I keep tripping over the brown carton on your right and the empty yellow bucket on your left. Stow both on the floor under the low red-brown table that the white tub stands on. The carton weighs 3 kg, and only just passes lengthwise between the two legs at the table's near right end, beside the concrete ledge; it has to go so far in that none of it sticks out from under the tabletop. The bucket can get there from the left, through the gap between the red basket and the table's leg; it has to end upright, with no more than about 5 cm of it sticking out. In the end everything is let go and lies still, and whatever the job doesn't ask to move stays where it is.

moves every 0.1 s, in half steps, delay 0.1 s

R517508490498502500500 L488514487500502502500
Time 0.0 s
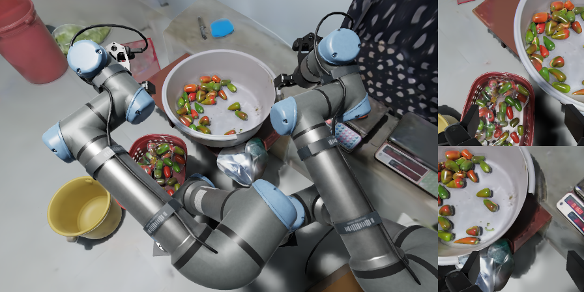C560 R561655394497588548600501505087 L429655388499588547600499504087

R532518480496504500500 L477526477500506504500
R563534458490510501500 L458552455499512508500
R578544448488512503500 L447564444499516510500
R603556433486516504500 L430584426499518512500
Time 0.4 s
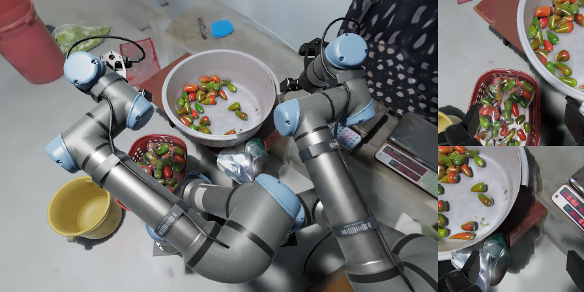C560 R570660389499590543600502500087 L423662382498588547600504497087

R612562428484516504500 L424590421500520514500
R619564421484518502500 L419598413500522516493
R619564421482518504500 L419598415500522516493
R617566421482518504500 L419598413500522516491
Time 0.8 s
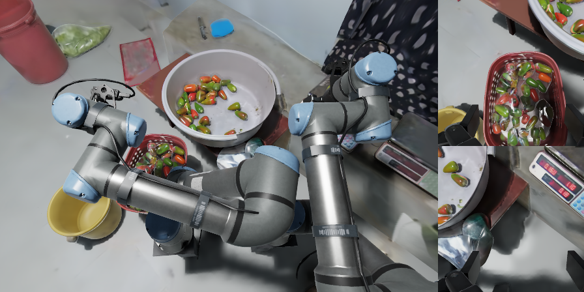C560 R588670377500593536599503490087 L410677369496588547598512486084

R620566423482518504500 L421598415500522514500
R617568419484518504500 L419598413500522516500
R615568417484518504500 L419598415500520514500
R610568412484518504500 L419598413500520516500
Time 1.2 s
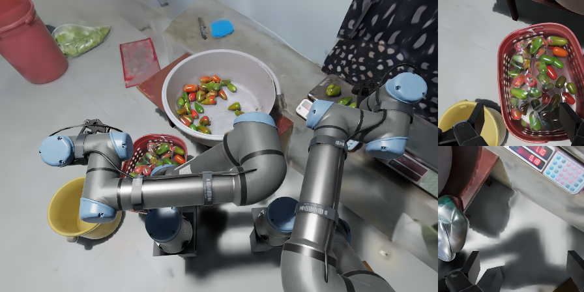C560 R611683361501597525597504477087 L394697351493588547593522471078

R606568410484518504500 L419598415500522514500
R599570403486520504500 L419598413500522516494
R597570402486520504500 L419598415500522514494
R590572394488520503500 L419600413500522514492
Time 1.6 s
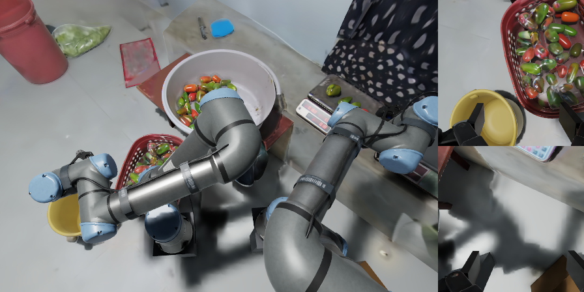C560 R629696344502599516594504465087 L379714336491587548586531459073

R587572391489518505500 L419600413500522514500
R576572384491518505500 L419600413500522516500
R572570382491518505500 L421598415500522516500
R563572375492520503500 L419600415500522514495
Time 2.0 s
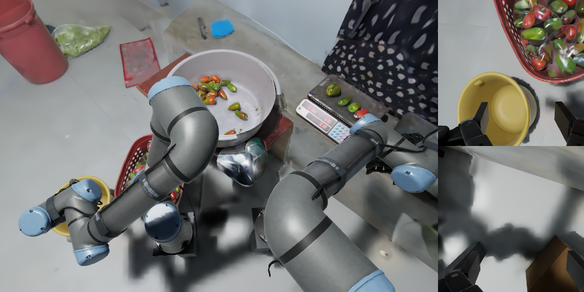C560 R644708324500600509589504455087 L365732320490587549576539448070

R559572374495520505500 L419600415500522514495
R550572369495518505500 L419600415500520514494
R544570368497518504500 L419602417500522516500
R536568367497518504500 L423610431500520514500
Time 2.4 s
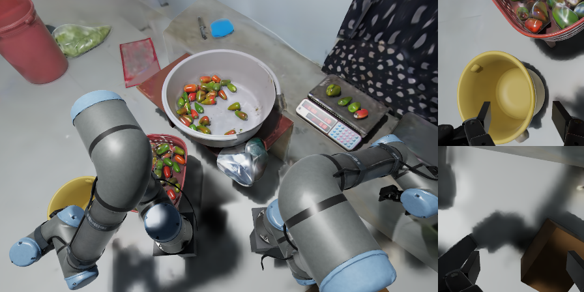C560 R654721301498600506583505444087 L350750305489586550565545438065

R530568363499518504500 L424620441500518514500
R521568360499518504495 L436634468499514510500
R519566359500518502495 L442640485501512510500
R511564360500518504494 L457644513501510506500
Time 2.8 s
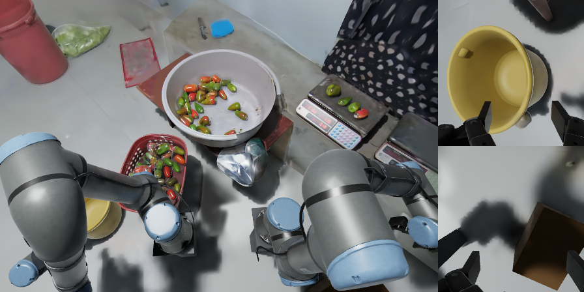C560 R657732279496600505577507436085 L339770298487585551556549433064

R507562360502516504500 L465642528500506504500
R501562359502516504500 L479626541
R499564357504516501500 L483608542
R499562357504516503500 L490576533
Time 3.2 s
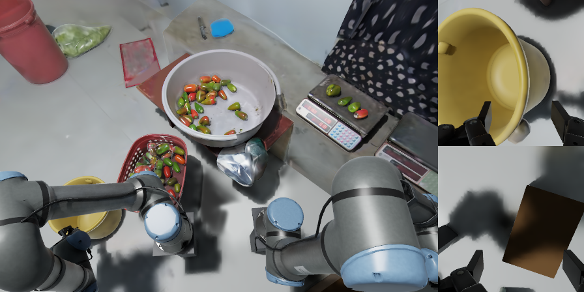C560 R658745251494600507569509428081 L333796303487585551552550431064

R499562359504516503500 L493556527
R499562359502516504500 L497526512
R499564359502516502500 L499510506
R499566357502516502495
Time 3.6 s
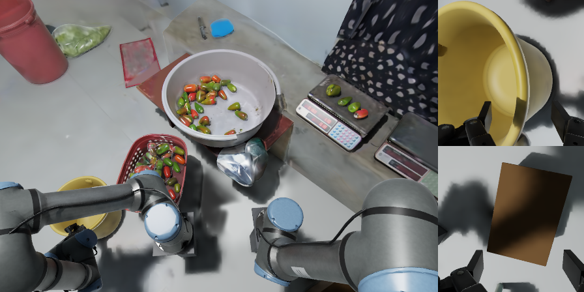C560 R658755229493599510562512422081 L332803306487585551552550431064

R499570359504516503495
R498580367504516503495
R499590373504514503500
R498606387502514502500
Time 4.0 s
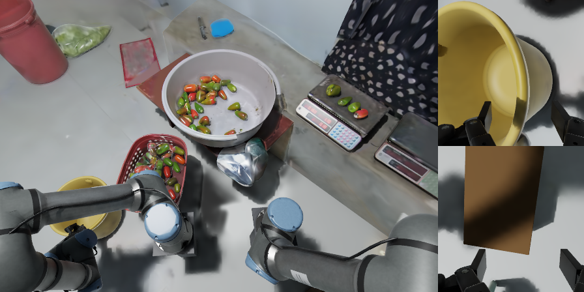C560 R657770202492599513552516416076 L332803306487585551552550431064

R499614395502512502500
R498628416502510502500
R499634426502508502500
R500644448
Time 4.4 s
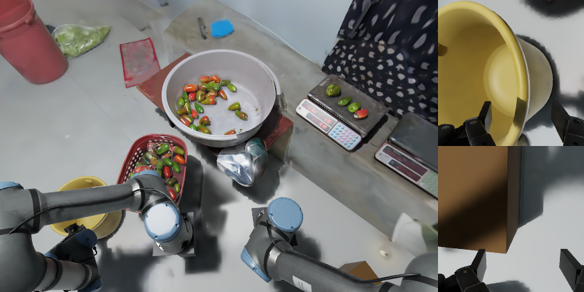C560 R657792185492598515547517413076 L332803306487585551552550431064

R501646458
R501632476500502500500
R500614484
R501578492
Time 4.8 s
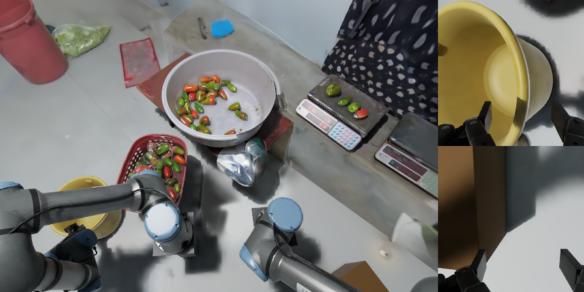C560 R658815180492598516545518413076 L332803306487585551552550431064

R500558496
R500526496
R500512498
hold
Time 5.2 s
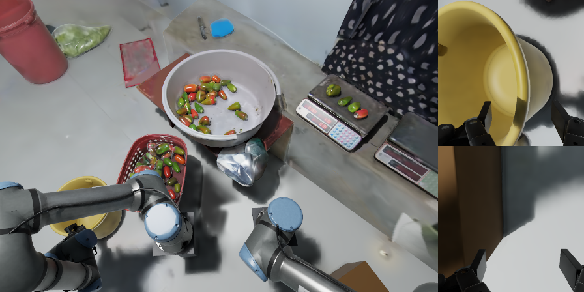C560 R658822180492598516545518412076 L332803306487585551552550431064

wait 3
R500520500
R500538502
R502570502
R504586501
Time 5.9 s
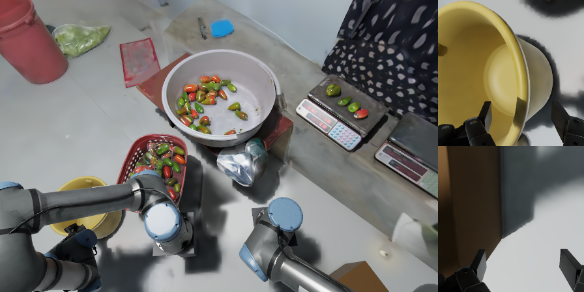C560 R658828179492598516545518412076 L332803306487585551552550431064

R505612505
R505622507
R503626510
R501622510
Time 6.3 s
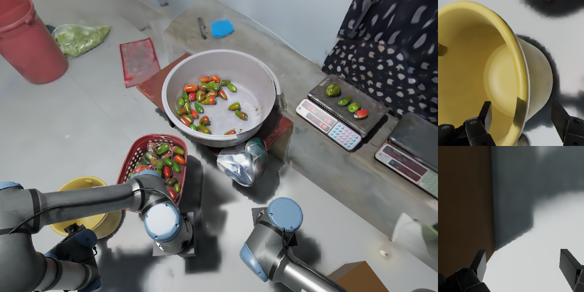C560 R658849180492598516545518412076 L332803306487585552552550431064

R497614512
R497608512
R496596513
R496588513
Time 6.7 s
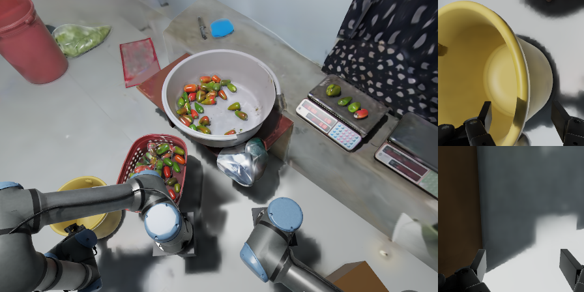C560 R658866182492598516545517412076 L332803306487585552552550431064

R497566512
R499550510
R501524506
R500510502
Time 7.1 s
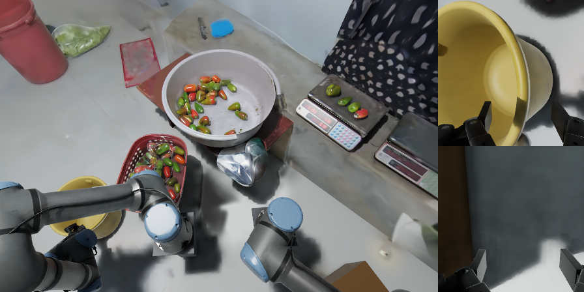C560 R657878184492598516545518412076 L332803306487585552552550431064

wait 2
R499498504
R495496509
R490494513500502502500
R486492514498504502500
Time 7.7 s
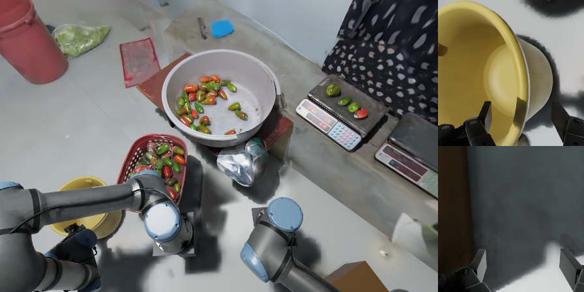C560 R656878185492598516545518412076 L332803306487585552552550431064

R478494517498508502500
R474494519498510502500
R469494524499512504500
R467494526499512504500
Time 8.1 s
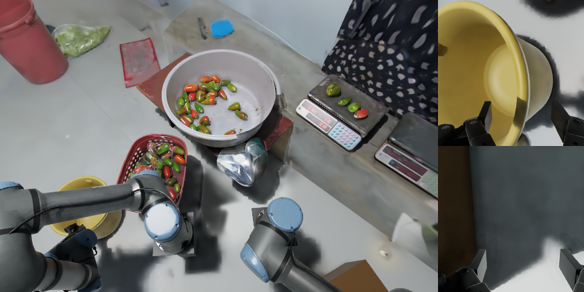C560 R652877187492599515540517410076 L332803306487585552552550431064

R463492531499512504500
R462492533499514504500
R458492539499516506500
R459494541499516506500
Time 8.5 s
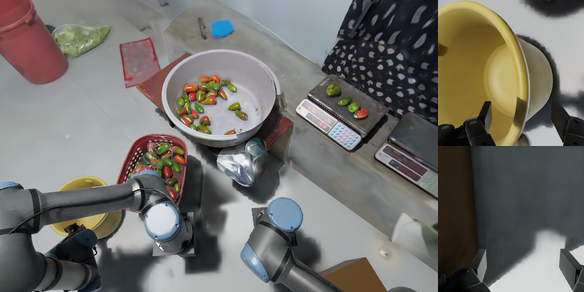C560 R646876193490598514532517407076 L332803306487585552552550431064

R457494544499516506500
R457494546499518506500
R459494547499518506500
R459494547499518506500
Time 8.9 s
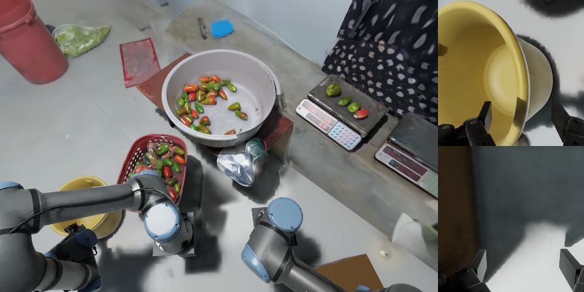C560 R637875201488598514520517403076 L332803306487585552552550431064

R462494549501516506500
R462494549501518506500
R466494553501516506500
R466494553499518506500
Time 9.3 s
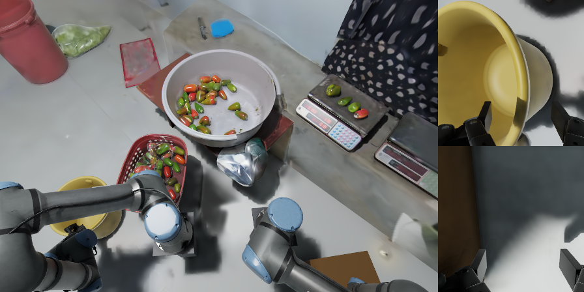C560 R631874209486598515509517402076 L332803306487585552552550431064

R468494554499516506500
R468492552501518506500
R471492556501516506500
R471492556501518506500
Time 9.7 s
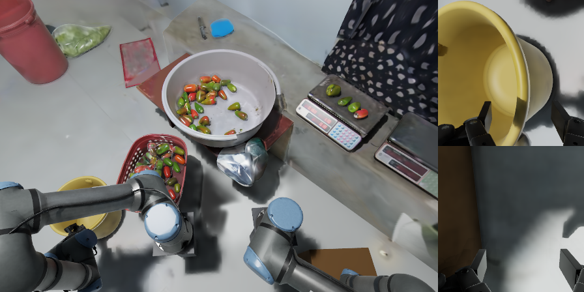C560 R625873218484597517497516401076 L332803306487585552552550431064

R478494551501514506500
R481496545500514504500
R486496536500510504500
R488496530500508502500
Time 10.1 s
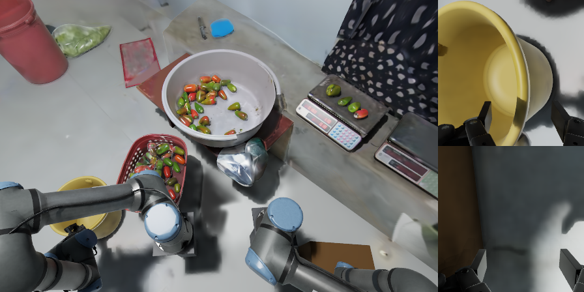C560 R621872226483597518488516402076 L332803306487585552552550431064

R492500517
R497500508
R499502504
R499502504
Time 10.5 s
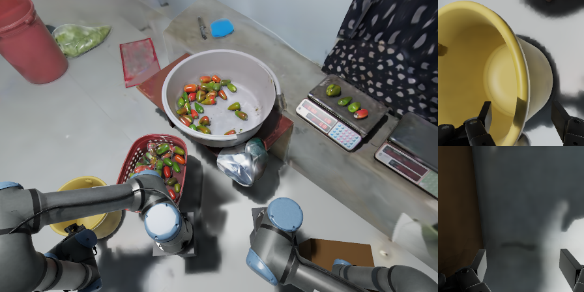C560 R620871228483597518487516402076 L332803306487585552552550431064

R499502504
R499502504
R499502504
R499502504
R499502504
R499502504
R499502504
R499500504
R499502504
R495500509502504502500
R492498513502508504500
R489496524502510504500
R491496525502510504500
R494494533502508504500
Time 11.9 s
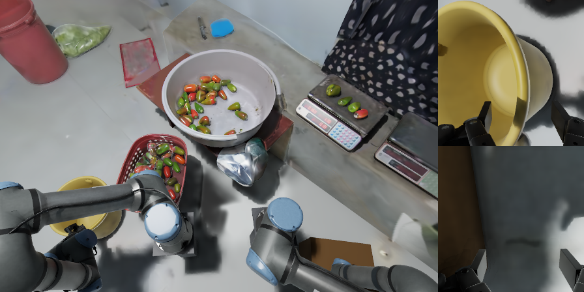C560 R619871230482596519482516403076 L332803306487585552552550431064

R494494533502510504500
R493492541500510504500
R493492541500512504500
R494492549500512504500
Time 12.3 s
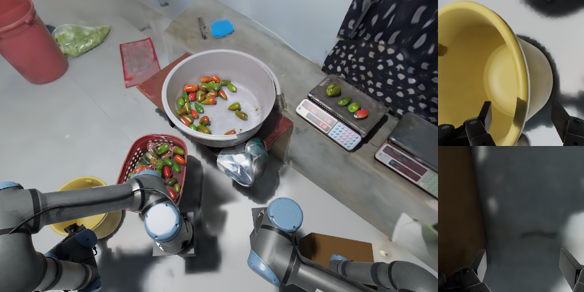C560 R617870237481596521475516405076 L332803306487585552552550431064

R492494551502514504500
R493494559502516504500
R491496561503516506500
R494494565503516506500
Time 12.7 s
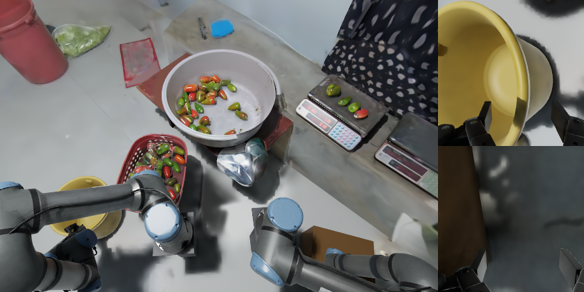C560 R616869246480595524465516408076 L332803306487585552552550431064

R496494565503516506500
R498494565503518506500
R500500500500500500500
R500500500500500500500
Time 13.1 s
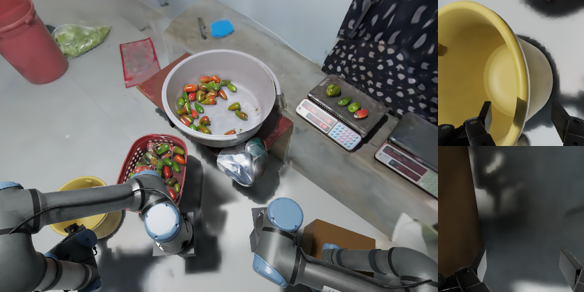C560 R615868250480595525462516409076 L332803306487585552552550431064

hold
R497502492
R500500498
hold
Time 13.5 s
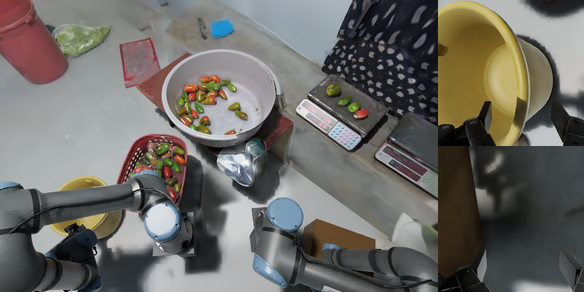C560 R616868251480595525462516409076 L332803306487585552552550431064

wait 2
R500524498500502500500
R501550496500504502500
R504562498
R504552501498504502500
R502530502
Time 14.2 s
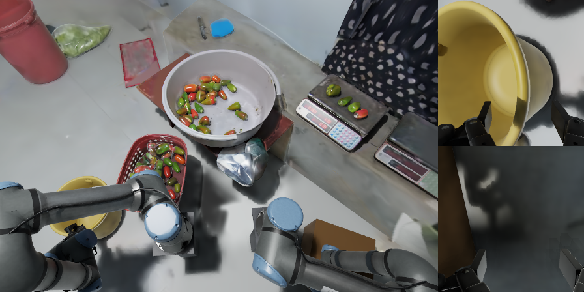C560 R616876250480595526460516410076 L332803306487585551552550431064

R502514502
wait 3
R501498506
R501494512
R502490520502504502500
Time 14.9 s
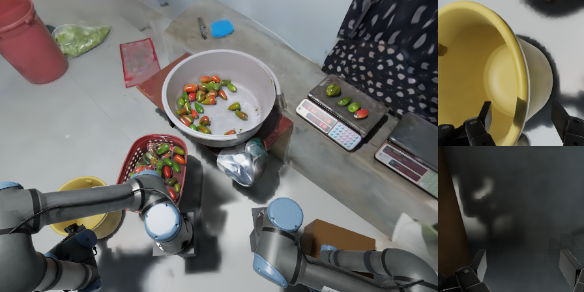C560 R616878251480595525459515410076 L332803306487585551552550431064

R503488524502506502500
R504486530502510502500
R504486536500508502500
R507484539502510502500
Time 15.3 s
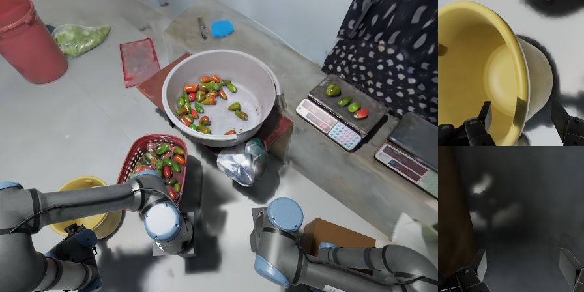C560 R616876256479594527455515412076 L332803306487585551552550431064

R509482541502510502500
R510480545502514502500
R510480549502514504500
R513482553502514504500
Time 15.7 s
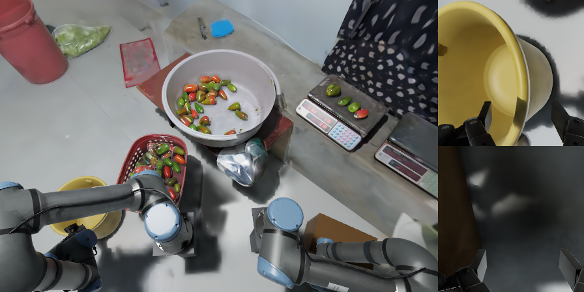C560 R616873262479594528449514415076 L332803306487585551552550431064

R513482555504514503500
R515482557502516502500
R515482557504516501500
R519484556502516504500
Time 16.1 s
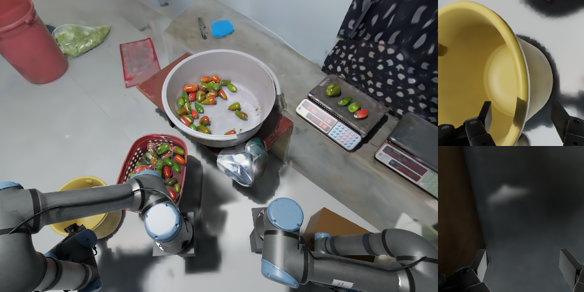C560 R618870273480593532440514421076 L332803306487585551552550431064

R517484556504514503500
R519484556502514504500
R521482556504514501500
R522484550504514501500
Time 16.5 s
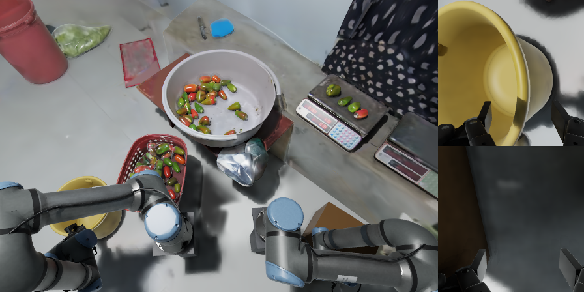C560 R620868282480591535433513427076 L332803306487585551552550431064

R521484544504512501500
R518488534502510502500
R518490528502508500500
R512494517
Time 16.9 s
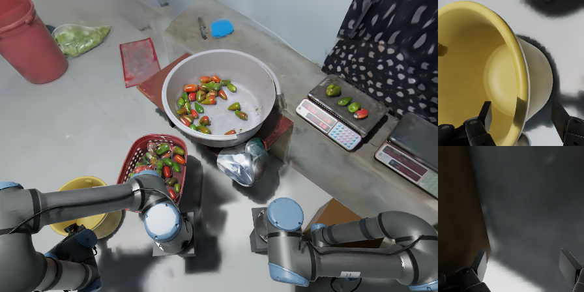C560 R622866288481590538428513432076 L332803306487585551552550431064

R500500500500500500500
R500500500
R493502491
R498500496
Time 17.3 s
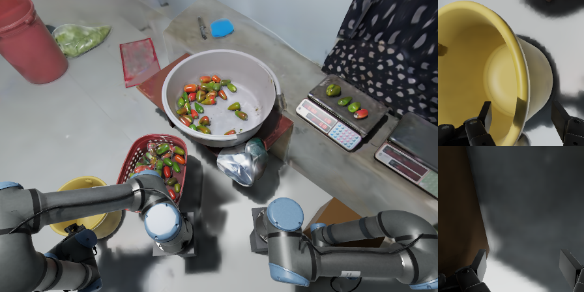C560 R622866288481591538428513432076 L332803306487585551552550431064

hold
hold
R510500483498496498500
R522500465496494497500
R548500434493490491500
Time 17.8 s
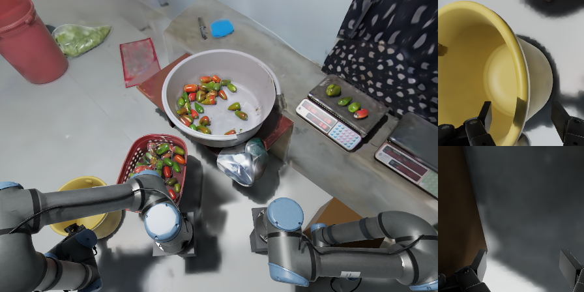C560 R623866286481591537429513431076 L332803306487585551552550431064

R562500416490488487500
R582500393488482483500
R591500384488478483500
R604500382487466479500
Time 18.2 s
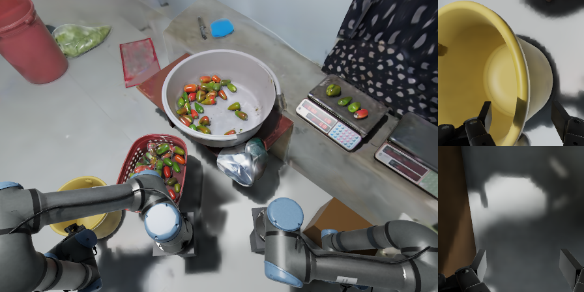C560 R636866269485595529437514423076 L332803306487585551552550431064

R609502388489458477500
R616504397491444475500
R621506401491440475500
R627508418493430475500
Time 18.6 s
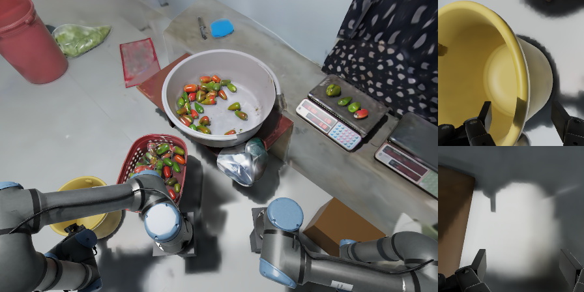C560 R656867250492598520467516407076 L332803306487585551552550431064

R630512430495426474500
R626520473499420476500
R619522502501420478500
R611526551504418481500
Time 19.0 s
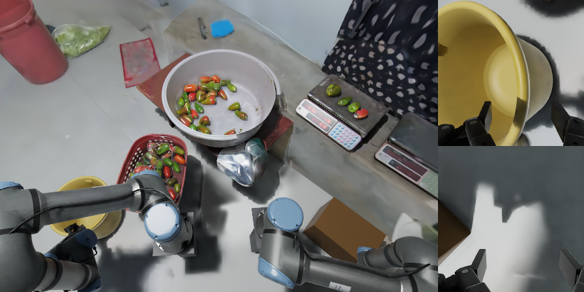C560 R679870242499599516516516402076 L332803306487585551552550431064

R608528573508418483500
R598530593508424485500
R592528594508432487500
R572524592507452489500
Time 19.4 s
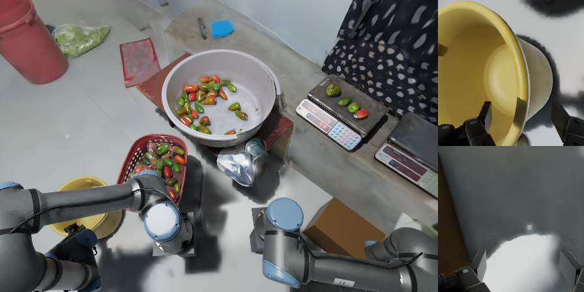C560 R695874254501598520556516419076 L332803306487585551552550431064

R555522590509466493500
R533516571507482495500
R525512553506486497500
R509506525502494498500
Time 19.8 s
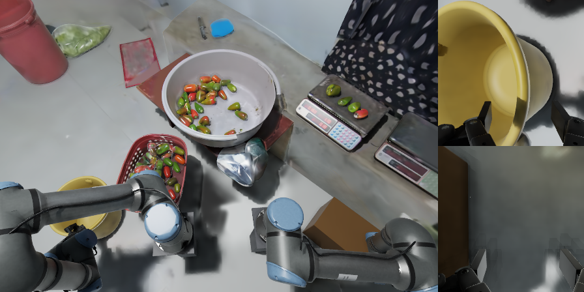C560 R705878268501597524572516433076 L332803306487585551552550431064

R505502511
hold
hold
hold
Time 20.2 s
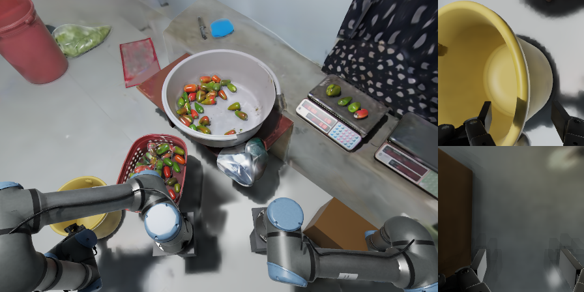C560 R706878270501597525574516434076 L332803306487585551552550431064

R495498505
R491494507
R485490512
R488484514
R482486520500502502500
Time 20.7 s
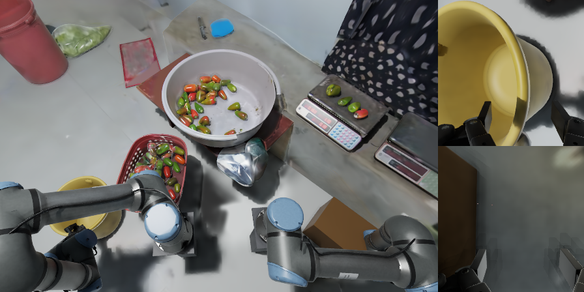C560 R703877272501597525574516434076 L332803306487585551552550431064

R480486521
R477484525
R475484525
R471482528
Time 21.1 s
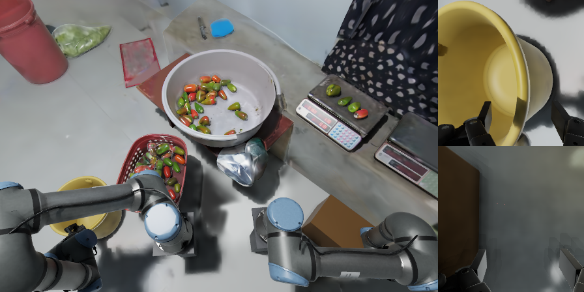C560 R699875275501597524573516434076 L332803306487585551552550431064

R469484530
R466486532500502502500
R466488534
R462490535
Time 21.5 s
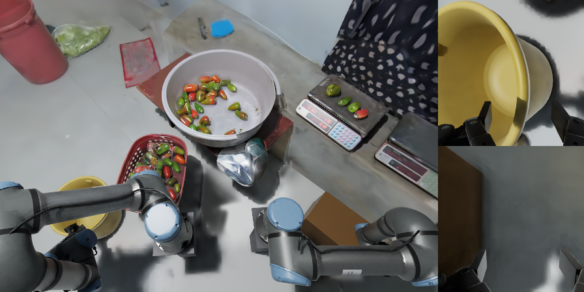C560 R693873280500597524572517433076 L332803306487585551552550431064

R464490535
R464490535
R464490537500500502500
R464490537
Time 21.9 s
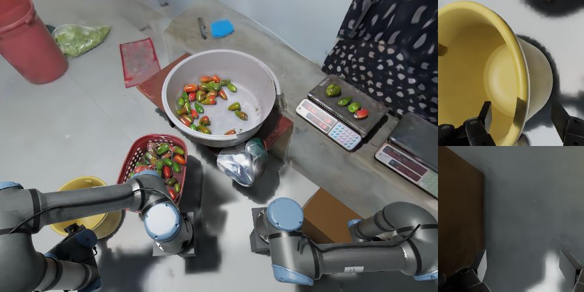C560 R686871286500597524572517433076 L332803306487585551552550431064

R464490537
R464490535500502502500
R462490535
R464490535
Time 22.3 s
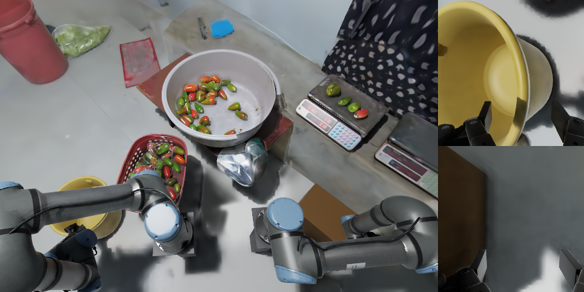C560 R680870292499597524571518432076 L332803306487585551552550431064

R464490537
R464490537498500502500
R464490537
R464490535
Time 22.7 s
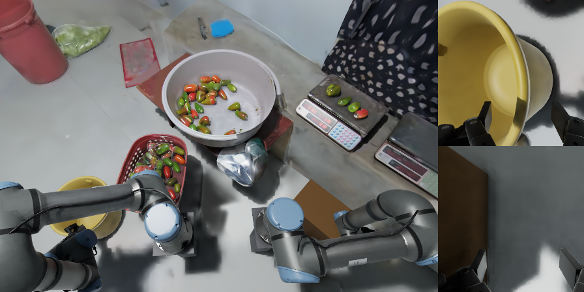C560 R673868298498597523571518432076 L332803306487585551552550431064

R464490535498500502500
R464490535
R464490537499502504500
R464490537
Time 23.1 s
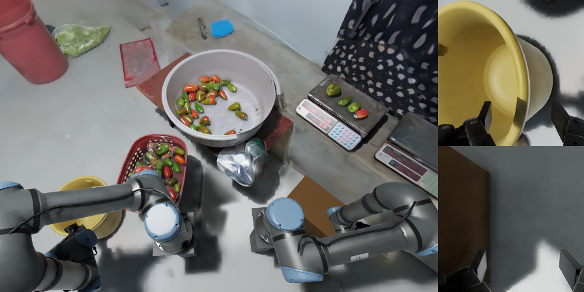C560 R668867303497597522571518431076 L332803306487585551552550431064

R464490537499500504500
R466488536
R466488536
R464490537498500502500
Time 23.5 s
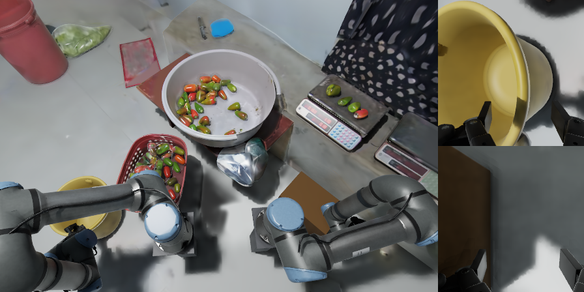C560 R660865310495598521570518431076 L332803306487585551552550431064

R464490537
R462490537499502504500
R464490537
R464490537499500504500
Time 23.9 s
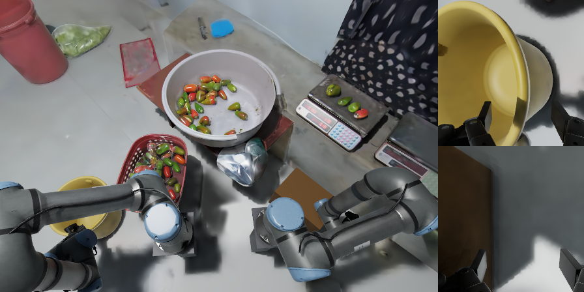C560 R654864316493598520569519430076 L332803306487585551552550431064

R466490536
R462492535
R464490537498500502500
R462492537
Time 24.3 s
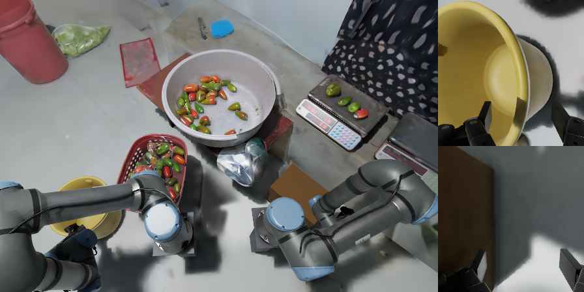C560 R649862321492598519569519430076 L332803306487585551552550431064

R462492537499500504500
R464490537499500504500
R462492537
R462492537
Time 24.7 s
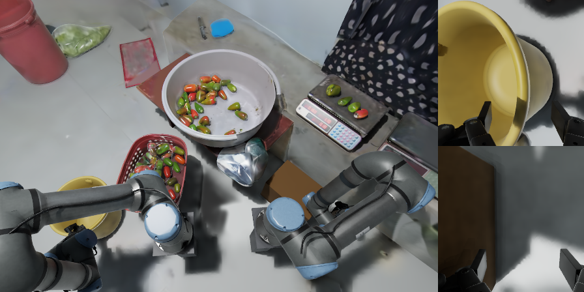C560 R643861326490598518569519430076 L332803306487585551552550431064

R500500500500500500500
R500500500
R532506468
R522502483
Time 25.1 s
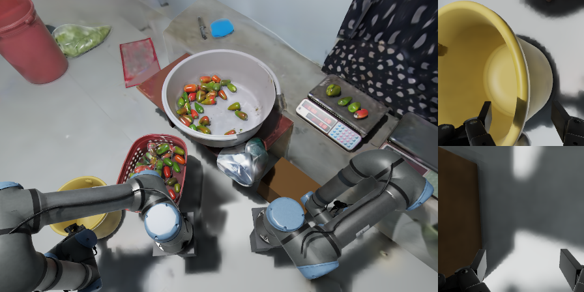C560 R642861327490598517569519430076 L332803306487585551552550431064

R511498493
R504498501
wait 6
R497522508
R494546517
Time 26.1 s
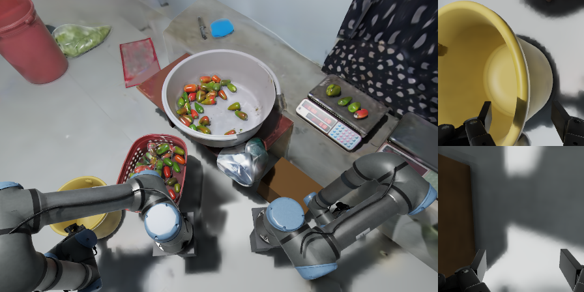C560 R644862326490598518569519430076 L332803306487585551552550431064

R487574526500498502500
R484582530
R485570526498496502500
R488552520
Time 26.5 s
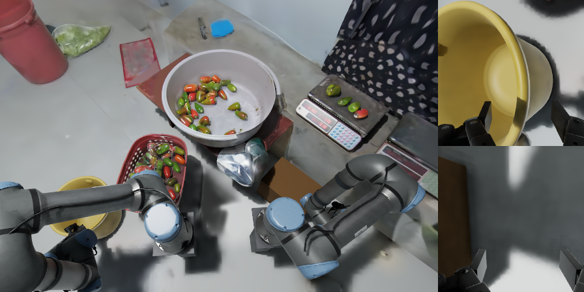C560 R642875331489598518569520431076 L332803306487585551552550431064

R493526507
R494514501
R496504499
R498502498
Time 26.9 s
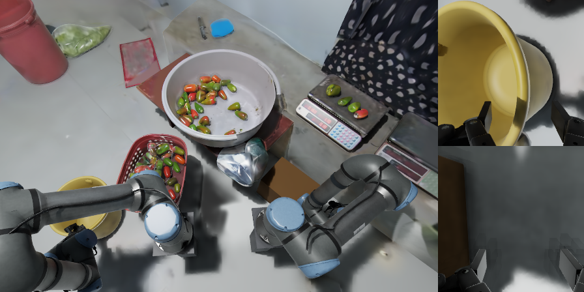C560 R642878332489598517570520431076 L332803306487585551552550431064

R498502498
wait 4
R492498503
R487494506500498502500
R483492510
R484490514
R482488520
R481486523500502502500
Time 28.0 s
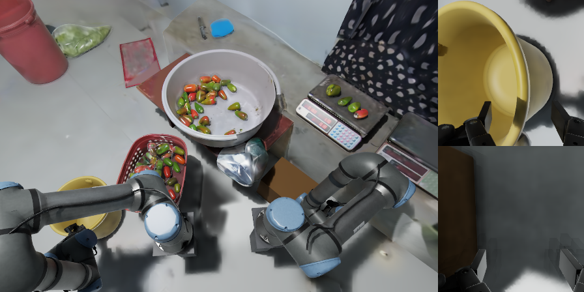C560 R638877334488598517570520432076 L332803306487585551552550431064

R477486525
R473486527
R469486530500500502500
R467486530498502502500
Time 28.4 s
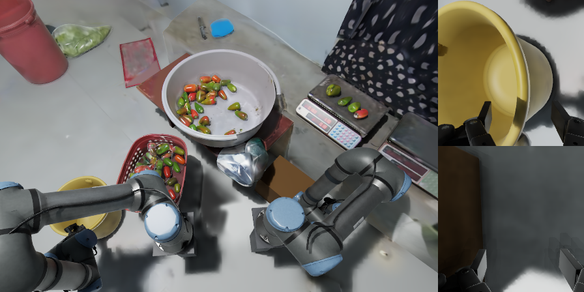C560 R634875337487598516570521431076 L332803306487585551552550431064

R467488530
R470488532498502502500
R470490532
R500500500500500500500
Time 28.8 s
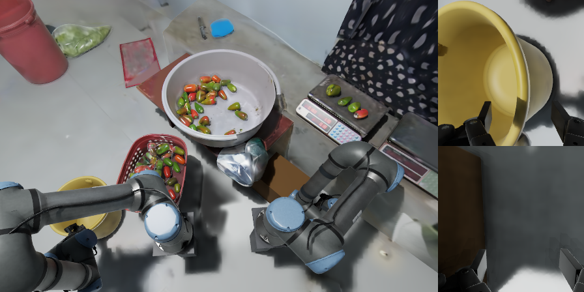C560 R629873341487598515569520430076 L332803306487585551552550431064

R500500500
R518504484
hold
hold
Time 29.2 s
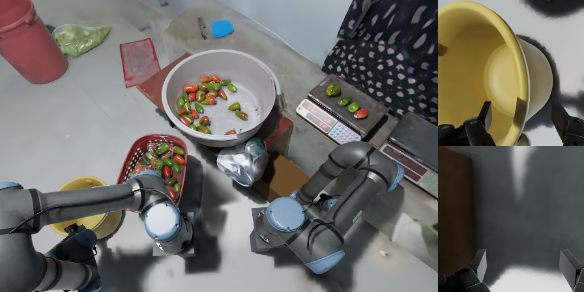C560 R629873341487598515569520430076 L332803306487585551552550431064

hold
R498514502
R497526506500502502500
R497532508
R497524508
R497514504
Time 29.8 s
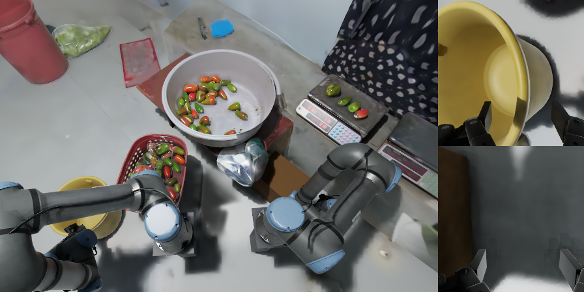C560 R629878342486598515568521430076 L332803306487585551552550431064

R498506502
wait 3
R497496506
R493494511
R488490516
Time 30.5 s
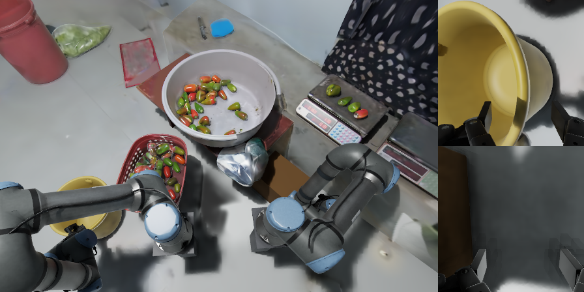C560 R628878342486598515568521430076 L332803306487585551552550431064

R486488518500500502500
R482486520498500502500
R481486525499500504500
R477486527
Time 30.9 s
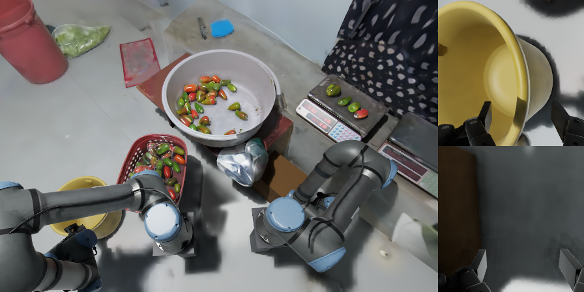C560 R625877345485598514568521429076 L332803306487585551552550431064

R477486527499500504500
R475484527499500504500
R477484527499500506500
R477486527499500506500
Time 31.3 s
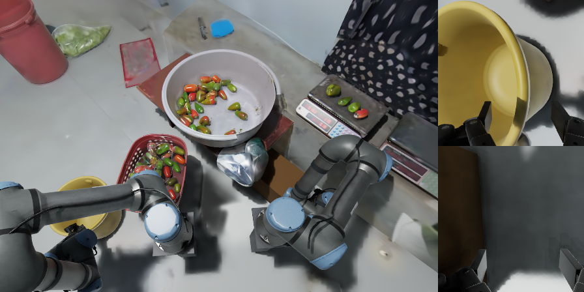C560 R621874349483598513567521429076 L332803306487585551552550431064

R475490529
R475490529499498504500
R475492527499498504500
R475492525499498506500
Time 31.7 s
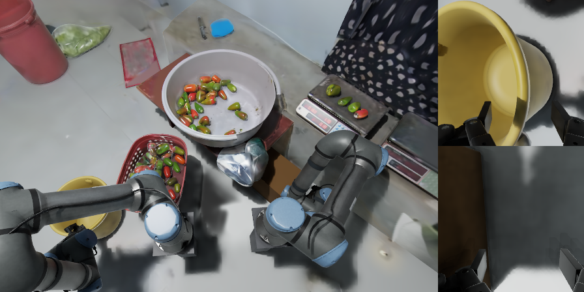C560 R617873353480597512567522429076 L332803306487585551552550431064

R475492527
R473490527499500506500
R473490529
R475490529499500506500
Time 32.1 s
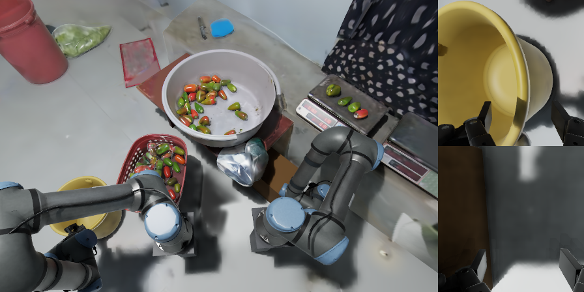C560 R613872357477597510566524429076 L332803306487585551552550431064

R475492527
R475492527499500506500
R473490527
R473490527499500506500
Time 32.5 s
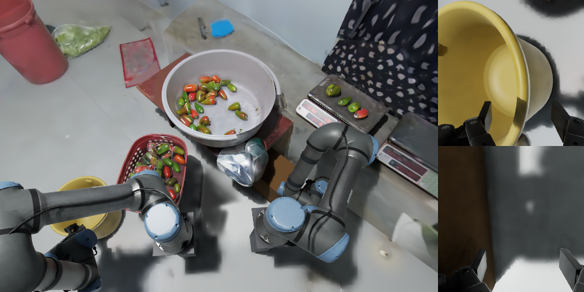C560 R608871361473596509565525428076 L332803306487585551552550431064

R473490527499500504500
R475492527499500506500
R475492527
R475492527499500504500
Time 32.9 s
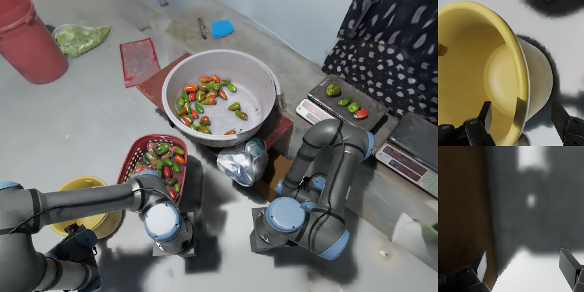C560 R603870365471595508564526428076 L332803306487585551552550431064

R473490529499500504500
R473490527499500506500
R473490529
R473490529501500506500
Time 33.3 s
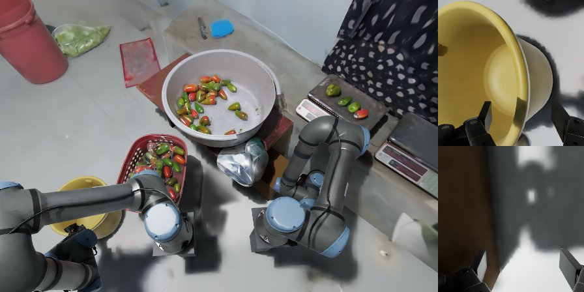C560 R599868369468595507564526428076 L332803306487585551552550431064

R500500500500500500500
R500500500
hold
hold
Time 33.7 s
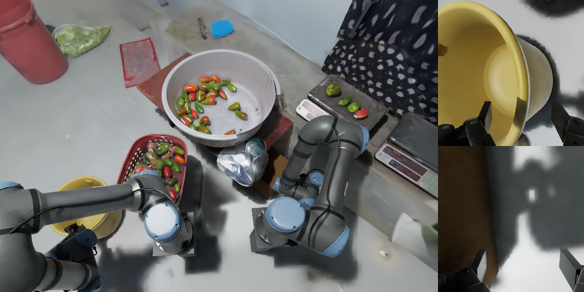C560 R599868369468594507564527428076 L332803306487585551552550431064

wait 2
R505510493
R511520489
R509538493
R504548501
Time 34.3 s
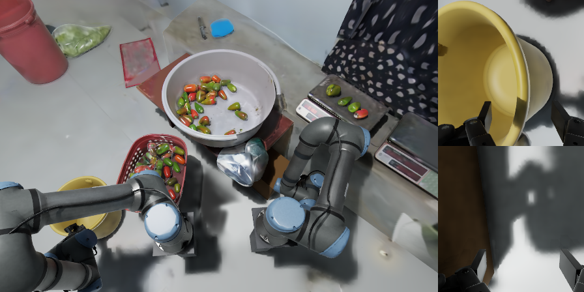C560 R600871367468594507564527428076 L332803306487585551552550431064

R499546504502500498500
R499536504
R498518502
R500508502
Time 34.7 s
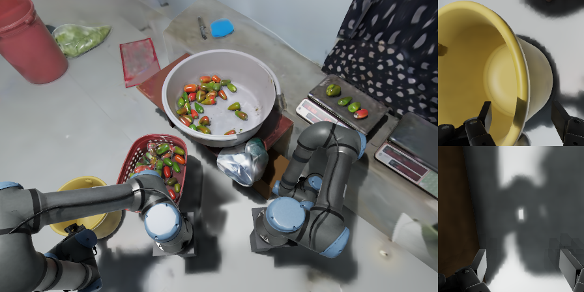C560 R600878368469595508564527428076 L332803306487585551552550431064

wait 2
R496496502
R491492507
R486486514498500502500
R484484520
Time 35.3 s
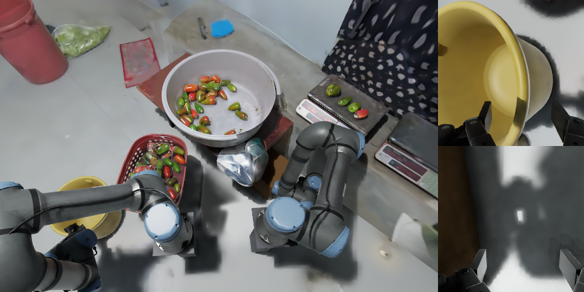C560 R599877369469595507564527428076 L332803306487585551552550431064

R483482522500502504500
R479482523501502506500
R477480527503502508500
R475480527501500508500
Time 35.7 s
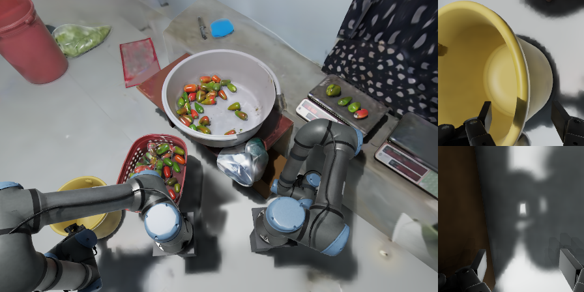C560 R596875371466594507562528427076 L332803306487585551552550431064

R477482525503500506500
R477480527503500506500
R477482527503500506500
R475484529501502508500
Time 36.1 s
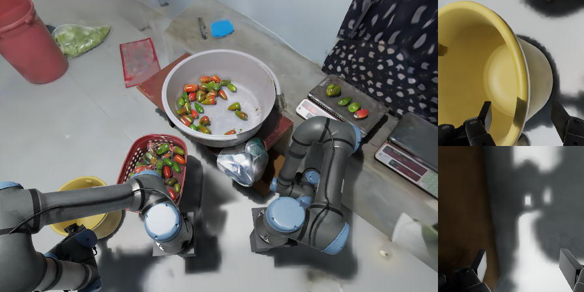C560 R591872375462592507561531427076 L332803306487585551552550431064

R475486527501502508500
R475486527503502508500
R477486529503500506500
R477486529503500506500
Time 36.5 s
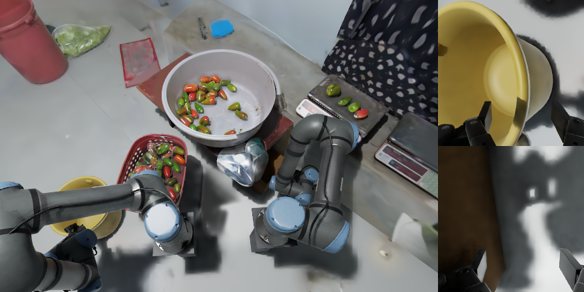C560 R588870378459591508559533426076 L332803306487585551552550431064

R477486529501500506500
R475486527503502508500
R475486527503502508500
R475486527503502508500
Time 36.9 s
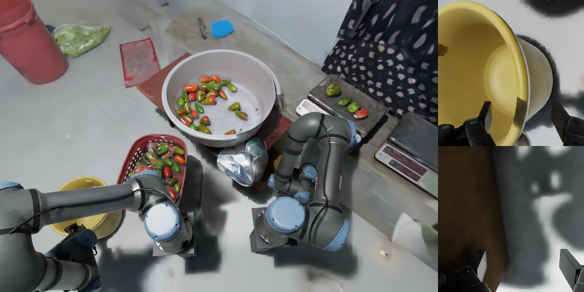C560 R583868382455589508557536426076 L332803306487585551552550431064

R475488527501500506500
R475486529501500506500
R475486529503502508500
R475486529505502509500
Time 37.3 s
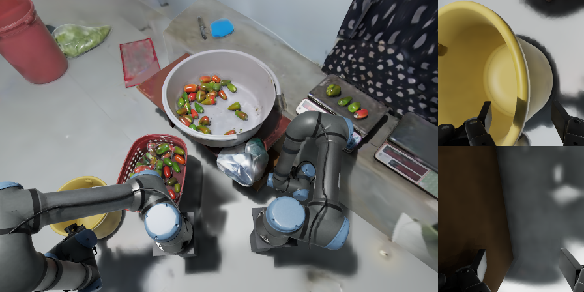C560 R579866385452587508555537425076 L332803306487585551552550431064

R473486529507504509500
R473488527505502507500
R500500500500500500500
R500500500
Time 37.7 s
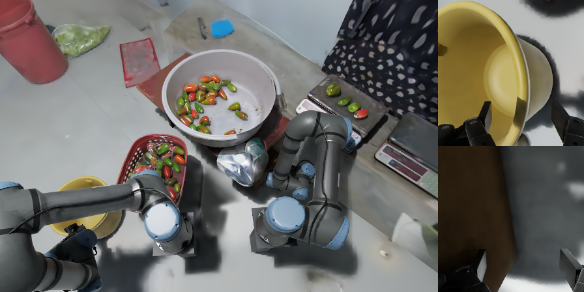C560 R575865389448585511552541425076 L332803306487585551552550431064

R520508481
R513504492
R507502495
hold
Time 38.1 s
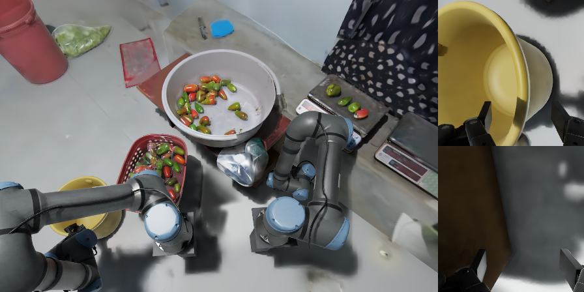C560 R578866386449586510553540426076 L332803306487585551552550431064

hold
R506514499
R510526497
R510532499
R504528503
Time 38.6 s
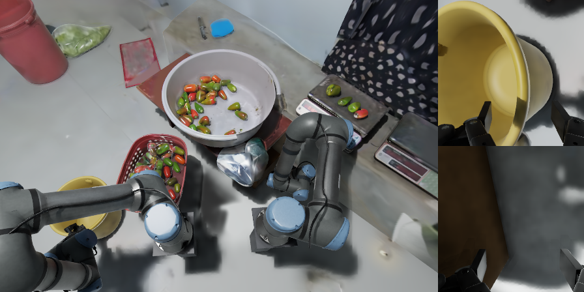C560 R579869386449586510553540426076 L332803306487585551552550431064

R500516504
R500508502
hold
hold
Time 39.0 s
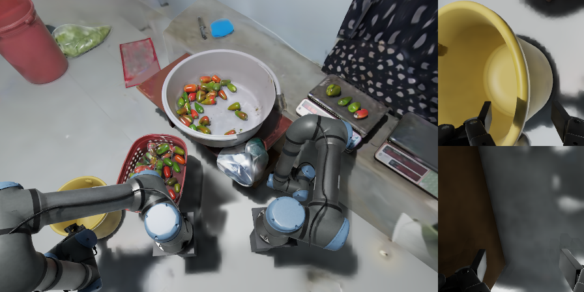C560 R579871387449586510553540425076 L332803306487585551552550431064

hold
R494496503500500498500
R491492507
R485486512
R486482518502500502500
R480480521502502504500
R477480523505504507500
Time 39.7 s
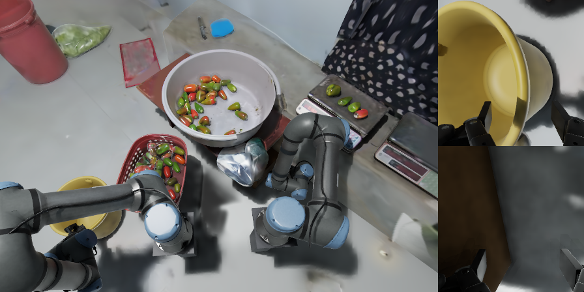C560 R576869389449586511553541425076 L332803306487585551552550431064

R475478525505504507500
R473476525507502509500
R473478525505502509500
R473476527505502509500
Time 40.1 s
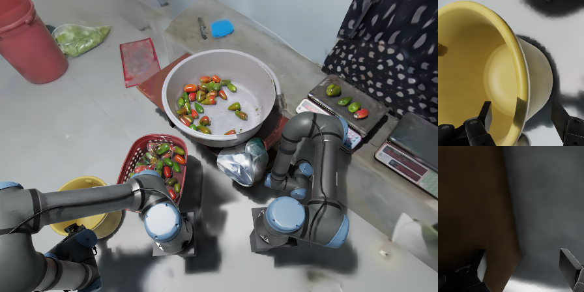C560 R572866392446583514549545425076 L332803306487585551552550431064

R475478529505504509500
R475478529507502507500
R479482525507502507500
R478484521505502507500
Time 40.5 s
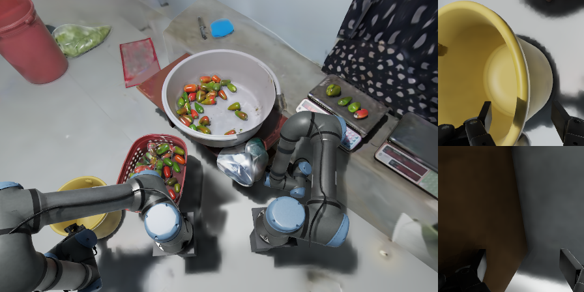C560 R568863396442580517546548426076 L332803306487585551552550431064

R482486518503502508500
R482486518503502506500
R486488514504502503500
R488490514
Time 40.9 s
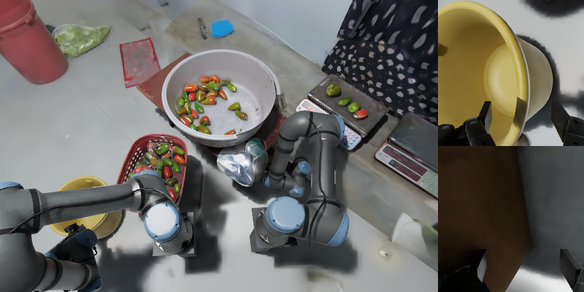C560 R565861398440578519543551426076 L332803306487585551552550431064

R493492509
R495496505
R496496502
R496496502
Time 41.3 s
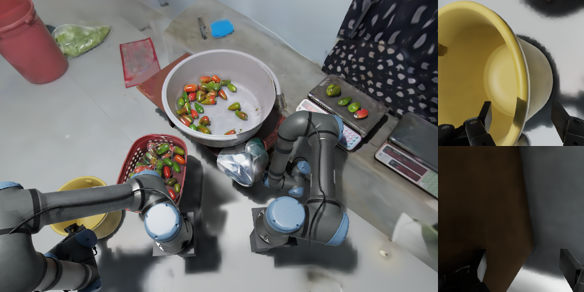C560 R564860399440577520542552426076 L332803306487585551552550431064

R499496504
R499498504
R499498504
R499498504
R499498504
R499498504
R499498504
R499498504
R499498504
R513494488 L497516508500502500494
R527492475 L496530515500504500494
R552486447 L493546523500504500490
R567484435 L493550525500504500495
R574482427 L491554527500504500492
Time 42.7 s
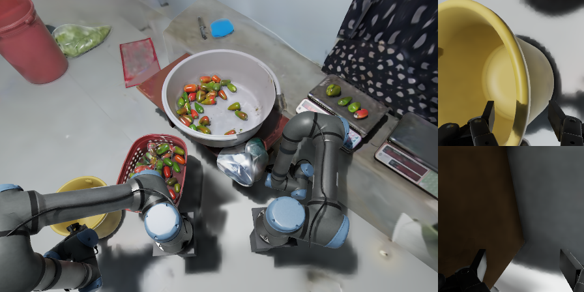C560 R570859393440577520543552426076 L331808309488585552551550430056

R572484431 L491554527
R554488447 L491546523500502500494
R542490461 L494538521
R520494481 L497520510
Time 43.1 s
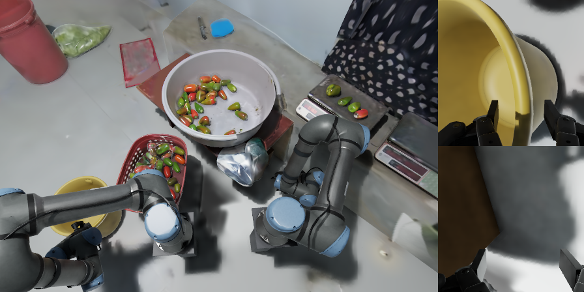C560 R581857381439577520542552426076 L330817313489585552549550429049

R511496493 L499510506
hold
hold
hold
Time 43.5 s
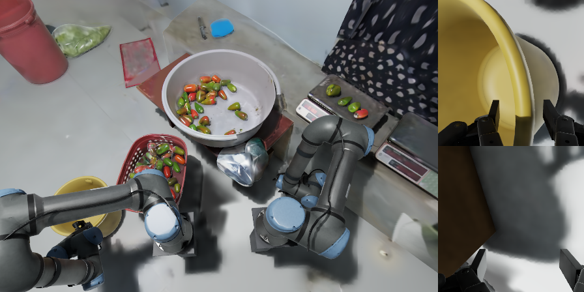C560 R583856379439577520542552426076 L329819314489585552549550429048

hold
L502500502502502500460
L500500500502502500460
L500500500500502500460
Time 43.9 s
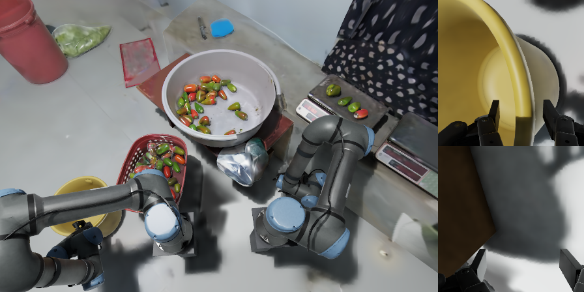C560 R583856380439577520542552426076 L330819315490584553549550429033

L498498498498500500466
L502498498498500500480
L502498498500500500480
L500490498500500500480
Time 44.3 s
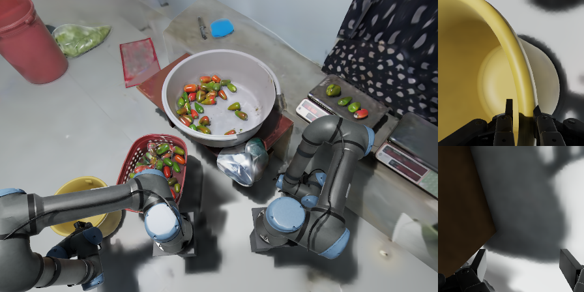C560 R583856380439577520542553426076 L330819314490585552549550428019

L500482500
L498468500
L500460500
L498468500
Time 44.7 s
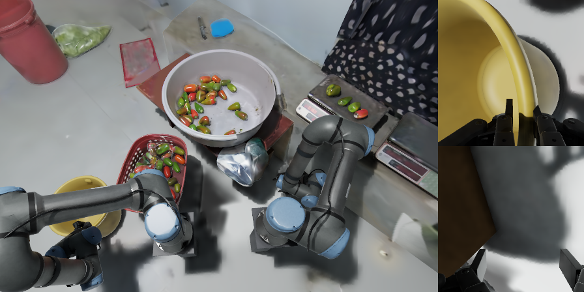C560 R583856380439577520542553426076 L330816314490585552549550428019

L498484500
hold
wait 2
L494498517500506500490
L490498533500512500490
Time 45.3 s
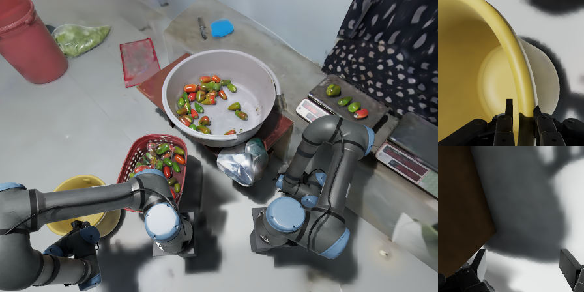C560 R583856380439577520542553426076 L330813314490585552549550428019

L481496561500522500490
L477496575500528500490
L468494597500534502490
L467494607500536502490
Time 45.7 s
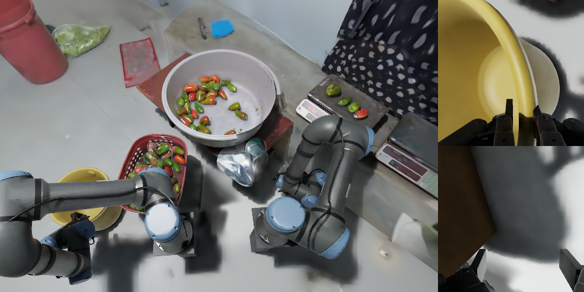C560 R583856380439577520542553426076 L326813327499585553537550421019

L462492617500540502490
L464494619500540500490
L463494623500540500490
L465498625500538500490
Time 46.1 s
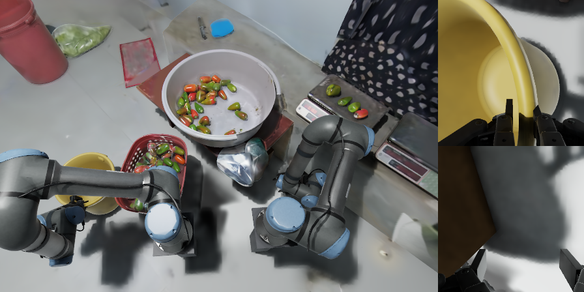C560 R583856380439577520542553426076 L319811348511585552516550415019

L463496629500540500490
L463498629500540500490
L470498633500542500490
L476500632500542500490
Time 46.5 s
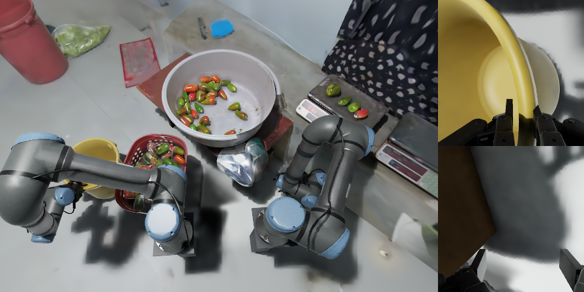C560 R583856380439577520542553426076 L313810369522585548498550413019

L488500634500544500490
L494500634500546498490
L508502632500548498490
L514504631500548500490
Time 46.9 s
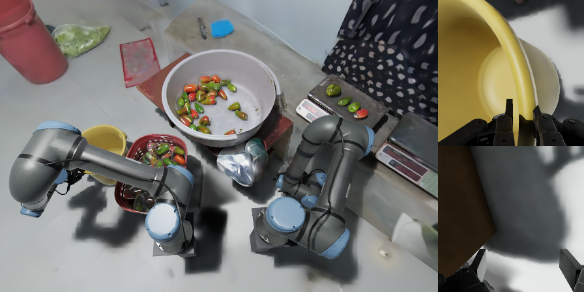C560 R583856380439577520542553426076 L310810396536585539471550418019

L528504628500548500490
L534506627500550500490
L542506626500550500490
L546508625500548500490
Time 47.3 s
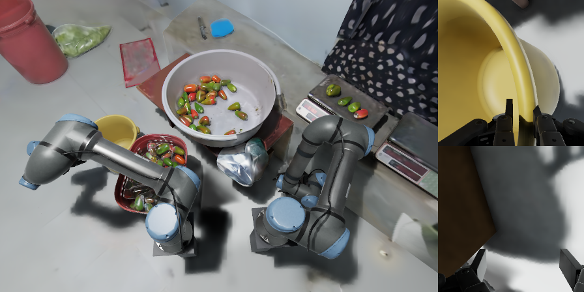C560 R583856380439577520542553426076 L315810419546585526448550431019

L555506618500546500490
L560508610500544500490
L569512590500538500490
L574514578500532500490
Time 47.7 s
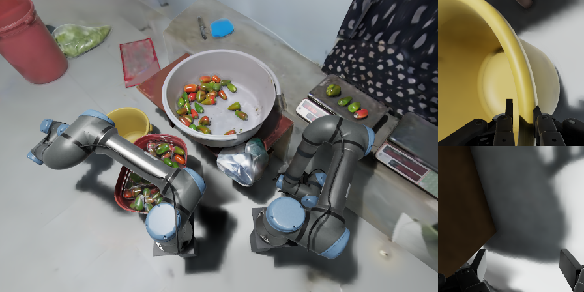C560 R583856380439577520542553426076 L325811439551585513431550448019

L580516559500526498490
L581514549500524500490
L579516539500522500490
L581514534500520500490
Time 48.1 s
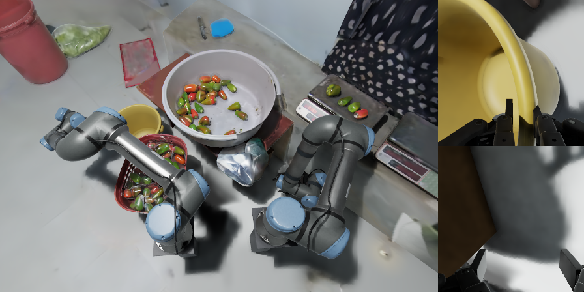C560 R583856380439577520542553426076 L340814449553585505424550459019

L576510531500518500490
L578510525500516500490
L571506522500514500490
L569504518500512500490
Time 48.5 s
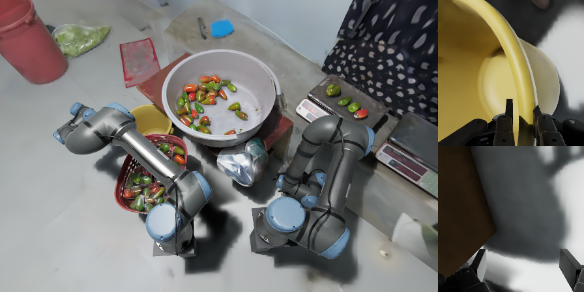C560 R583856380439577520542553426076 L353816454553585500420550467019

L568504514500512500490
L568502512500510500490
L568500510500508500490
L569500508500506500490
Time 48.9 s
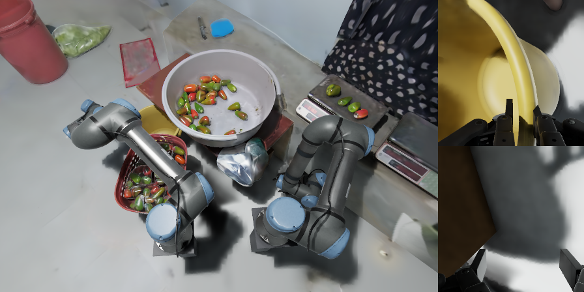C560 R583856380439577520542553426076 L364817456553585496418550472019

L571500503
L573500503
L573498501
L573496501
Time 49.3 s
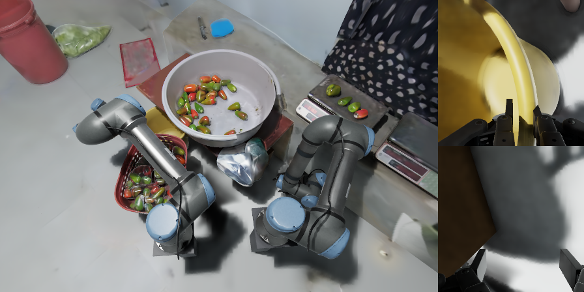C560 R583856380439577520542553426076 L379817456553585495418550473019

L573496503500496500490
L574496509
L573498517500492500490
L571498522502492500490
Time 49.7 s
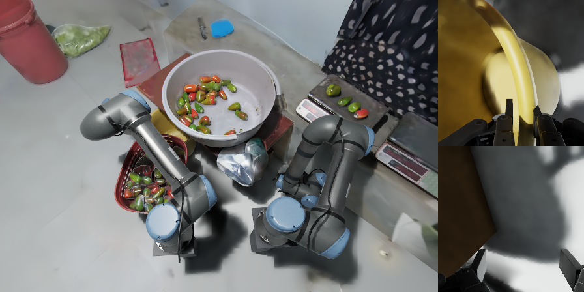C560 R583856380439577520542553426076 L392817457553585496418550471019

L570498528502490500490
L568498532500490500490
L567498536500490500490
L567498536500488500490
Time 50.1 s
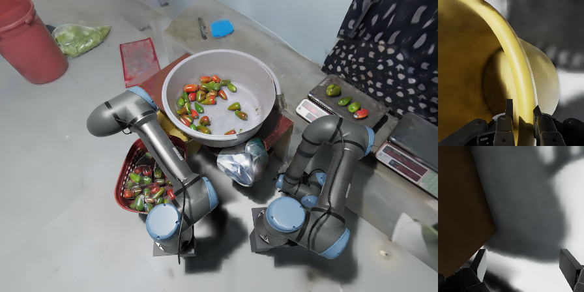C560 R583856380439577520542553426076 L404817462553585500420550466019

L565498534500490500490
L558498533500490500490
L539504521
L522512511
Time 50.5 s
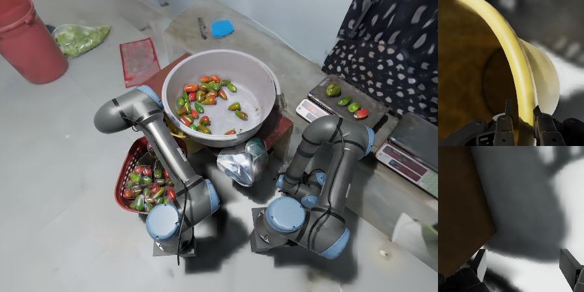C560 R583856380439577520542553426076 L413817468553585502422550462019

L508512501
L504508501
hold
hold
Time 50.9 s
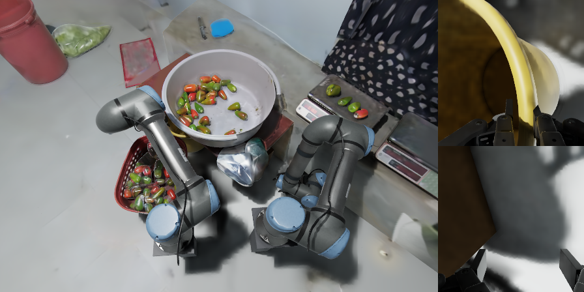C560 R583856380439577520542553426076 L415818469553585503422550462019

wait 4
L502500500500500500536
L500500500500500500536
L500500500500500500536
L500500498500500500528
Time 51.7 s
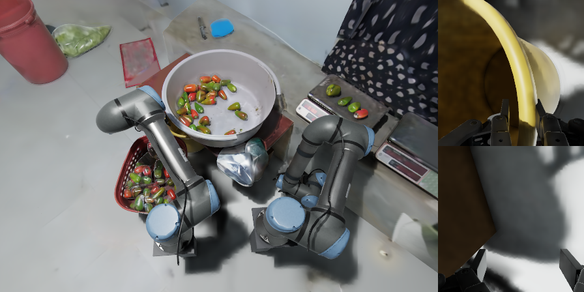C560 R583856380439577520542553426076 L415818469553585503423550462039

L494492497505500491516
L489486493508500483500
L479474491516500470500
L474468487519500461500
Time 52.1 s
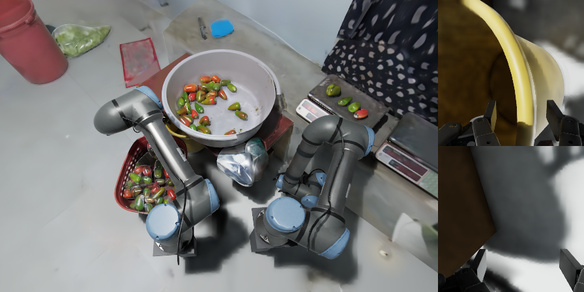C560 R583856380439577520542553426076 L414817468559581506426557463055

L443474479518500466500
L418482472511500476500
L403492468506500487500
L407492467505500489500
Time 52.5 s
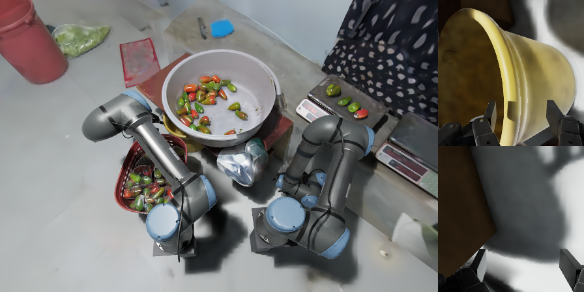C560 R583856380439577520542553426076 L404812464573567513438572470055

L428494475505500491500
L445496481503500494500
L475498491
L487500496
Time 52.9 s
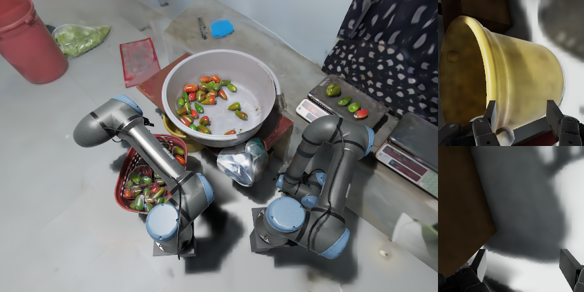C560 R583856380439577520542553426076 L391811460576563515442577472055

hold
hold
hold
hold
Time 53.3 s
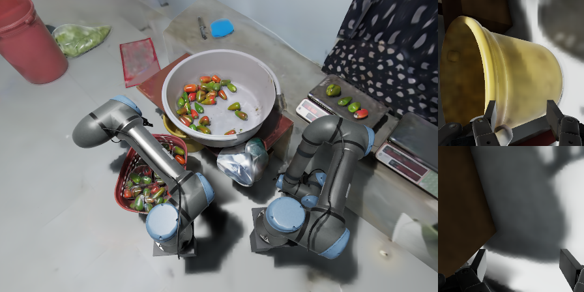C560 R583856380439577520542553426076 L391811460576563515442577472055

hold
hold
hold
hold
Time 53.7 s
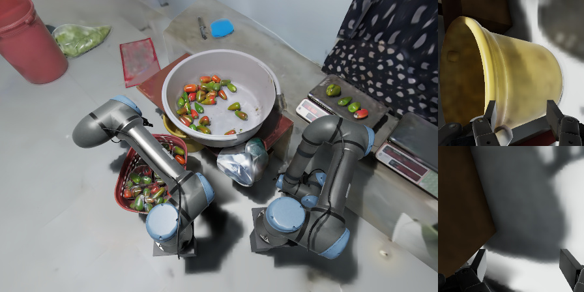C560 R583856380439577520542553426076 L391811460576563515442577472055

hold
hold
hold
hold
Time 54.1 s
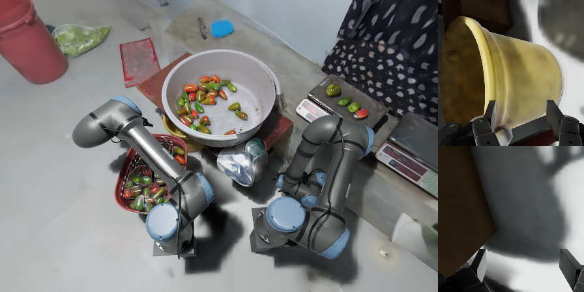C560 R583856380439577520542553426076 L391811460576563515442577472055

done
